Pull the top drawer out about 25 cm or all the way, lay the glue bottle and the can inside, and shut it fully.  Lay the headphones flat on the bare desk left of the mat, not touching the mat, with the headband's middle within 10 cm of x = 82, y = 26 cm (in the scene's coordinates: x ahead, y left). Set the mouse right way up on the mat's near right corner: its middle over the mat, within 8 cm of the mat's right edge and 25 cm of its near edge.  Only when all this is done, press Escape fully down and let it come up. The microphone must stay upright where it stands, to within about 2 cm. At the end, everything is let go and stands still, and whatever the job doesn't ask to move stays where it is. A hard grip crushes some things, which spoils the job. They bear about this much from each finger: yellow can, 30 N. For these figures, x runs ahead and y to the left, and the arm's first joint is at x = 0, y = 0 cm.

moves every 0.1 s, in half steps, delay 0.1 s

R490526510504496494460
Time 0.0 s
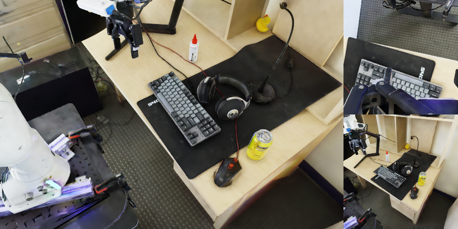C555 R466645409501594467431524568089e394546341

R482550518508492488460
R467588533514484478460
R455612539515480468460
R445628541517478464460
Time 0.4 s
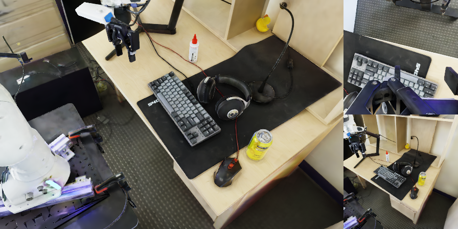C555 R463653413507596472429525566062e393546341

R441634539521476464460
R437634541523474472460
R437634543524474478463
R435634547524474488473
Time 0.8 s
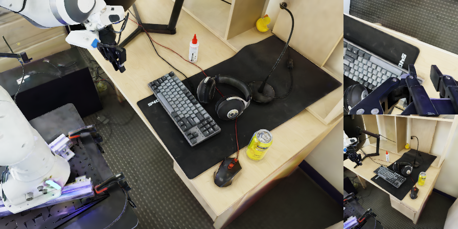C555 R454674421526595484425530559023e392547343

R431638555522474496482
R427638561520476504492
R425640567518476512500
R419642576516478518500
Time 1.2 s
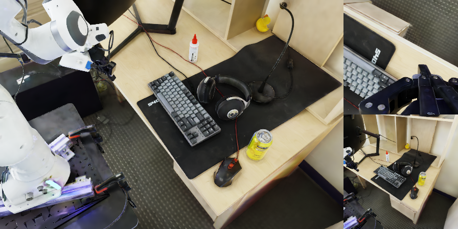C555 R444693428533594498418529550001e400548352

R418640584514478524500
R416638596514480524500
R414636600512482524500
R410636602512482520500
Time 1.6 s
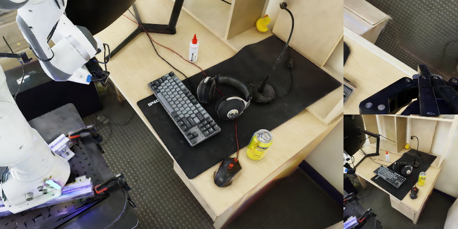C555 R431711437525596509410520540001e418555367

R406634604512484518500
R410632608514484514500
R416630610514486512500
R432632611516488506500
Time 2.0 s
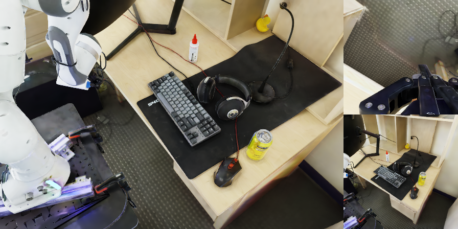C555 R417728449516597516406510532001e430570385

R446634611518490502500
R464638611520494494500
R476640608522498490500
R494644602526502481500
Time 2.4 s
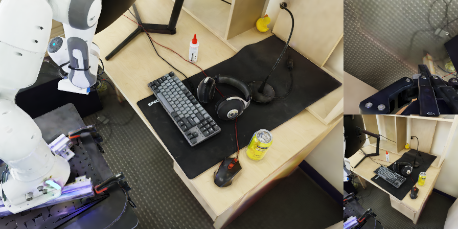C555 R408746462515596525404508527001e433588399

R506644596528506477500
R528642587529512471500
R544638581531516467500
R569626573531520463500
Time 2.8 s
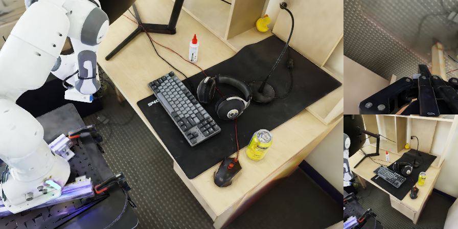C555 R410765473528589536406517531001e432608409

R591614566531522461500
R613596554529524459500
R627580545529526459500
R637558527527526457500
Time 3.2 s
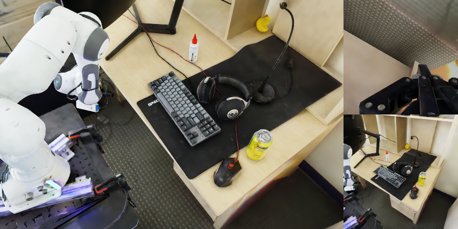C555 R423781480550576543416530545001e428626413

R642540513525526457500
R644520493523524456500
R646506479521524456500
R641490465519526456500
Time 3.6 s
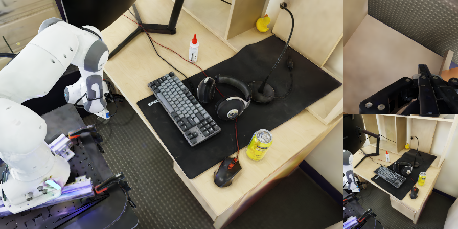C555 R445786479570558542431541559001e425638414

R635480453515528456500
R629466439511532458500e476536500
R623456430509534458500e476528502
R615446424507534458500
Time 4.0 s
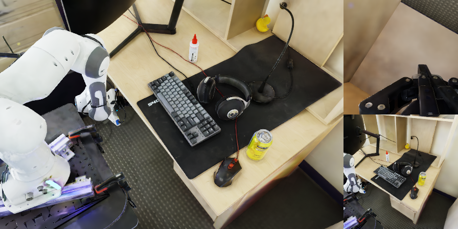C555 R466784471586538533450550571001e425644413

R610440420507534458500
R604436412505536458500
R602434406505538458500
R596430398503538456500
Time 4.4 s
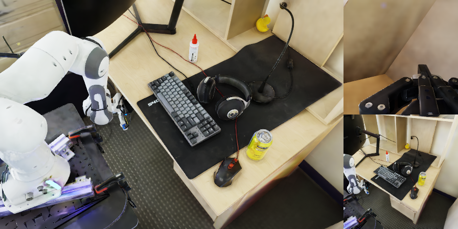C555 R482775458597518518474556579001e424647412

R590428394503540456500
R586430392503540458500e500534490
R582432392503540460500e504536488
R570440407503536464500
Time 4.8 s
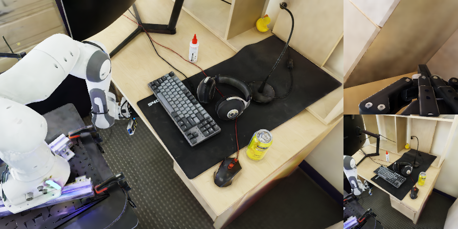C555 R494765445600500503498558581001e425650411

R558446421501530468500
R537466449502522478500
R519482470502514486500
R508492484502508492500
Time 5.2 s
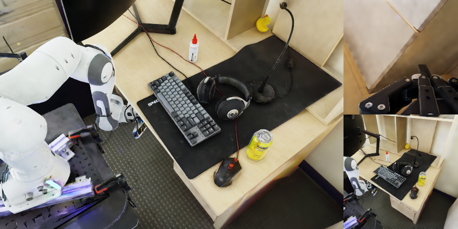C555 R504757432598484488519557580001e426653410

R502496490502506494500
R502496490502506496500
R502494490502506496500
R502496494502506496500
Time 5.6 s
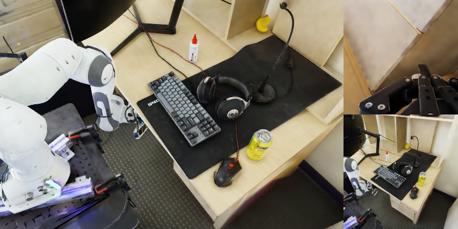C555 R505756431597482486521556580001e426654410

R500498496
hold
hold
hold
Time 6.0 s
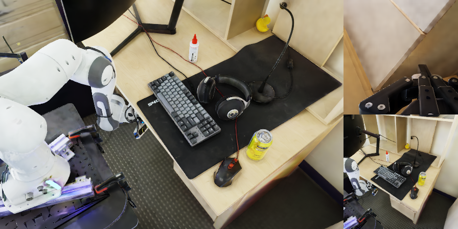C555 R505756431597481484524555580001e426655409

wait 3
R502498494
R506498488
R512498478
R515500472500502502500
R521500464
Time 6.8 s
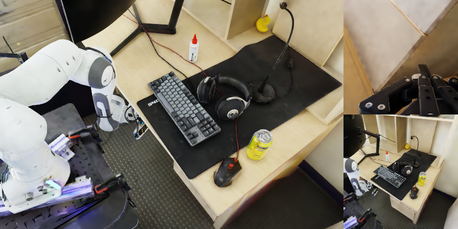C555 R505756430597480484525555580001e427655409

R525498461
R529498455
R531496451
R533496447
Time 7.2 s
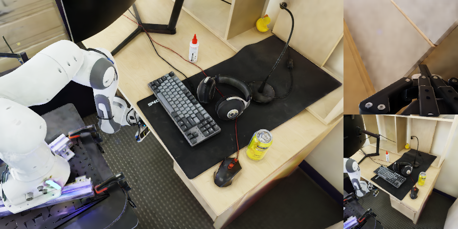C555 R508756426596480482526555580001e428655408

R541496433500500504500
R536496421498504504500
R534498407498510504500
R522496398498516504500
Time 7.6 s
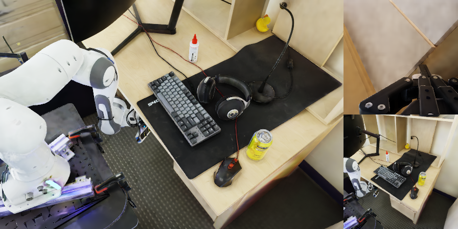C555 R507756426597480484524554580000e428655408

R512496390498522504500
R500496382498528502500
R494496376500532502500
R496496378500532502500
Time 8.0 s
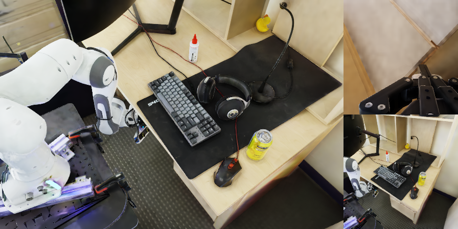C555 R505756424597481483525555580000e428654409

R500496380498530502500e522486496
R504496384498528502500e522486496
R508496388498526500500
R510496390498526500500
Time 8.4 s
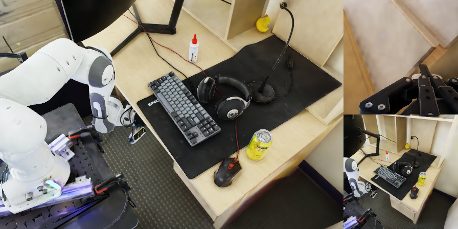C555 R501756421595481476530555578000e427654409

R516496394500522500500
R516496394500524500500
R516496394500524500500
R512496392498524500500
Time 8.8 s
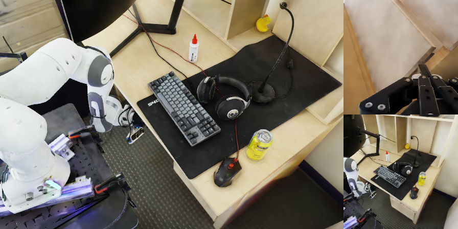C555 R499756419595481474532555577000e426654410

R516496394498524500500
R520496398498522500500
R524496400498520500500
R526496401498518500500
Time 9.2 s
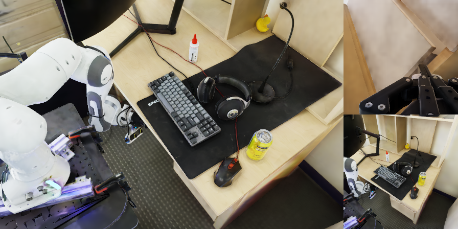C555 R497756418594481471534555576000e426654410

R526496401498518500500
R526496401498518500500
R526496401498518500500
R526496401498518500500
R526496401498518500500
R522496418498518500500
R519496434498518500500
R511496460498518500500
R508496486498516500500
R512496506498512500500
R519498528496506498500
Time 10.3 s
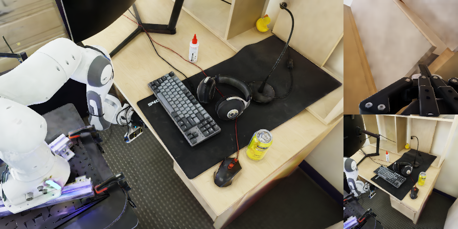C555 R497756418593482468537554575000e426654410

R531502529498500500500e494514498
R540504523498496500500e496512498
R544504507496494500500
R544508493496494502500
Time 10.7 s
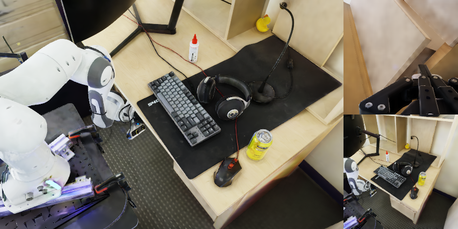C555 R500755421592480466539554575001e426655409

R530510483496496504500
R516510480498498504500
R494510476498506506500
R479508470500512506500
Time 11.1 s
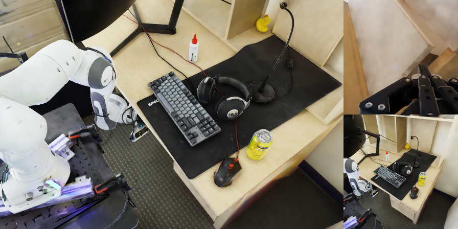C555 R503755418592479467539554574001e426656409

R461504461500520506500
R443504447500530506500
R427502435500538506500
R419502430502544506500
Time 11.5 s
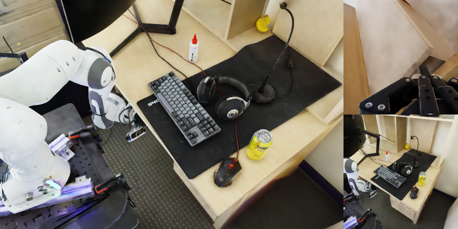C555 R498756414589480459545554571000e426656409

R441502445500534506500
R441502443502536506500e498498502
R441502439502538504500e498500500
R451500449500532504500
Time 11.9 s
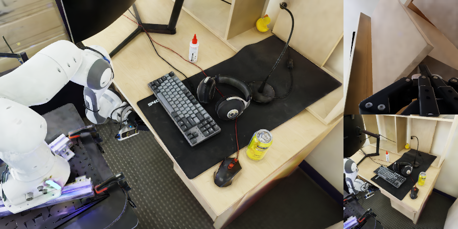C555 R488756407581482444555555563000e425656409

R443500445500534502500
R435500441500536502500
R445500451500530502500
R437500447502532500500e502498500
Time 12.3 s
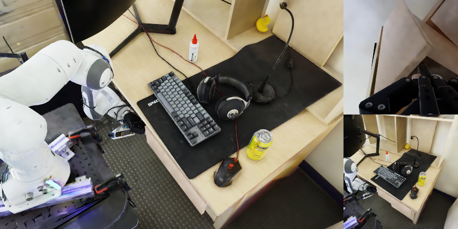C555 R480756401571484432564556553001e424656410

R431500441502534500500e504496500
R445500451504528500500
R439500449502528500500
R435500447504530500500
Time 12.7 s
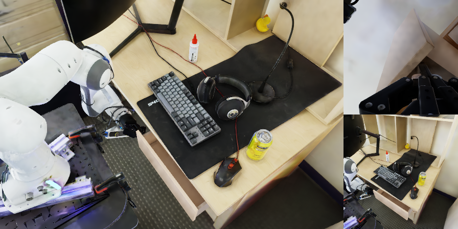C555 R471756394560485422570556543001e424656410

R445500455502526498500
R445498453502526498500e506490502
R449498457502524498500e502488504
R453498459502522498500
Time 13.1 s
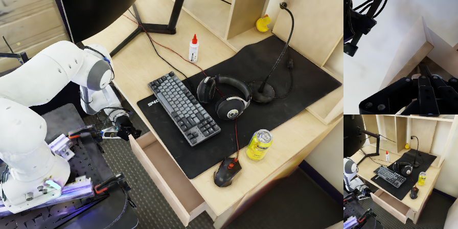C555 R463756389550485415575557534000e425656409

R467498471504514498500
R475498474504510498500
R479498474504508498500
R479498474502508498500e494482508
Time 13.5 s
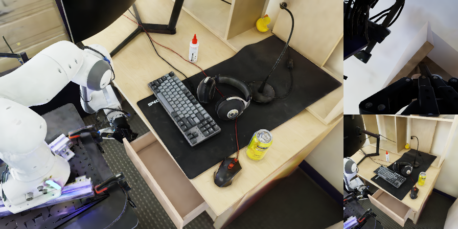C555 R458756385543485411577557528001e425656409

R479498472502508498500e492480510
R484498476504506498500
R486498478
R488498478504502498500
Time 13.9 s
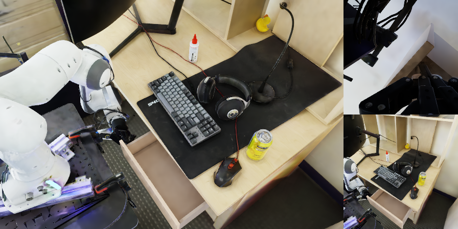C555 R455756383540484409579556525001e424656410

R486498476504504500500
R486498476504504500500
R486498476e494476510
R486498476e494478510
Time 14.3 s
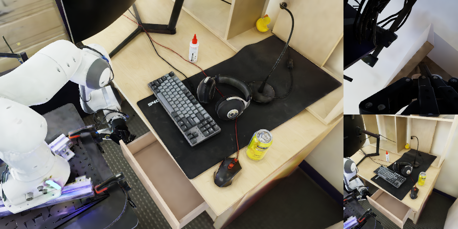C555 R455756383540485409579556525000e424656410

R486498476
R486498478
R486498478
R486498476
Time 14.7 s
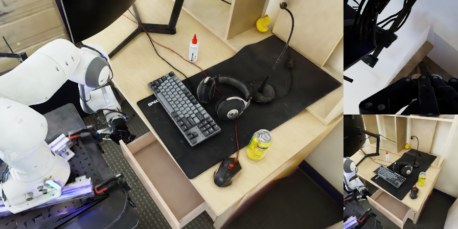C555 R455756383540485409579556525000e423655410

R486498476
R496510484504502506500
R508524492508498510500
R526546503512492516500
R546560515514486520500
R567570527514480522500
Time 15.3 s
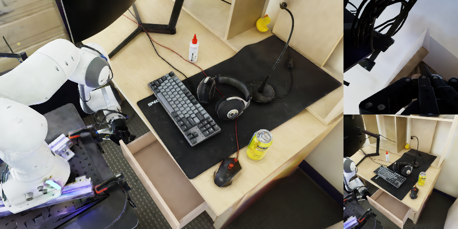C555 R455759383540488409578557527001e423655410

R583574538514476524500e492512498
R589580544517474526500e492516496
R591584550517470526500
R587590562521462530500
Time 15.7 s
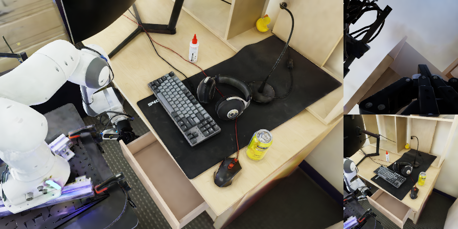C555 R463770387547502412568563538001e423656410

R583596570523456534500
R576606585529446539500
R568612593533440543500
R550608599535432547500
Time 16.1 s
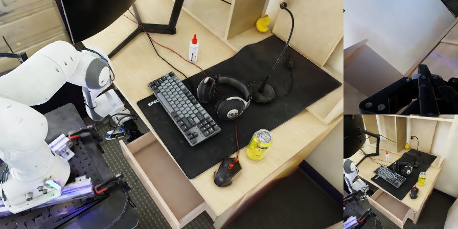C555 R473786398562523425548565559001e423657409

R534602601535428549500
R506586608535426549500
R482572612535426547500
R452556619537428545500e480454522
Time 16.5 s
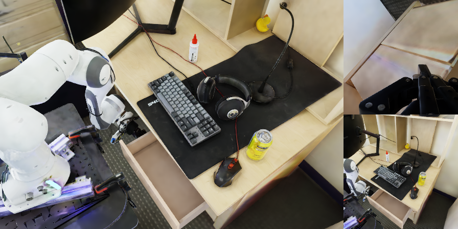C555 R477804415575550456508558581001e423656410

R430544621537430543500
R406530624535434539500
R390520622533438537500
R380508618529448535500
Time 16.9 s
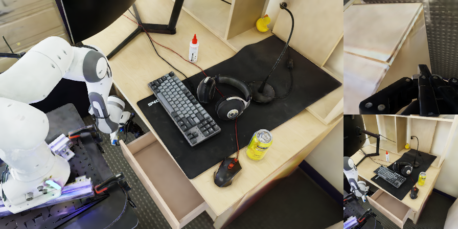C555 R467814436570571495469538587001e420654412

R374502617527454533500e486480510
R372492613523462530500e498480508
R368488611521470530500
R364480603519478528500
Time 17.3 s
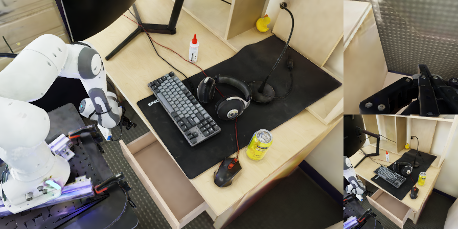C555 R448815455559578521445519581001e416653413

R362472597517482528500
R360454585515486530500e518462508
R357440577515486532500e528450507
R365414559511492536500
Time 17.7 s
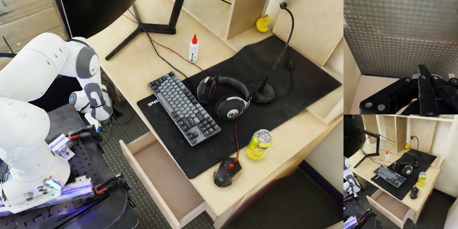C555 R426812472547582533438504578001e414650414

R379392540509496538500
R392366516505500540500e576378500
R396346500501502544500e594366490
R414330476497510548500
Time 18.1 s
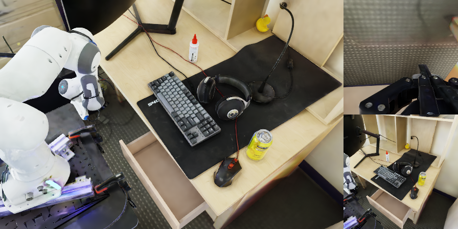C555 R407799483533586538439488579001e419642415

R429318459495512550500
R451310439493516550500e625346440
R464308423491522550500e628348421
R484308408491526550500
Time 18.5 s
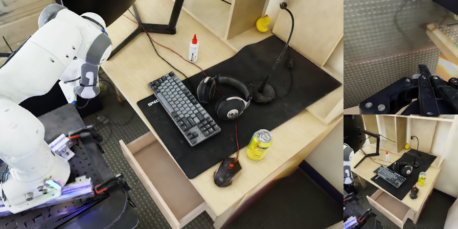C555 R397775485515592538453473584001e433625411

R500312398493526550500
R526318391495528548500e621366362
R542320389497532548500e615376342
R564326391497536550500
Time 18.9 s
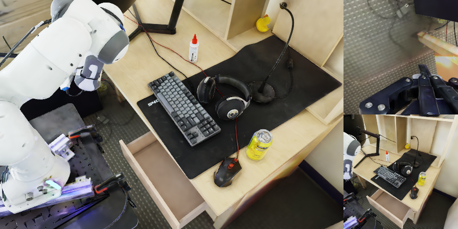C555 R398749479498593536475464590001e450608396

R578332394499540550500
R600344406499542548500e553390325
R610350418501546544500e527388335
R623364430503548542540
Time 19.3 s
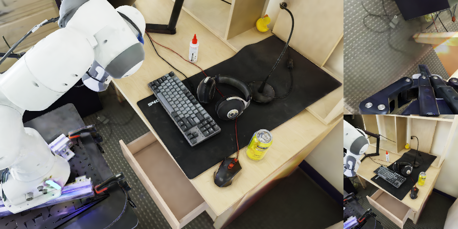C555 R414726471483590540508461592001e464596373

R631378439505550540540
R649392453505552534540
R655400463507552532540
R653414469509550534540
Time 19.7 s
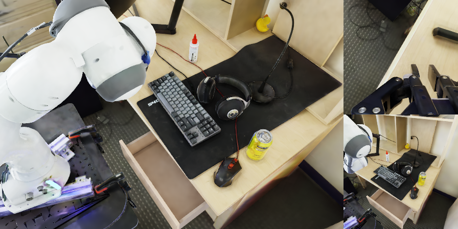C555 R435711467477585547539464585022e467588353

R652428475511548536540
R648438487513548538540e523564372
R650444501517546540540e524576396
R656450511517544540531
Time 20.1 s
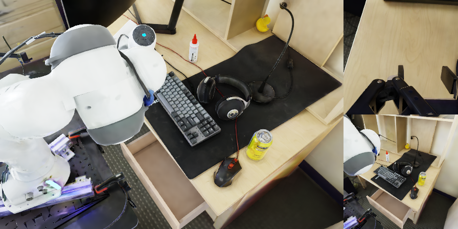C555 R467697463481579558570470565063e470591328

R662452517517544538522
R666452519517542538513
R670454519517542538500
R668458519517540538500
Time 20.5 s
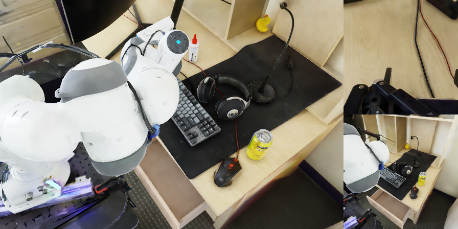C555 R495689463483572568589481542089e473601319

R666460521517538536500
R644468519515534532500e518556516
R624472520513528528500e517542526
R572486521508516518500
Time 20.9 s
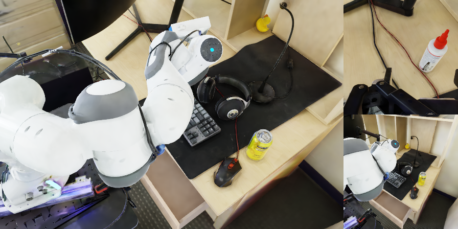C555 R521683464487563576598495521089e475610317

R532492521504506508500
R502498520
R490502514
R490502510
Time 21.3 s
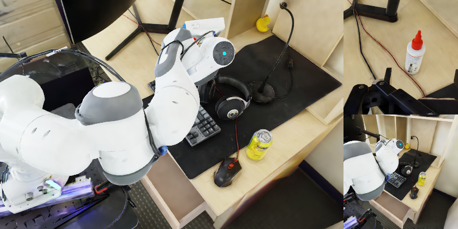C555 R529682465488560579599500514089e476613319

R490500506
R492500504
R496500502
hold
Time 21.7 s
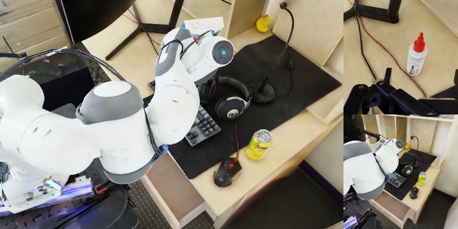C555 R528682466488560579599501515089e476614319

hold
hold
hold
R498516514
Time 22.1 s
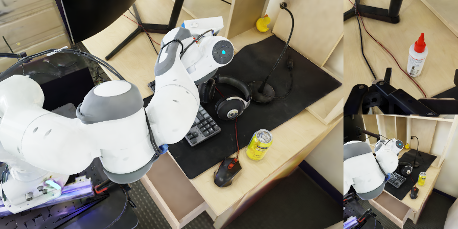C555 R528682467487560579599500516089e477614320

R499530532
R497554558
R500574580
R502582592
R506584596
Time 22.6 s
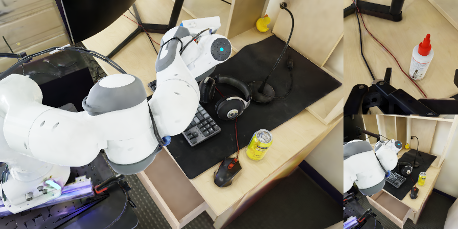C555 R526688473486562577598501518089e478616327

R508574584504506500500
R509566572504506500500
R511550554504506498500
R513540540504506498500e499526546
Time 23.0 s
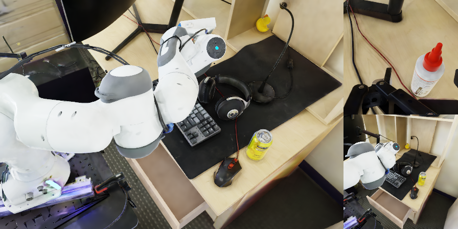C555 R525697485485562577598502518089e479622339

R512528524504506498500e499516530
R512522514504506498500
R512516506
R510514502
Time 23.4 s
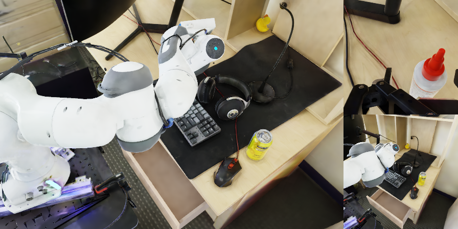C555 R525700489485561578598502517089e479624343

R508514502502504498460
R504516502502504498460
R502514504502504498460
R500510504502502498460
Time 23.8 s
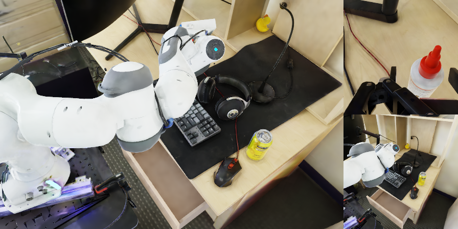C555 R526701489487561578599501516072e479625343

R498504504500500500460
R500500502500500500460
R502498500500500500460
R502498498500500500460
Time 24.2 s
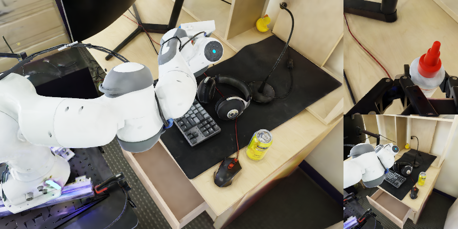C555 R526702490487560579599500516042e479626344

R502498498500500500460
R502498498500500500460
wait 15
R498478498
R496458498
R482436484498492498490
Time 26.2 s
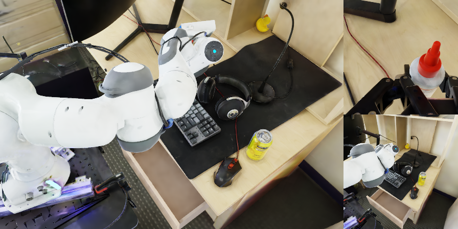C555 R527701490488560579599500515042e479625343

R465422467494484494490
R433424431490468488490
R408430402488456482490
R389446370486446476490
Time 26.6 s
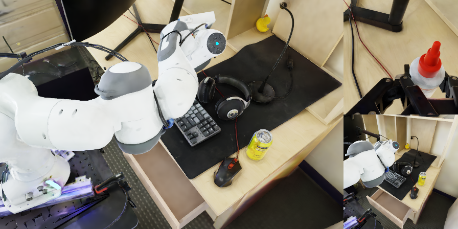C555 R523690487483560578597497524042e479620338

R381460348485440474490e468400381
R385472332485438472490e458402379
R390478324485438472490
R402482318485440472490
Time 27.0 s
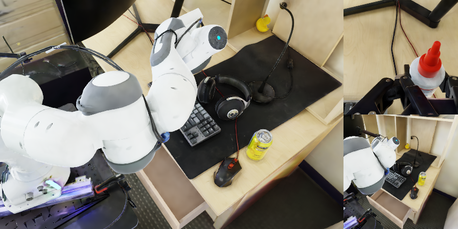C555 R508683468469566568585488551042e476610322

R412484316485440470490
R428492311485442468490
R438500311485442466490
R452508311487442466490e418420418
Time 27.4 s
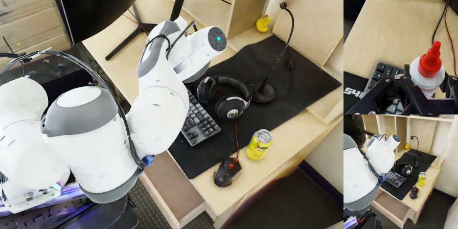C555 R497680442459574554564481575042e468602304

R460512309487442466490e413422426
R470518309485442466490
R478522306485442464490
R486526308485442466490
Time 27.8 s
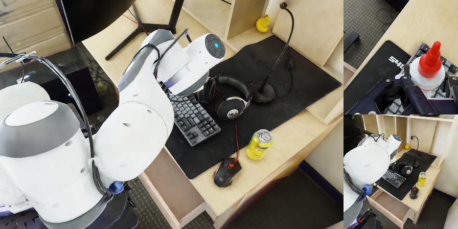C555 R491682414458582539536476590042e456595291

R490528310487442466490
R494532312487442468490e405444458
R498532314487442470490e405444464
R500536314485442472490
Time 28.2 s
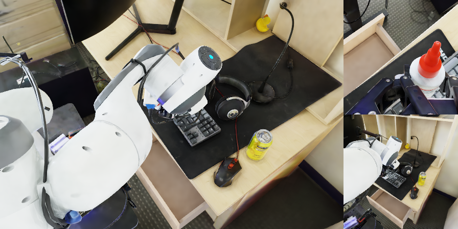C555 R491686386462590524506477597042e443590281

R504536314483442472490
R506536318483442474490
R506536322486442476490
R507534328486444480490
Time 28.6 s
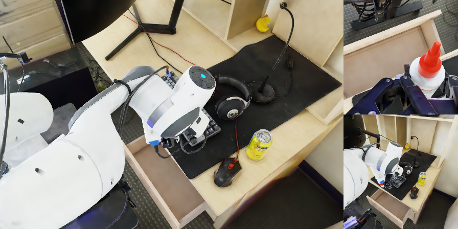C555 R492692359470595509476484596042e430586275

R507532332486446482490e420464494
R509532342486448484490e428464499
R509532348486450484490
R509530370488456486490
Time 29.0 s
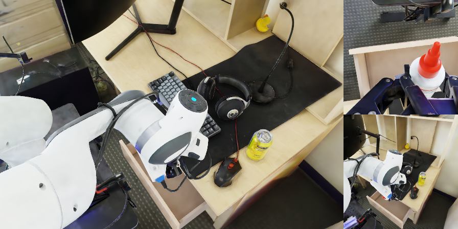C555 R493697334478597496451492587042e419585271

R510526390490462486490
R509518434494474490490
R507510466496484492490
R508504490498490494490
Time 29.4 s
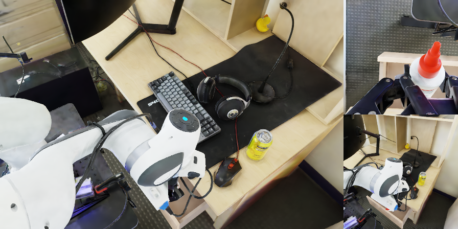C555 R493701318483598489438498578042e412584270

R510502498498492494490
R510502498498494494490
R512502496498494494490
R508502496
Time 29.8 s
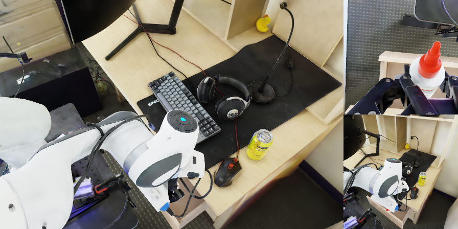C555 R493701318484598488436499577042e411584270

R504502494
R502502496
hold
hold
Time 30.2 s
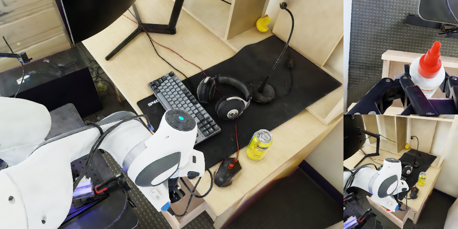C555 R494701317486598487434501575042e411581272

hold
hold
hold
hold
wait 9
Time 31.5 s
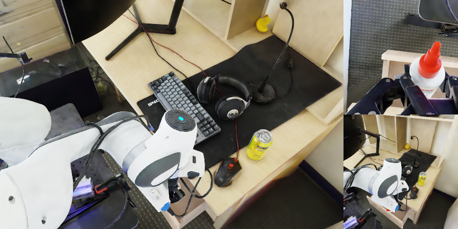C555 R494701317486598487434501575042e411581272

hold
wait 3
R502512500
R504526502498502502490
R510546508
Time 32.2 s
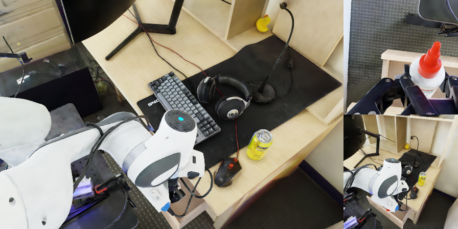C555 R494702317486598487434500575042e412582271

R516560514
R522570520500504502490
R526574521
R530576523502504498490
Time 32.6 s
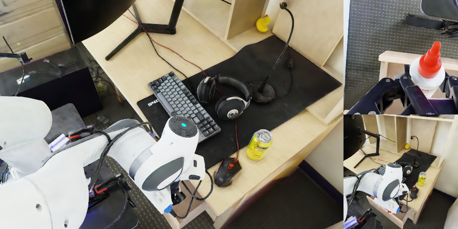C555 R495711318484598486434500575042e418585271

R534574523504504496490e562540501
R539572527508504492490e552542497
R541570527510504488490
R545564529514504484490
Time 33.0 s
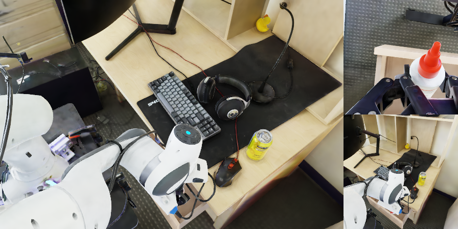C555 R499722321486598488433500575042e427592270

R547562533518504480490
R549560537524504476490
R551560539527506471490
R549562541531506469490
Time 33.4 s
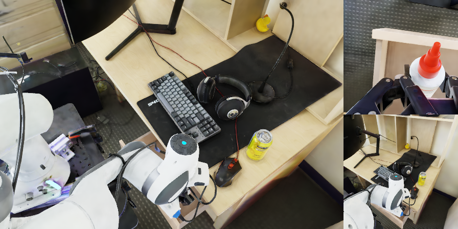C555 R505731324496600495433501574042e429599268

R547562541533506467490e487582468
R543562539535506465490e483590468
R541562535535506465490
R537564531531506469490
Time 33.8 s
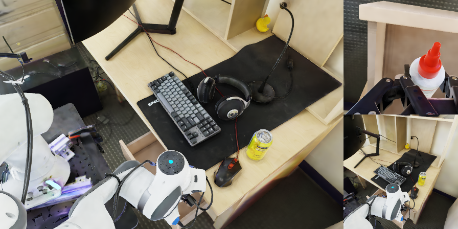C555 R511742329513599510433501574042e429610264

R533564529529506473490
R529554525524506480490
R526544521520506484490
R524526518514506490490
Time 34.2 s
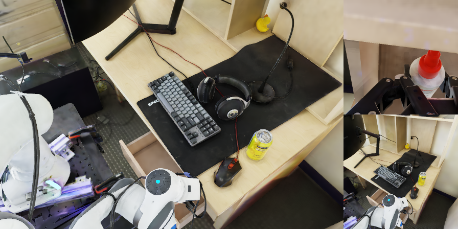C555 R514752332524595520433501574042e426623261

R520510512510506492490e506522502
R514502506506504496490e508506504
R510498502504504498490
R508496502502504498517
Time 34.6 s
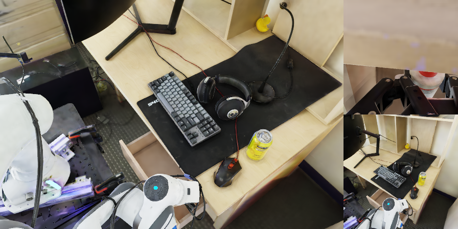C555 R516755334527593524434500575042e426629261

R508496502502504498517
R508496502502504498517
R506496502502502500511
hold
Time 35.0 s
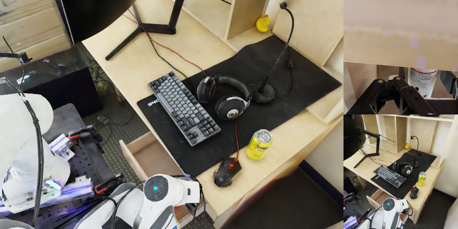C555 R516755334528593524434500575058e426629261

hold
R500498496
R498498496
R498498496
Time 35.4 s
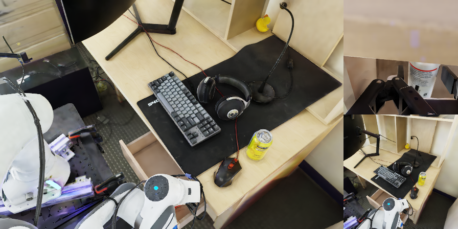C555 R517754334529593525435500576059e427629261

R498498494
R498498496
R498498496
R498500494
R498500494
R498500496
R498500496
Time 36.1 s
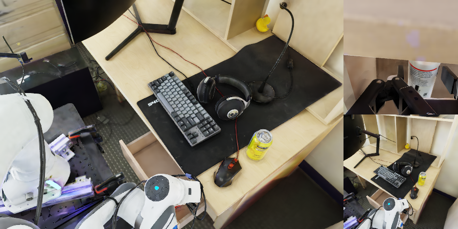C555 R517754334528593525435499576059e427628261

R498500496
R498500496
R498500496
R498500496
R498500496
R494484492498500502500
R488468488494500506500
R482442482490500510500
R476422480484500516500
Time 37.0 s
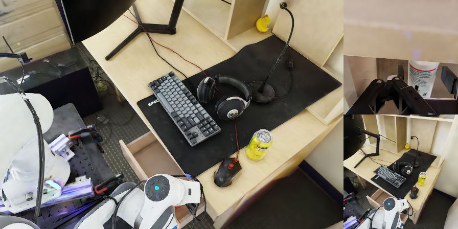C555 R516753333527593524435499576059e427625262

R470404479478498522500
R464394481473496527500
R458390487473496527500e509352544
R454392491473494527500e505356550
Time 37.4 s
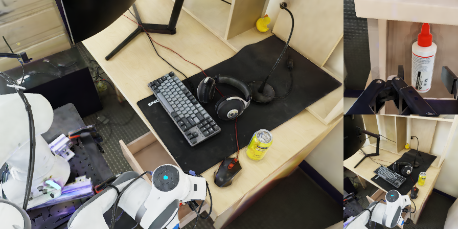C555 R515741329518597517437498577059e428611264

R458396495476496524500
R464400497480498522500
R484406502490512520500
R498414506498526520500
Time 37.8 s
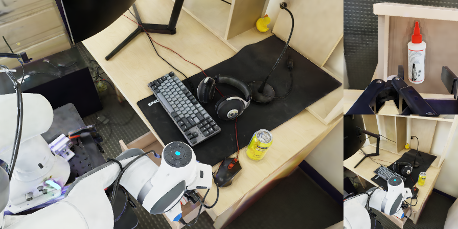C555 R512725328507600507438499578059e428594270

R520428512510548522530
R540438515518566522530
R560446521524580524528e520516500
R573450527529588525519e528528497
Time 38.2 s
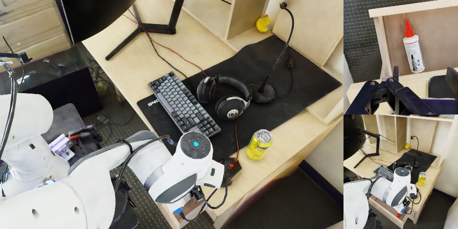C555 R516714329499599511459490591075e428587274

R581454534531590529509
R585454538533592533500
R587454544535592537500
R587454546539590539500
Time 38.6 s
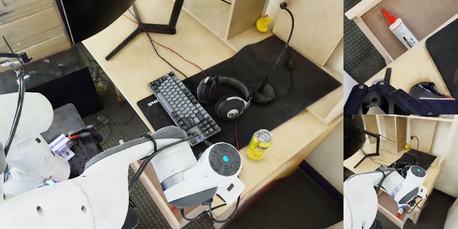C555 R528706331496597526507475597089e432588275

R587456544541590541500
R587456544541588543500e544556495
R587458542543588545500e546554499
R587460540543586549500
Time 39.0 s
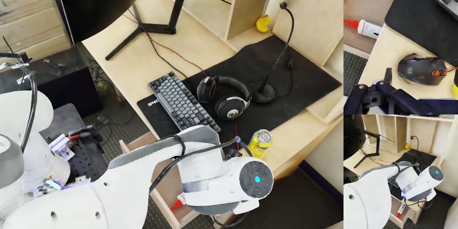C555 R540698334497591542548465580089e436591276

R585462536543584551500
R585464534545580553500
R585466532547576553500
R585468530547574555500
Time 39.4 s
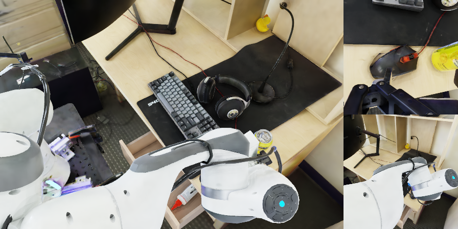C555 R556688338505580560587467537089e442594277

R581472528547568555500e546554509
R577474528545564553500
R565482525539552547500
R554488523535544541500
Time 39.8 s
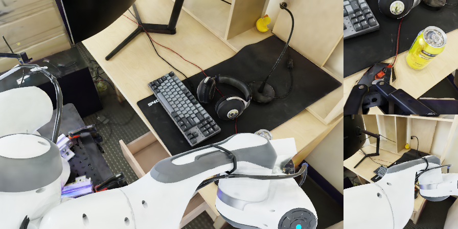C555 R569681340513568572599484497089e447598279

R532500519527528529500
R516512516518516520500
R504522512514508514500
R498524512512504512500
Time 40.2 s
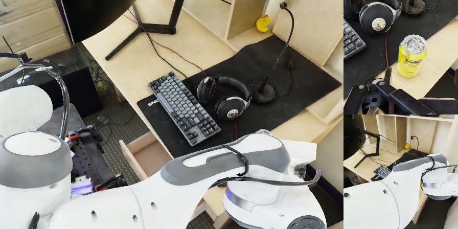C555 R575677342517563576598495482089e449600281

R496524512510502510500
R496524512510502510500
R496520512508500508500
R496514508506498506500
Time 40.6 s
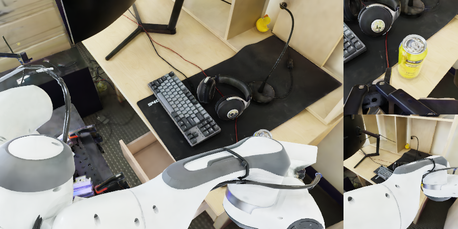C555 R575679342517562577598498480089e450601280

R496506504
R496498500
R496494498
R496494498
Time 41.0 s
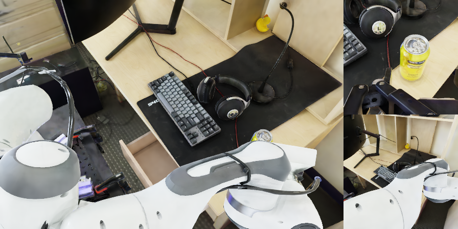C555 R575681343515559579598501480089e451604280

R496496498
R496496500
R496498500
R496498500
R496498498
R496498498
R496500500
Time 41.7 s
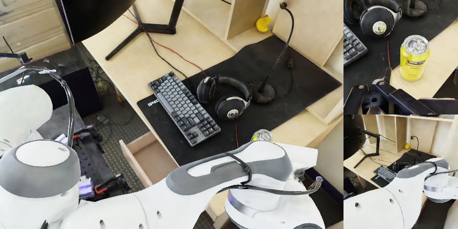C555 R575680343515560579598501481089e451604280

R496500500
R496502500
R496504500
R496504500
R496504500
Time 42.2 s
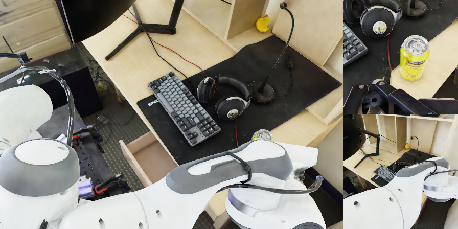C555 R575680343515560579598501481089e451604280

hold
hold
R500502496
R500500496
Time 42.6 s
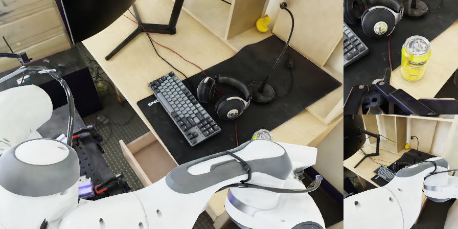C555 R575680344514560579598501481089e451604280

R504516514
R507530532
R515554560
R526572580
R532582593
R536584597
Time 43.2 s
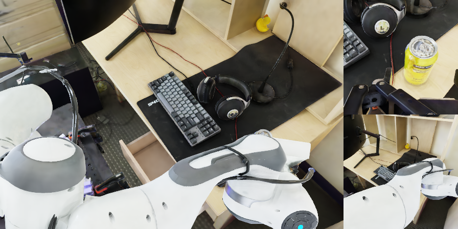C555 R574686350513561578598502482089e453605282

R536576583502504496500
R533564569502504496500
R533548549502504496500
R531538535504504498500
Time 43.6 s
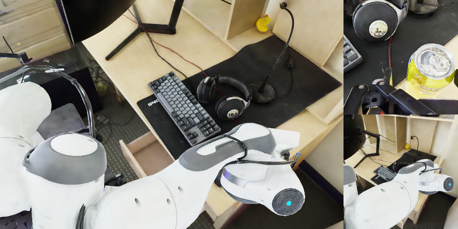C555 R576696363513561578598501482089e459610287

R528526519504504498500
R528520511e518522516
R526516507e514518514
R524514508
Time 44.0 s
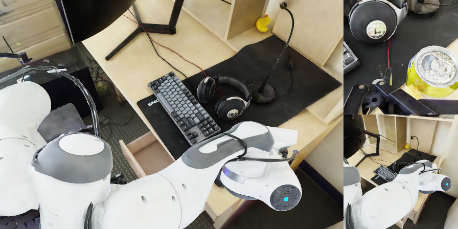C555 R577698366513561578598501482089e461612288

R524510510502504498477
R522510510502504498477
R520508510504504498479
R514506510504502498489
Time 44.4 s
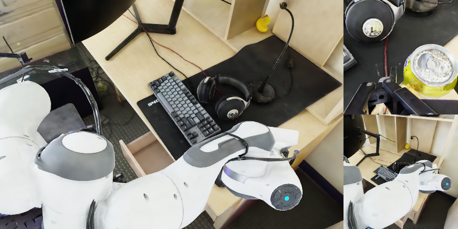C555 R578699366514562577598501481072e462612289

R508504504
R502504500
R498504498
R498504498
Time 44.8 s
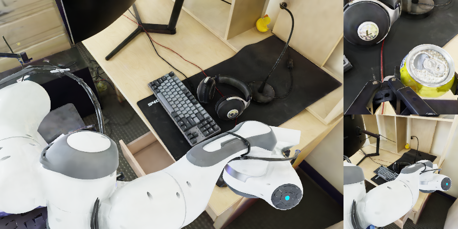C555 R580699367516560578598500480066e463613290

R496504498
R496504498
R496504498
R496504498
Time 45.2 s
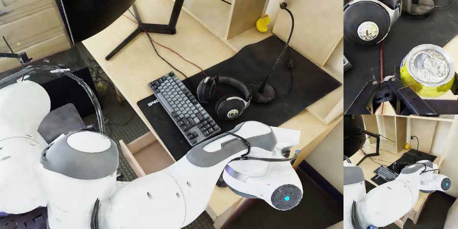C555 R580699367516560578598500481066e463613290

R496504498
R496504498
R496504498
R496504498
R496504498
R496502498
R496502498
R496484498
R496464498
R486440496496492496500
R474414495494484492500
R448398493488464482500
R420394490481448474500
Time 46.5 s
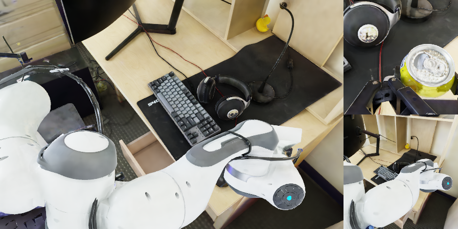C555 R581695367516560579599496484066e462612289

R392408484473432469500
R374422478469424465500e444400485
R359442475465418465500e444400489
R353458469463414465500
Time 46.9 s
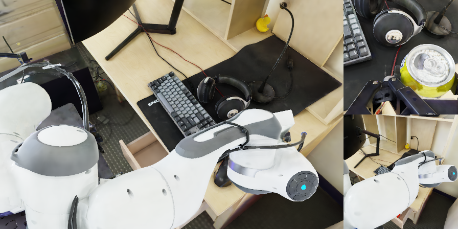C555 R570683366503564577596478515066e457603287

R345474465463412467500
R343484459463410469500
R339494453463408473500
R339500447463408475500e438404513
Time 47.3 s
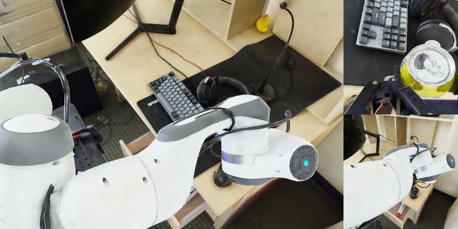C555 R551680362485575564575466557066e451594286

R341506441464408479500e438402519
R341510435462406479500
R343516427460406483500
R342520423460406485500
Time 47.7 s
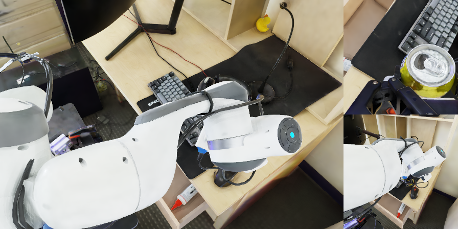C555 R531682357470584545537467587066e445586286

R348528419460406489500
R352532415462406491500
R360536411462406493500e445416547
R368538409462406495500e447418551
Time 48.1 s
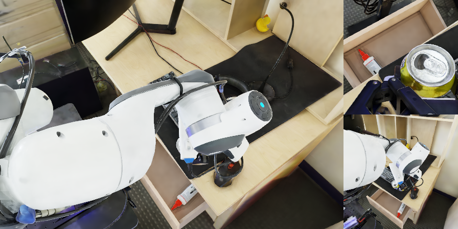C555 R511687349462591517491478597066e439578288

R378538408460410497500
R388536408460414499500
R404528418464424499500
R421522426468434499500
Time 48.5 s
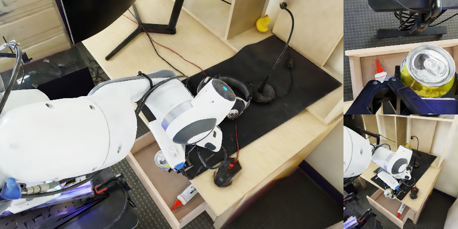C555 R495695340461591489450489586066e435572291

R449508441476456496500
R473498457482474494500
R493492468486486492500
R503490474490490492500
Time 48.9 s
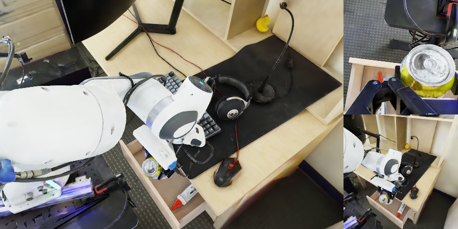C555 R486698335463589474434494575066e433568294

R506490476490492492500
R504490478490494492500
R502492482492496494500
R500494488494498496500
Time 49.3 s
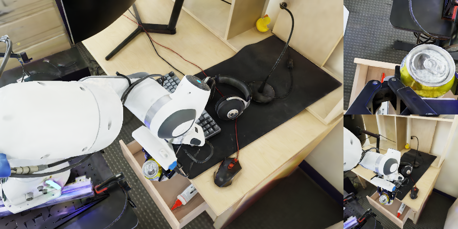C555 R487698333465589471432497573066e432567295

R500496494
hold
hold
hold
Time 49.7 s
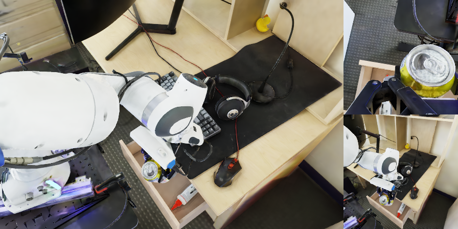C555 R486697331467589468431500572066e431565297

R500502504
R500502504
R500502504
R500502504
R500502504
R500502504
R500502504
R504516506
R506528506504502498500
R510548508
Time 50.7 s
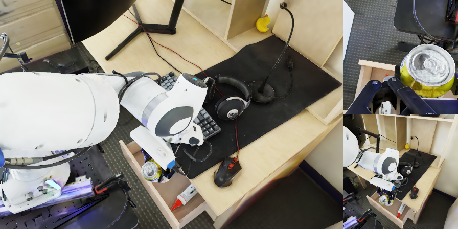C555 R487697332467589469431500572066e431565297

R512562512504500496500
R514574516
R516578518504500496500
R520580518506500496500
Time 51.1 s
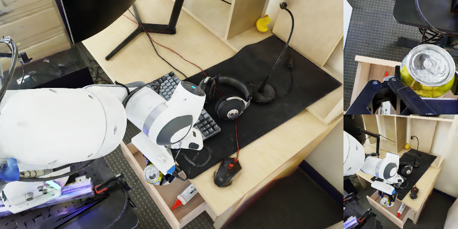C555 R488706332469591471431500572066e435569295

R524580518506500494500
R526580517508502492500e552548493
R528580519508502492500e550548493
R532578521510500490500
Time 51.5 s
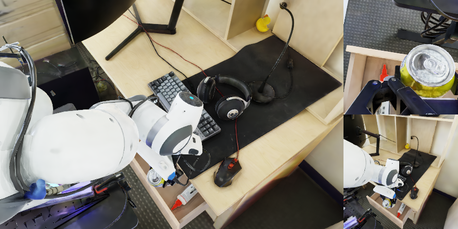C555 R490717335473593475431500573066e441575292

R536576521512500486500
R538574523516500482500
R536574523520500478500
R534570521524500476500
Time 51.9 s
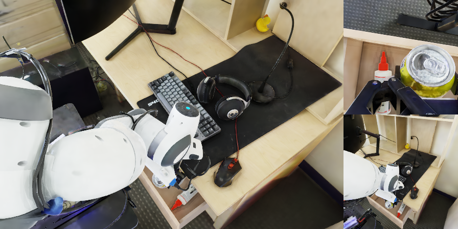C555 R494727338481596482431500572066e445582289

R530566521525500473500
R526558517527502471500e499542466
R520550516529502469500e493542462
R516546512531502469500
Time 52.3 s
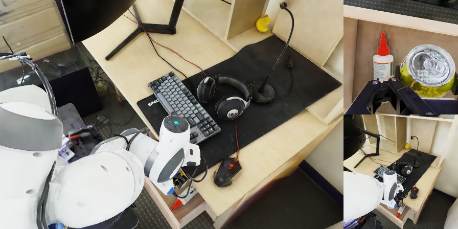C555 R499735341494600493431501572066e446587285

R510542512531500469500
R510544514531500471500
R514546518531500471500
R524554520528502475500
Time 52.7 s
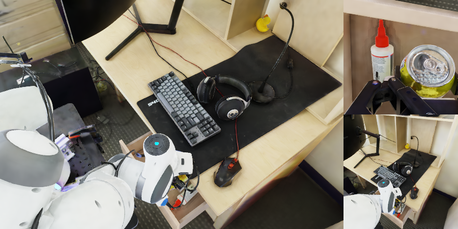C555 R501741343512599511431501572066e442595277

R532560523524502478500
R532560521518502484500
R530556521514502490500
R524542516510500494500e514560492
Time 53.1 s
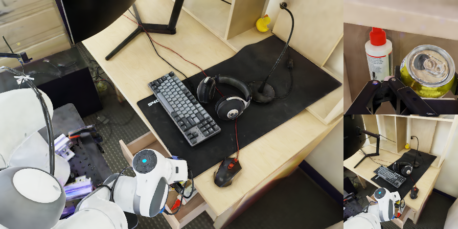C555 R504747345523595520431501572066e440606271

R518530508506500496500
R512520500
R508514496
R504512494498500500514
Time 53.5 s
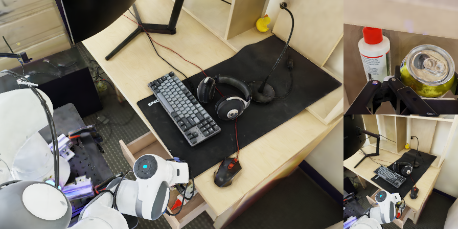C555 R506751348525593525432499573066e440614269

R504512494496500500514
R502512496496498500512
R502508498
R502504500
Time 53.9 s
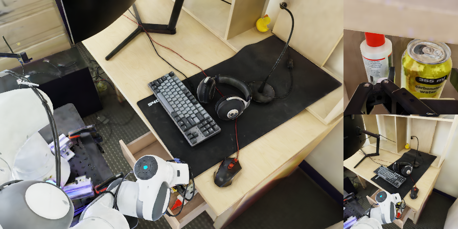C555 R507752347525594524431500573080e440614269

hold
hold
R498498498
R496498496
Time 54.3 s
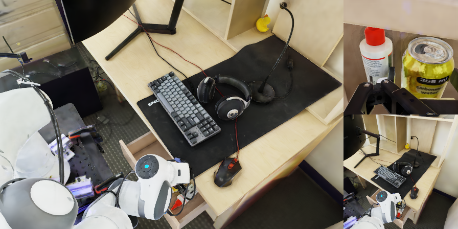C555 R507752347525594524431500572080e442614270

R498498498
R498496498
R498496498
R498496498
R498496498
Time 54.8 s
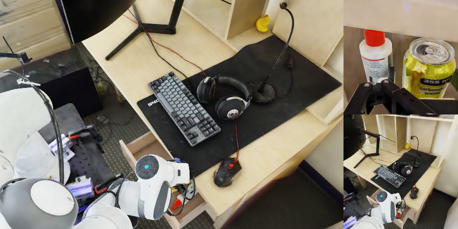C555 R507752347525594524431500572080e442614270

R498496498
R498496498
R498496498
hold
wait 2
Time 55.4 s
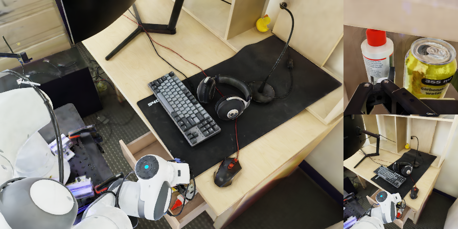C555 R507752347525594524431501572080e442614270

hold
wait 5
R494484496498500504500
R488470492494500508500
R480444484488502514500
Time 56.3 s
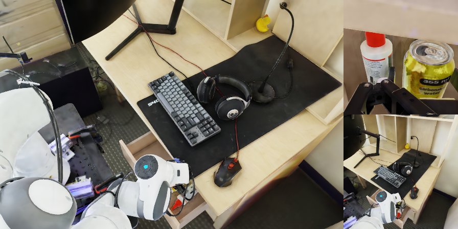C555 R506752347525594523431500573080e441612270

R474424479482500518500
R469406475474496523500
R463398469469494527500
R461400465469494529500
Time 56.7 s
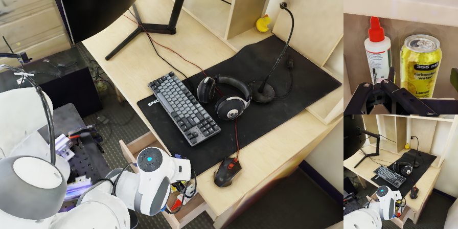C555 R504742345517596520433497574080e441600274

R459402463471494529500
R455422453485496530460
R451440445501498534460e440430515
R445466433521502540460e423488462
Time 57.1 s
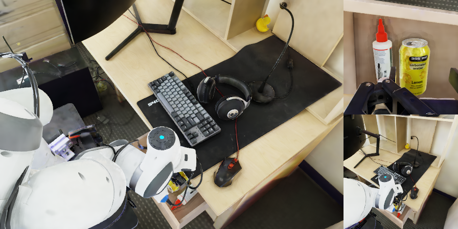C555 R500728342504599510434495575073e437582283

R445486429539506543460
R451500435553510545460
R461508451563512545460
R479514470571516543462
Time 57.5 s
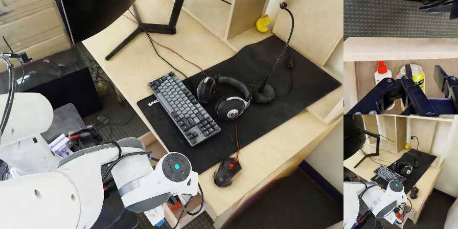C555 R490725327483596521442473577034e426581278

R496516486575518541472
R506516494577520538481
R510518494577520538491
R512522494575522539500e517658452
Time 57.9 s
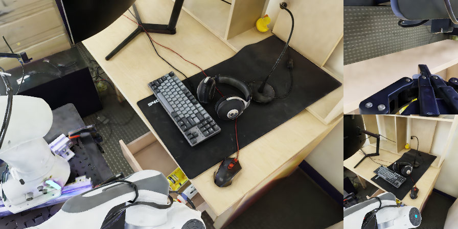C555 R485727320467581549461441570000e419595266

R514522492575526541500e529656465
R518526494569528543500
R522526494563530545500
R528528497557532547500
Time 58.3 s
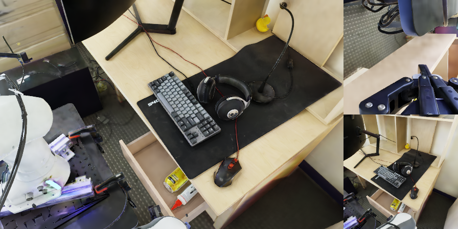C555 R484729315462554575486417554000e420612261

R532528499553534551500
R534528497549534553500
R532528497547534553500e555628525
R530526497541532547500e553610527
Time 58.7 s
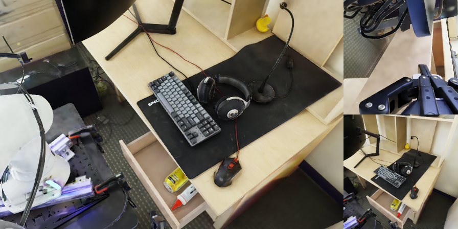C555 R485732312467528590516408535000e424628260

R528524497537528541500
R524514502527516527500
R520506506520508516500
R516500510516504508500
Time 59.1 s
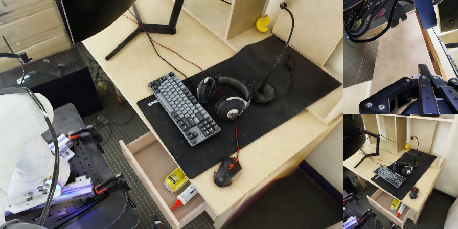C555 R487736311475512596537410520000e427638262

R512498512512502504500
R510496514512502502500
R508496514512502502500
R506500512510500502500
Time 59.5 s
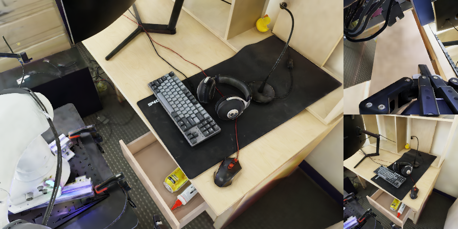C555 R488735310476509597539410519000e428640263

R502504508506500500500
R502504504
hold
hold
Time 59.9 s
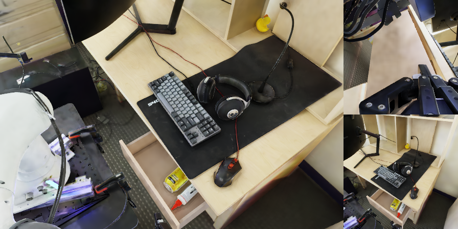C555 R489736312476505597541410515000e430643264

R498498496
R498498498
R496498500
R496498500
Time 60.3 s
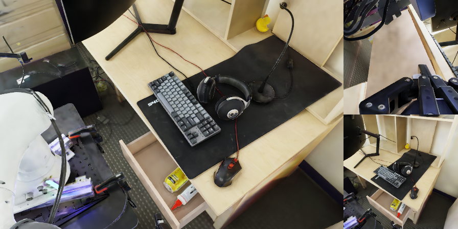C555 R489736312476505597540409515000e430643264

R496498500
R496498500
R496498500
R496498500
R496498500
R496496500
R498496500
R498496500
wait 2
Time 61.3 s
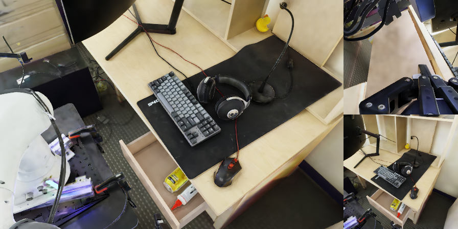C555 R489735312476505597539409515000e430643264

R504504502500504508500
R508510502502508516500
R516514500503514530500
R522520500503518538500e524518514
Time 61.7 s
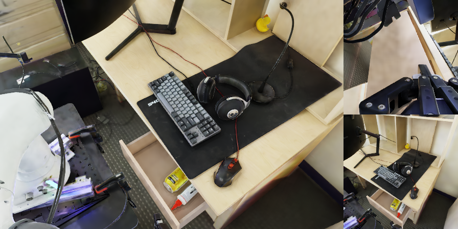C555 R489735312477504597542410514000e430642264

R530526499505522546500e528522517
R534532499503522550500
R538532499503520552500
R540532499503520552500
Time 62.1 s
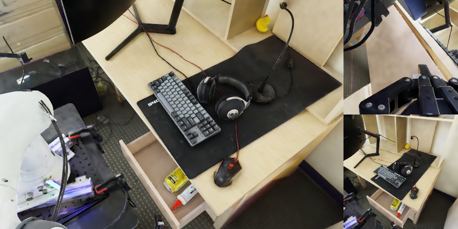C555 R490737312488498599561421506000e431643264

R542534499503522552500e524526518
R542540501503522552500e524524518
R544542505503522552500
R546540511505518554500
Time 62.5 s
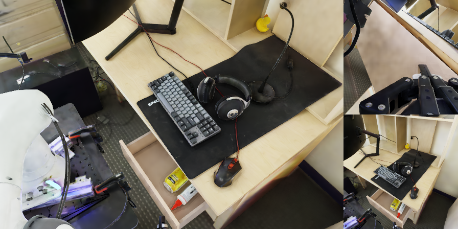C555 R494739311500494600578438496000e433645265

R554536519507518554500
R559534525509518554500e530528523
R563534531511518554500e535526525
R571536539511518554500
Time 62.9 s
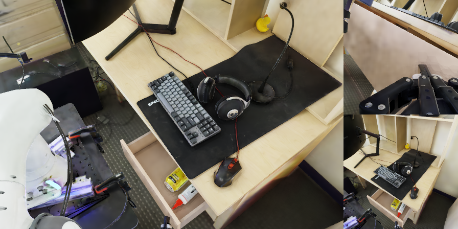C555 R499741311511491599590459486000e434645267

R573536545513516554500
R575534547513516554500
R575536549515518554500
R575536549515520554500e535516525
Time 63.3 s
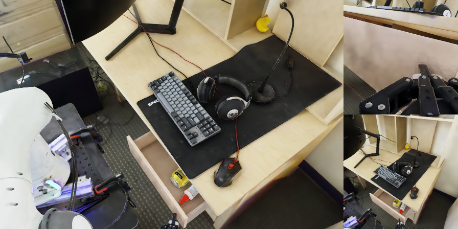C555 R507744315522489597596482477000e438646269

R577538550517522554500e537514527
R579540554517524552500
R583540558515524552500
R585540560517526550500
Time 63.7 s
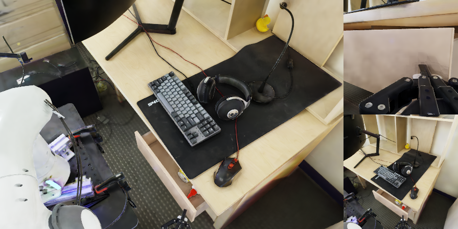C555 R516747319536489593593507465000e441647271

R587538564515526546500
R589536566515526540500e539510531
R593534568511526534500e543510535
R595536572507524528500
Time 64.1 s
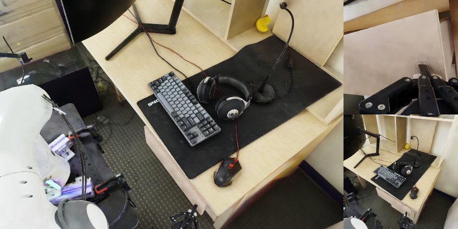C555 R527751325550492586584527453000e445647273

R595536574500522520500
R593534572498520514500
R589532570492518502500e545522547
R585532566486514492500e545528553
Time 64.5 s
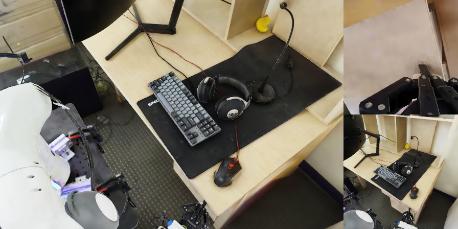C555 R538755332560497580576533444000e450647277

R577532564482510484500
R573532561478504480500
R569528553482502482500
R565526549488502486500e535540555
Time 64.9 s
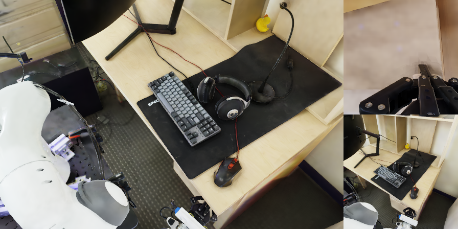C555 R547757339563501577576521438000e455647283

R559524543494502492500e533538555
R553524541
R545522537
R539520533
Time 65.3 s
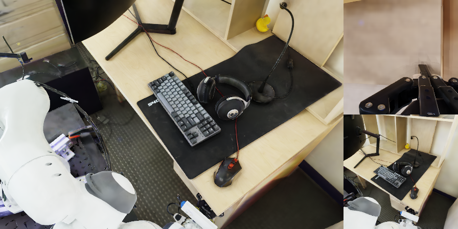C555 R553758343564502577576514437000e459648287

R535520529
R531520527e521530544
R531520525506504502500e523528546
R529518527
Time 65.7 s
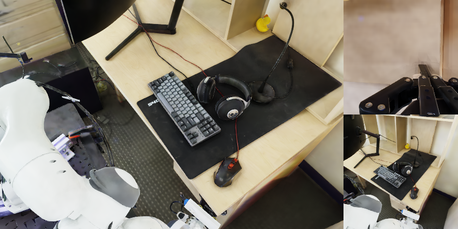C555 R556758344564502577576513436000e461649290

R527512531
R525508530
R521508528506498500500
R521508528506498500500e515522536
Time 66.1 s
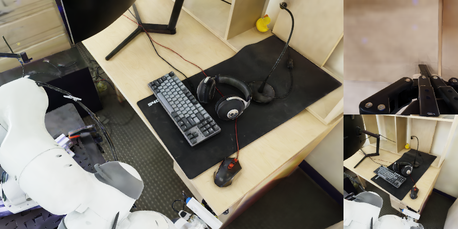C555 R558759345565503576575513435000e463649293

R519508526506498500500e515522534
R517508526506498500500
R515508526506498500500
R512506524508498500500
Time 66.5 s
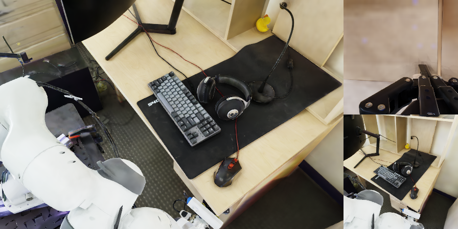C555 R559760345565503576576512436000e464649295

R510506522508500502500
R510506522508500502500
R510506522508500502500
R506506520506498502500
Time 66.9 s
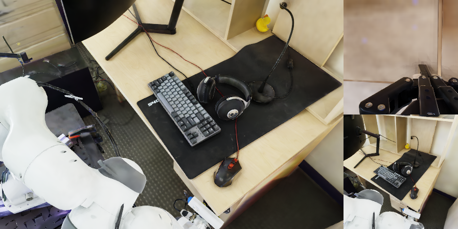C555 R559760346565502576575513436000e464650296

R506506518
R506506518
R508504518
R508504518
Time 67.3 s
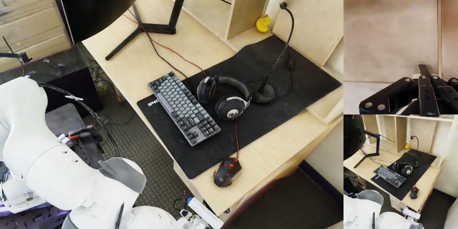C555 R559760346565501576575514436000e464651296

R508504518
R508504518
R508510496488492494500
R508516476474486489500
R509524444456476481500
R506528416439468473500
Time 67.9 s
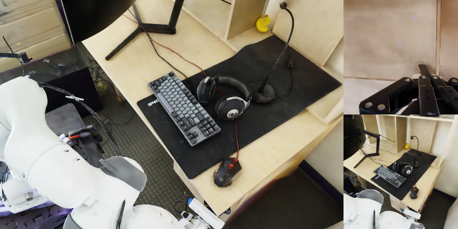C555 R560761345563503578577509437000e465651297

R500520398431460467500
R496510388425456465500
R496488392427452461500
R496470400429448459500
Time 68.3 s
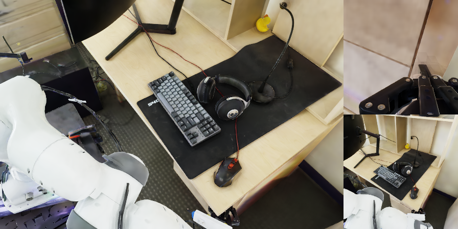C555 R563762333550518585586479454000e467650299

R494452410433446457500
R492442416435442457500
R487432426437440457540
R483426432439438457540
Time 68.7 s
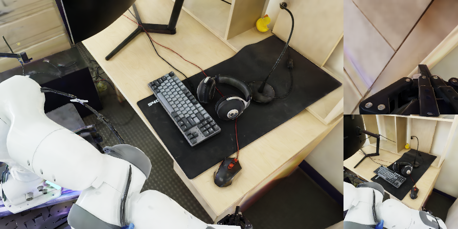C555 R566754322534537586585449488002e469642301

R477420440441434459540
R473414447443432461540
R467412453445432463540
R461410457445432465540
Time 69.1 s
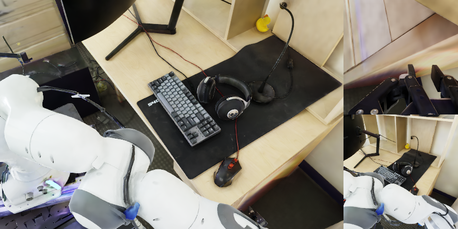C555 R569741317518556581569434530035e473630305

R453412467447430467540
R447414475447428467540
R444418487449428467531
R440420495449426467522
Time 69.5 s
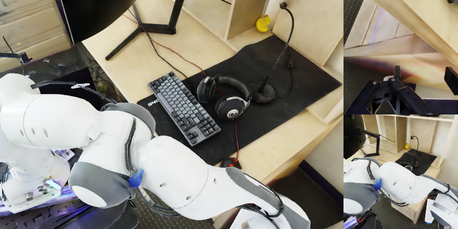C555 R570727318503572569539435565072e474615312

R436422501449426469513
R432422503449424469500
R426424511451424471500
R420424518451424471500
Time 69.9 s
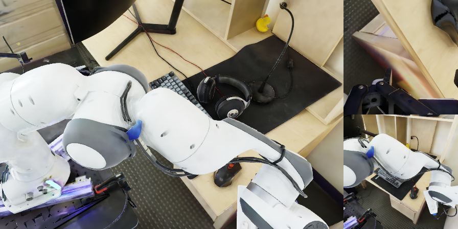C555 R568715324494586550501450587089e472598324

R415430528451422471500
R409432536451422473500
R407436540451422475500
R407438540453424475500
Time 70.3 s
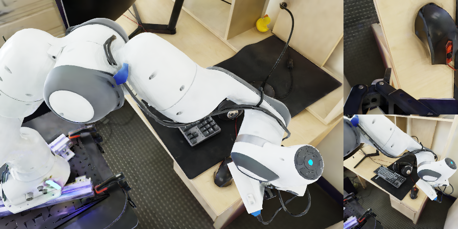C555 R563704335492596526462473588089e465582337

R415446528460432477500
R420452518464440481500
R436468489476460486500
R451482469486474492500
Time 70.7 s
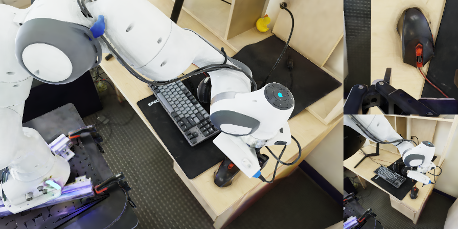C555 R555696347498600505434494575089e455570346

R465494455492486496500
R475500448494490496500
R479502452494492496500
R481502458494492496500
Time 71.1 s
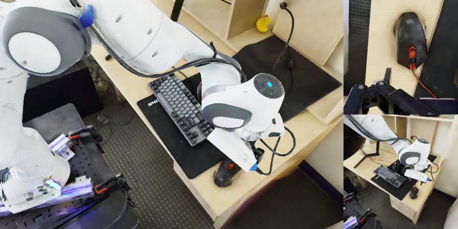C555 R553695347499600502430498572089e451567347

R481500468496494498500
R486498478
R492496490
hold
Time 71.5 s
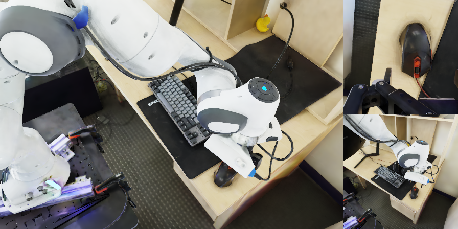C555 R550695342500600500428500570089e450566346

R500500504
R502502506
R504504504
R504504502
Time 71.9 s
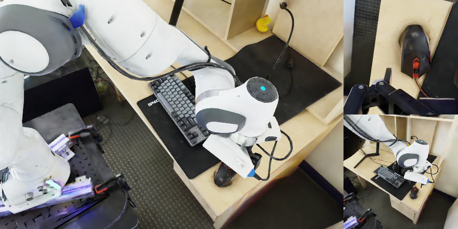C555 R550694342500600500428500569089e449565345

R504504500
R504504500
R504504500
R504504500
R504502500
R504502500
R504502500
R504502500
R504502500
R504502500
R504500500
R504500500
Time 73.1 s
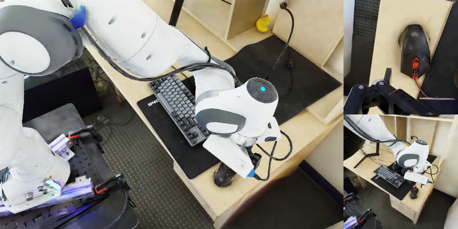C555 R550695342500600500428500569089e450565345

hold
hold
hold
hold
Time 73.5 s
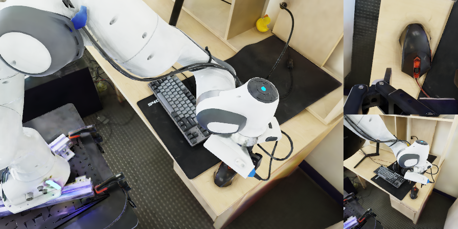C555 R550695342500600500428500570089e450566345

hold
R500520502500496502500
R502540502500492502500
R504564504500488500500
R508582504500484500500
R508586502500486500500
R510582502502486500500
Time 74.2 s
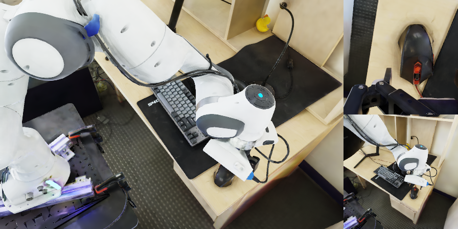C555 R550703342499600499426500567089e454569346

R510570502502490498500
R510558502502492498500
R508542502502494498500
R506530504
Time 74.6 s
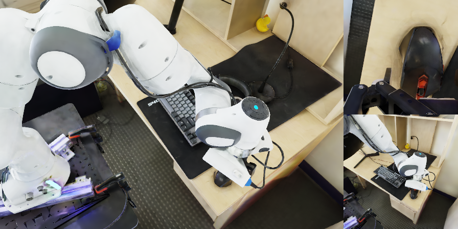C555 R550714342499600498424500565089e459575346

R506518504
R506508504
R504502504
R504500504
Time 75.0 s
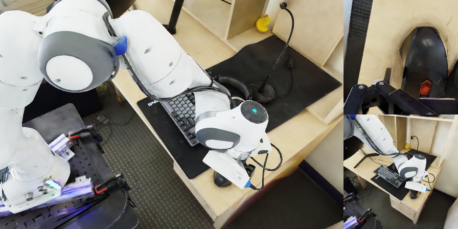C555 R551717342499600498423501564089e461577347

R502500504504498498460
R502500504504498498460
R502500504504498500460
R500500502504498500460
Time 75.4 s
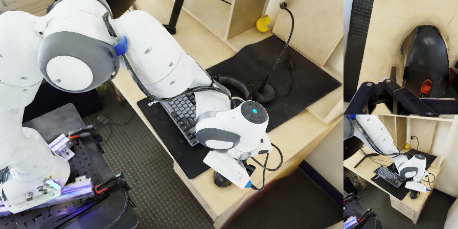C555 R551717342500600499423501564072e461577347

R500500502502498500460
R498500502502500500460
R498500502500500500460
hold
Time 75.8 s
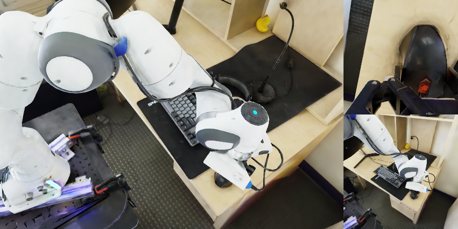C555 R551717343500600500423500563067e461577346

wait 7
R498486502
R496470502
R486454504500506500490
R474440509500510500490
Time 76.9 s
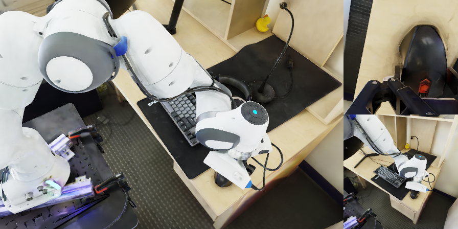C555 R552717343500600500422500563067e461576346

R448440515500518502490
R424446522500526502490
R404458526498530504490
R395468528498534502490
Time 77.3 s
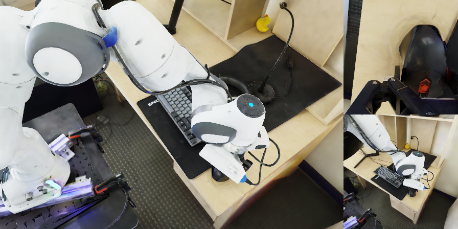C555 R547712346500600501427500568067e457572347

R404478524498532500490
R414486518498530498490
R436496507498524498490
R456504499498518498490
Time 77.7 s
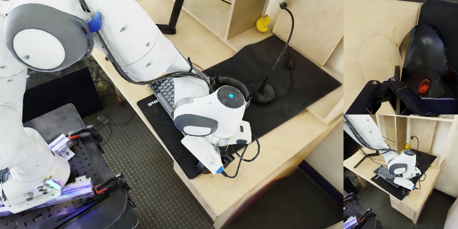C555 R537712351499600501435499576067e451567349

R474510493500512498490
R486514490500508498490
R494514490498506500490
R498514492
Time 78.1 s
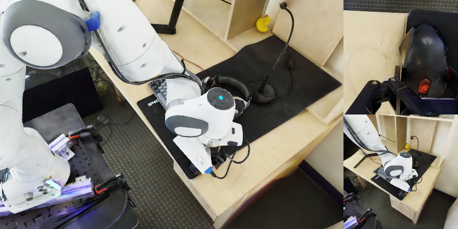C555 R531714352500600501440499580067e450566350

R502510494
R504506494
R506500496
R506498496
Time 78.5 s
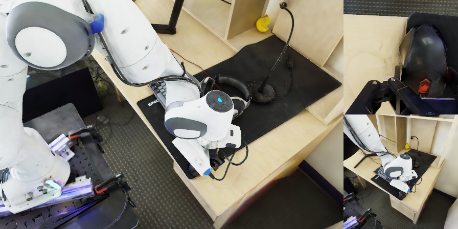C555 R530716352499600500440499580067e451567350

R506496496500504498515
R506496496500504498515
R506498496500504498515
R504498496500502500508
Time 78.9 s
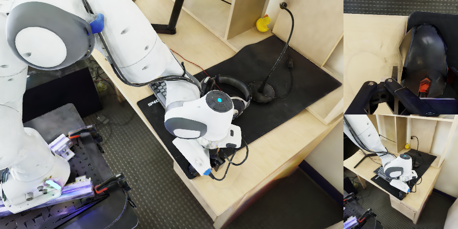C555 R531716352500600500441500580078e451567350

R502498496
hold
hold
hold
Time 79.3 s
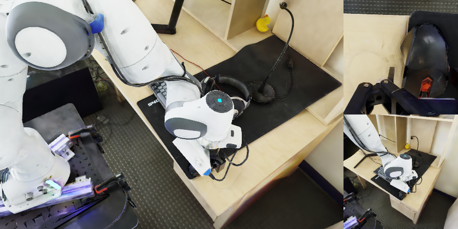C555 R531716351500600500441500581081e451567350

hold
hold
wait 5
R498476502
R498452502
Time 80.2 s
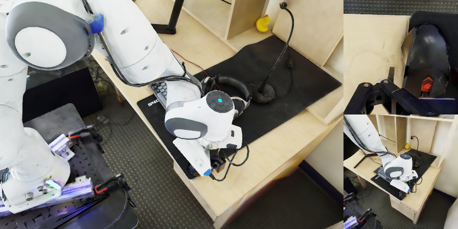C555 R531716351500600500441500581081e451567350

R502416516500502498500
R503388530500504496500
R507372566502506494478
R510368594502508492478
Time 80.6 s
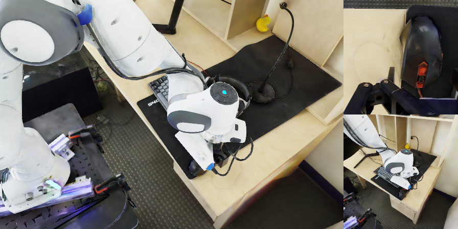C555 R533707354501600502443499582080e446563350

R514380624502512490480
R517396640502516490490
R519422650502520490500
R523444652502524490500
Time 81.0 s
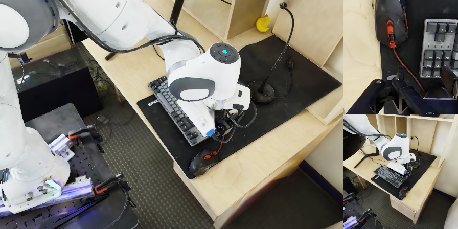C555 R537689374506600505449499586059e438558352

R525472652500530490500
R527490651498534490500
R531506653498536490500
R535516657498536488500
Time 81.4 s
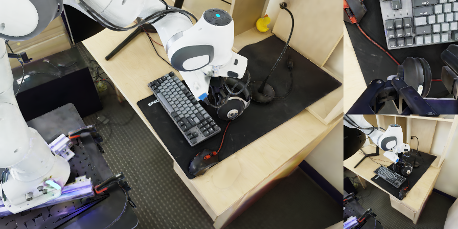C555 R539682398511599506464498593059e436559358

R541518659498536486500
R545518659498538486500
R547518655498536486500
R549516649496536486500
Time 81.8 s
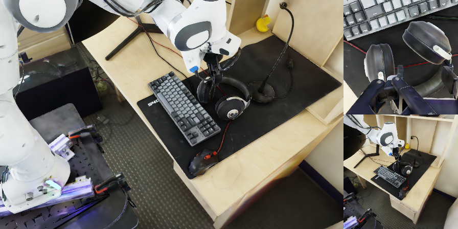C555 R541683423517598505482498598059e439565369

R547514627496532488500
R544512609494528488500
R537510567494518490500
R533508531494510492500
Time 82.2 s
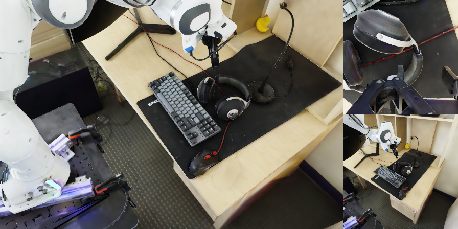C555 R545685444521598503498497600059e441573380

R526506503494504494500
R520502492494502496500
R514500490494500496500
R510500494494500496500
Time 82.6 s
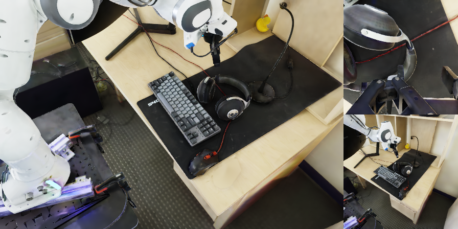C555 R547685447523597502501498600059e442576383

R506502496
R504504498
R502504500
hold
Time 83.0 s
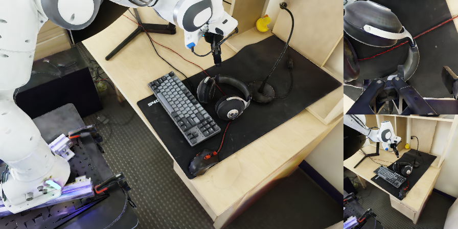C555 R548685446524597500501500600059e442576383

hold
hold
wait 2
R510512496500506502500
R520526494500510502500
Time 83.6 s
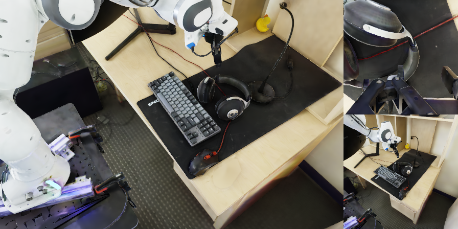C555 R548686446524597499501500600059e442577384

R534550493500514500500
R542570495502516500500
R544588497502514500500
R544594501504512500500
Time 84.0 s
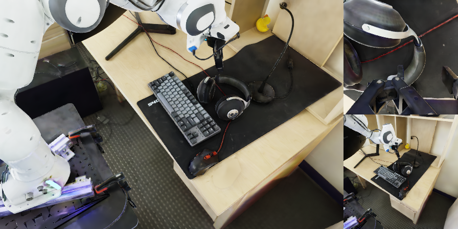C555 R551692444524597496508502600059e445581386

R542590507506508500500
R538582511508504500500
R532568513510502500500
R528558515510502500500
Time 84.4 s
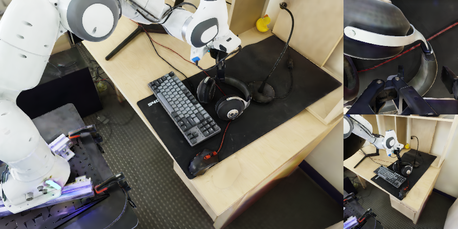C555 R555705442524597492511505599059e449590389

R522544516512500500500
R518534518512500500500
R514522518512500500500
R510514518512500502500
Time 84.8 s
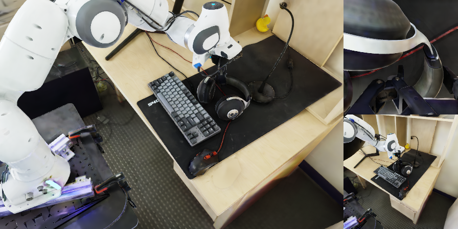C555 R558711442524597492512505599059e451595390

R508508516512500502500
R506506516512500502500
R504504514512500502460
R504506514510500502460
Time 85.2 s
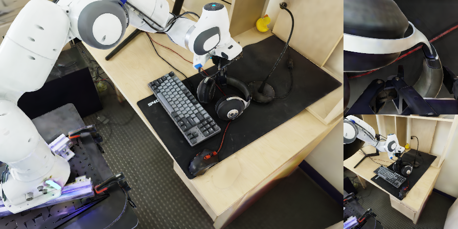C555 R558712443524597493512504599058e452597390

R504504510508500502460
R504504506506498500460
R502502502504498500464
R500502498500498500474
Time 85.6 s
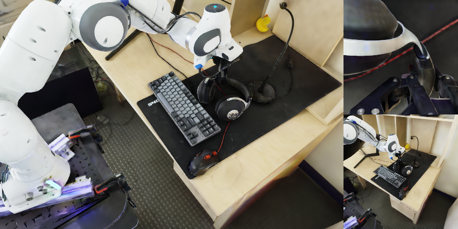C555 R559712444524597497513500599027e453597389

R498502496500498500477
R498502496500500500477
R498502496500500500478
R498502496
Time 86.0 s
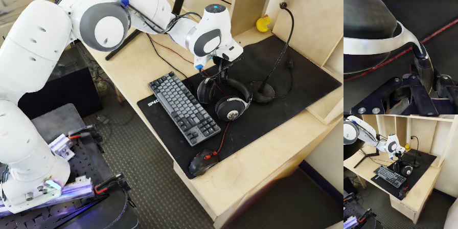C555 R559712444524597497512500599023e453597389

R498502496
R498502496
R498502496
R498502496
R498502496
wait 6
R498480498
R498458498
R498424498
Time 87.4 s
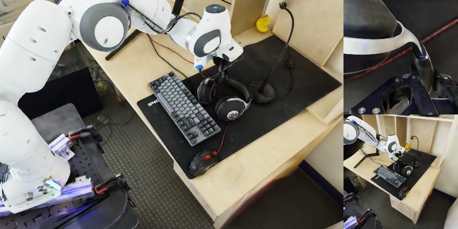C555 R559712444524597497512500599023e453597389

R496392498
R484372504498498502490
R472362509496496504490
R451378527494490504490
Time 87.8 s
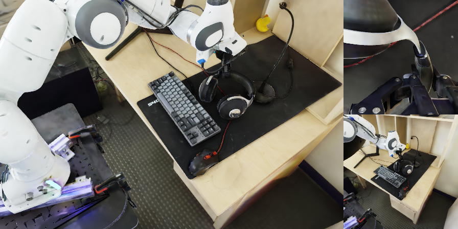C555 R561702445526597500511497599022e452593388

R431398545494486504490
R407430570492480504490
R392452586492476502490
R384466596492472502490
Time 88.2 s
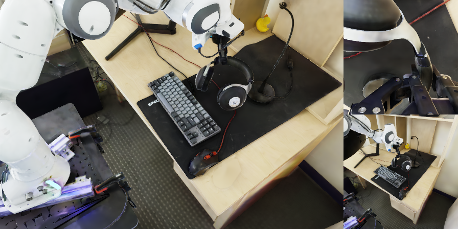C555 R554691454525597503504496600022e447586388

R384470598490470500490
R390468596492470498490
R396466596492470498490
R400468592492470496490
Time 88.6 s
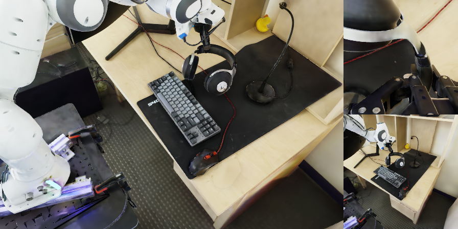C555 R537691472523597506490496599022e441585392

R404470592492470496490
R410480588492470496490
R416488588492470494490
R424502584494468494490
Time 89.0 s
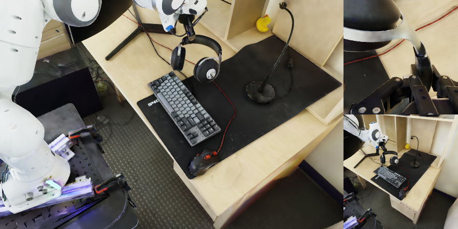C555 R521691487521597509475497597022e436585396

R430516583494468494490
R438526581494470492490
R444530583496470492490
R453524575496474490490
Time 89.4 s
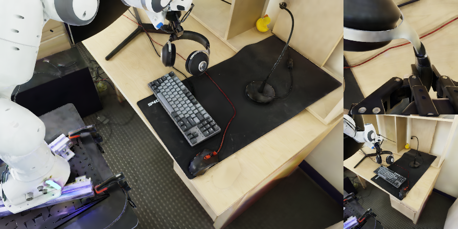C555 R509695496518598511462497593022e433587399

R463518569496476490490
R483502548496484490490e500530516
R501488532498490492490e504518508
R510480520498496492490
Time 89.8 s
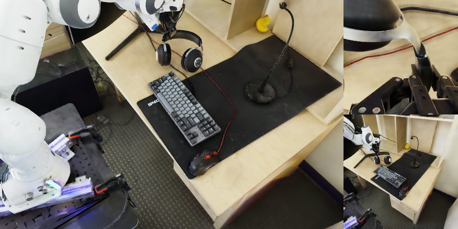C555 R500702505518598512451498587022e432592402

R514478514498500494490
R514480512498500494490
R512480512498498494490
R508484510
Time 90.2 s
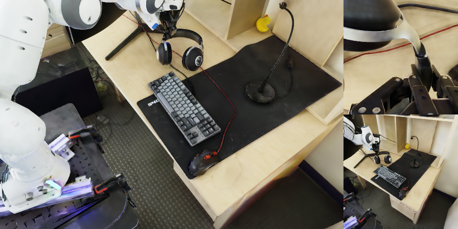C555 R501701507519597513450498587022e433593403

R504490504
R500496498
hold
hold
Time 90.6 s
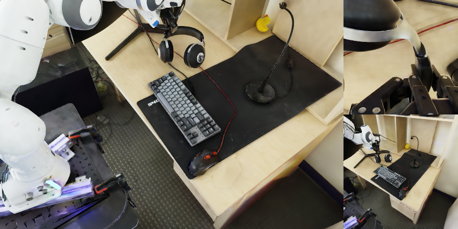C555 R502699508521597513449499586022e433593403

hold
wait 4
R498514502
R496530504
R494548508
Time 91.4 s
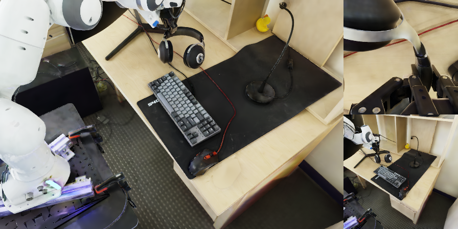C555 R501700507520597512450500587022e433594403

R494562512
R498564520
R500564524
R499568526
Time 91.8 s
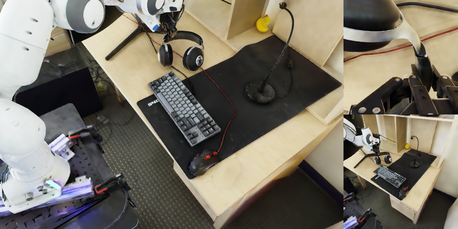C555 R501705508521597510449502586022e433597404

R499574526
R499576526
R499576526
R500566524
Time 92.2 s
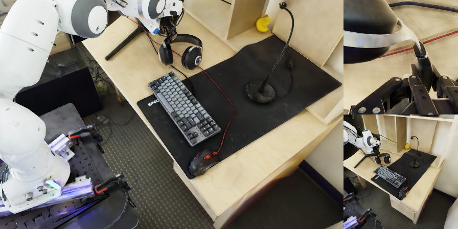C555 R501712510521597510449502586022e434603406

R498558524
R498548520
R496536516
R494528512
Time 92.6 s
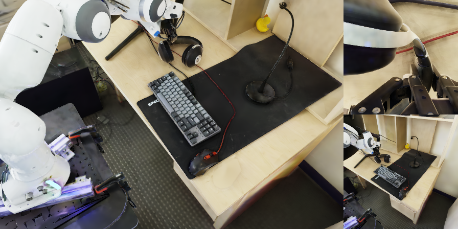C555 R502715511521597510450502586022e435608408

R494520508
R494512508
R492502508
R492502508
R492504508
R492504508502502502534
R492504508502502502534
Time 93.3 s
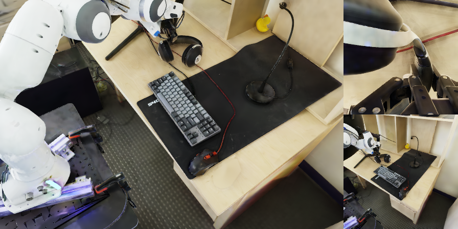C555 R502715512521597511450501587022e435608408

R492504506502502502533
R492506504502500502525
R492510502500500502515
R494508500500500502506
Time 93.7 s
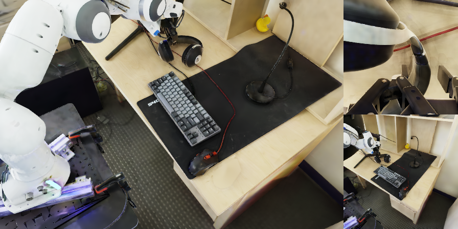C555 R502715513521597511450501587053e435608408

R496506500
hold
hold
hold
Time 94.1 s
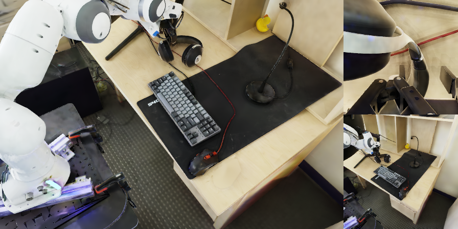C555 R501716513520597511451500587056e434608408

R504498500
hold
hold
hold
hold
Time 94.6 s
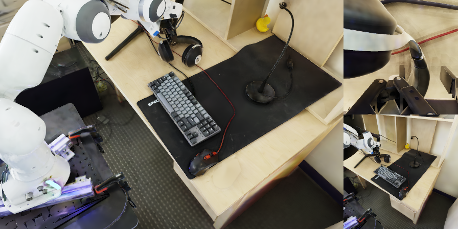C555 R501716513521597511451500587056e434608408

hold
hold
R496478498
R490454494
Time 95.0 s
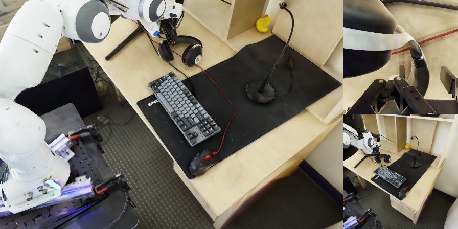C555 R501716513521597511450501587056e434608408

R482418488
R474386481
R469372453496498504500
R467372427494496506500
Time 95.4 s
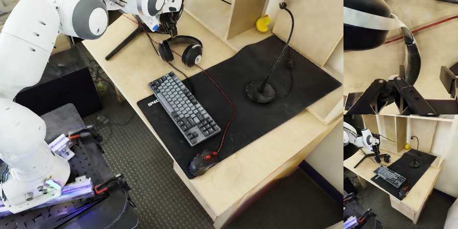C555 R501706515522597513450499586056e433603407

R474392384490488510460
R479414352488482514460
R487438324486476518460
R486454310486472520460
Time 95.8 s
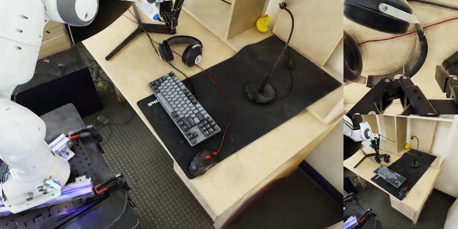C555 R501691505519597512445501583038e432588400

R482478314486468520468
R477496324486466518477
R471524345486462516487
R469546363488462514500
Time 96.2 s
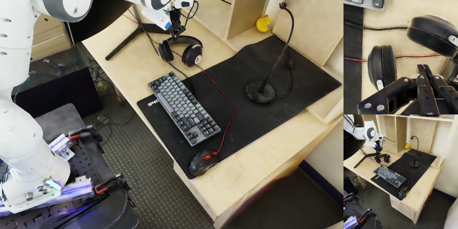C555 R505688481510599507433502574002e435576388

R470560379490462514500
R476568390492462512500
R480558410494466508500
R484548424498470506500
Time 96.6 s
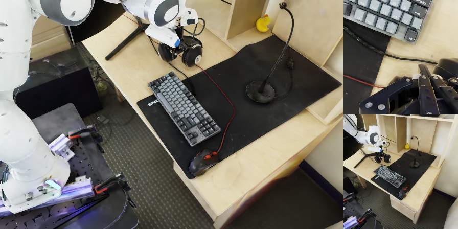C555 R505698463502600500421502561000e437573383

R483528454500480504500
R484512476502488502500
R484500492504494500500
R484496500504496498500
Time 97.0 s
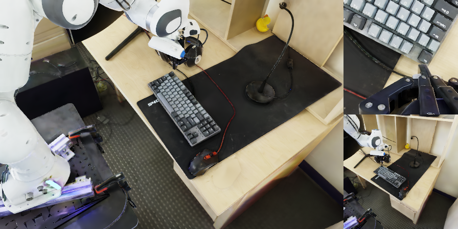C555 R505703455499600498415500553000e439573381

R484496500
R486496496
R492494492
R498492490
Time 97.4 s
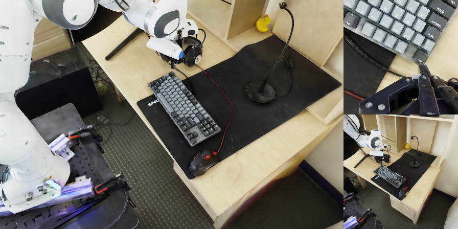C555 R503704456499600500415499552000e439573381

R502492492
R502496494
hold
hold
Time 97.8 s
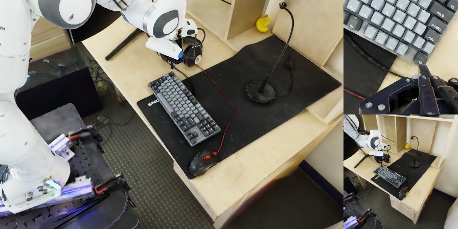C555 R503702455500600500414500552000e439571379

R502504502
R502504504
R502502504
R502502504
R502502504
R502502504
R502502504
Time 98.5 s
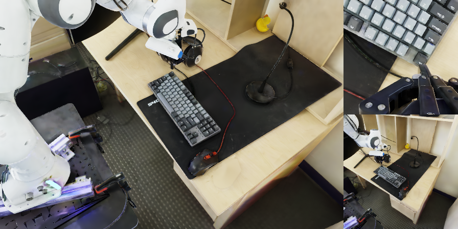C555 R503702455500600500414500552000e439571379

R502502504
R502502504
R502502504
R502502504
R502502504
R502502504
R502502502
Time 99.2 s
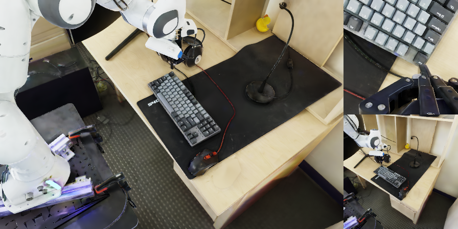C555 R503702455500600500415500552000e439571379

hold
hold
hold
hold
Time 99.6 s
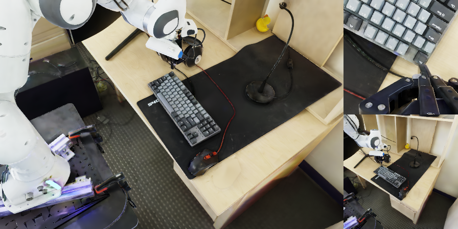C555 R503703455500600500415500552000e439571380

hold
R502504500
R502508500
R504514500
R506518500
R506518500
R508518502
R510518502
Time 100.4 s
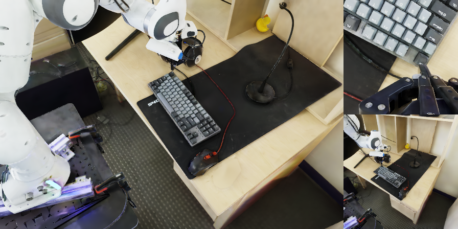C555 R503705455500600499415500552000e440573381

R510516500
R510518500
R510518500
R510516498
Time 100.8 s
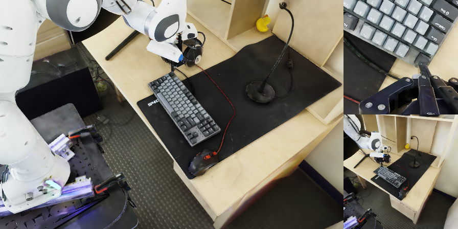C555 R503708456500600500415500552000e441574382

R510516498
R510516498
R508518498
R508520498
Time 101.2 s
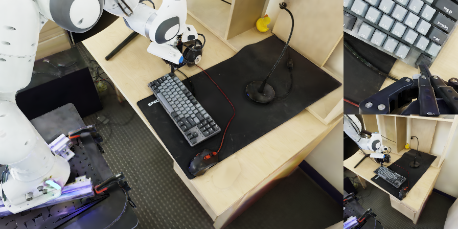C555 R503710456500600500415500552000e442575382

R508520496
R508524496
R508530496
R508536496
R500500500
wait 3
R500476498
R502450498
R496416494500500500540
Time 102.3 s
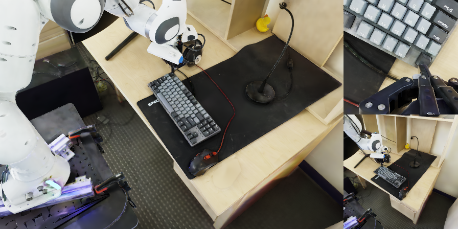C555 R504710457500600500415500552000e441575382

R488388488498500502540
R474376477498500502540
R459372467498500504540
R449394461498500504540
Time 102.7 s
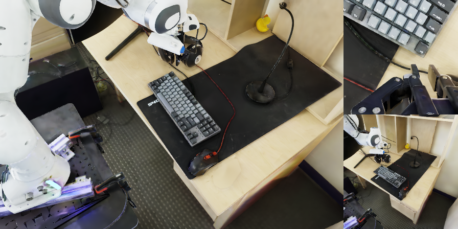C555 R505697458502600501415501552026e438570379

R443416457498500506540
R447444461498500506540
R455462467498500506540
R463478473498502506531
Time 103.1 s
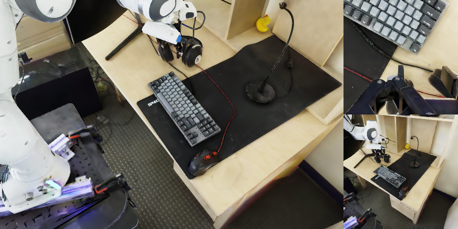C555 R502685455503600501414502551063e433564374

R470486477498502506522
R472490481498502506513
R474492483498500506500
R476490484498500506500
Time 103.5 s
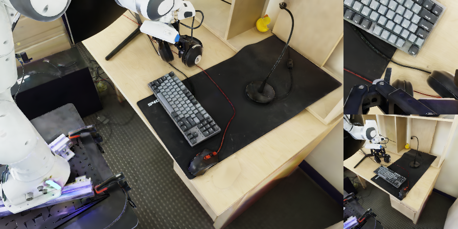C555 R500684454502600500414502552089e431562373

R480490486
R484490492
R490494496
R496498498
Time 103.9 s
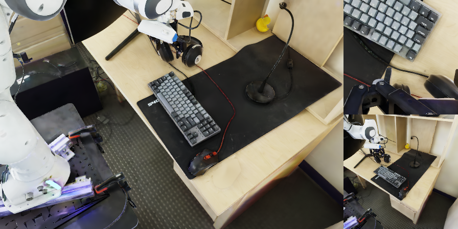C555 R498683452501600499415501552089e430561371

hold
R502504502
R504504502
R504502502
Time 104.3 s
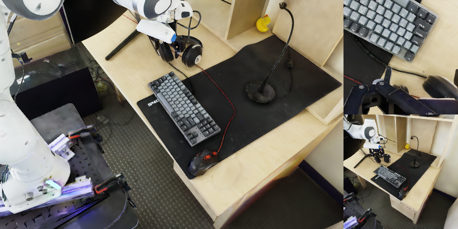C555 R497682452500600499415500552089e430560371

R504502502
R504502502
R506502502
R504502502
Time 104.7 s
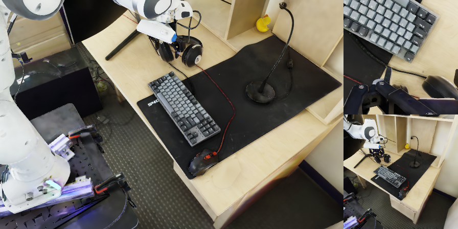C555 R497682452500600499414500552089e430560371

R504502502
R502502504
R502502504
R502502504
R502502504
R502502504
R502502504
R504500504
R504500504
R502500504
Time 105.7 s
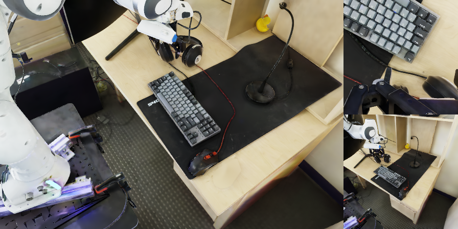C555 R497683452500600499414500552089e430561371

hold
hold
hold
hold
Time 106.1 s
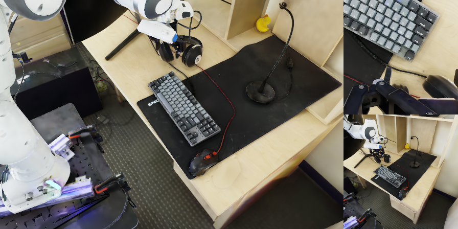C555 R497683452500600500414500552089e430561371

hold
hold
hold
hold
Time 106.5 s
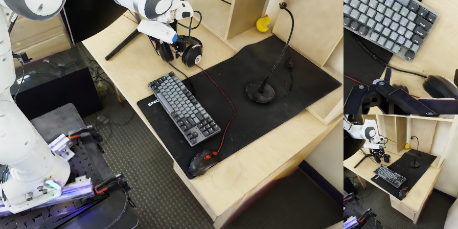C555 R497683452500600500414500551089e430561371

hold
hold
hold
hold
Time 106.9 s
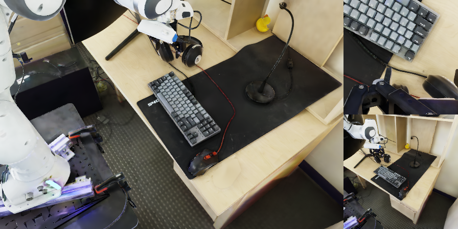C555 R497683452500600500414500552089e430561371

hold
hold
hold
hold
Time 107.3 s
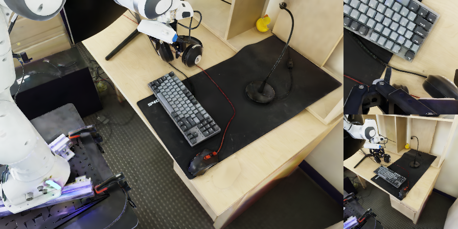C555 R497683452500600500414500552089e430561371

done
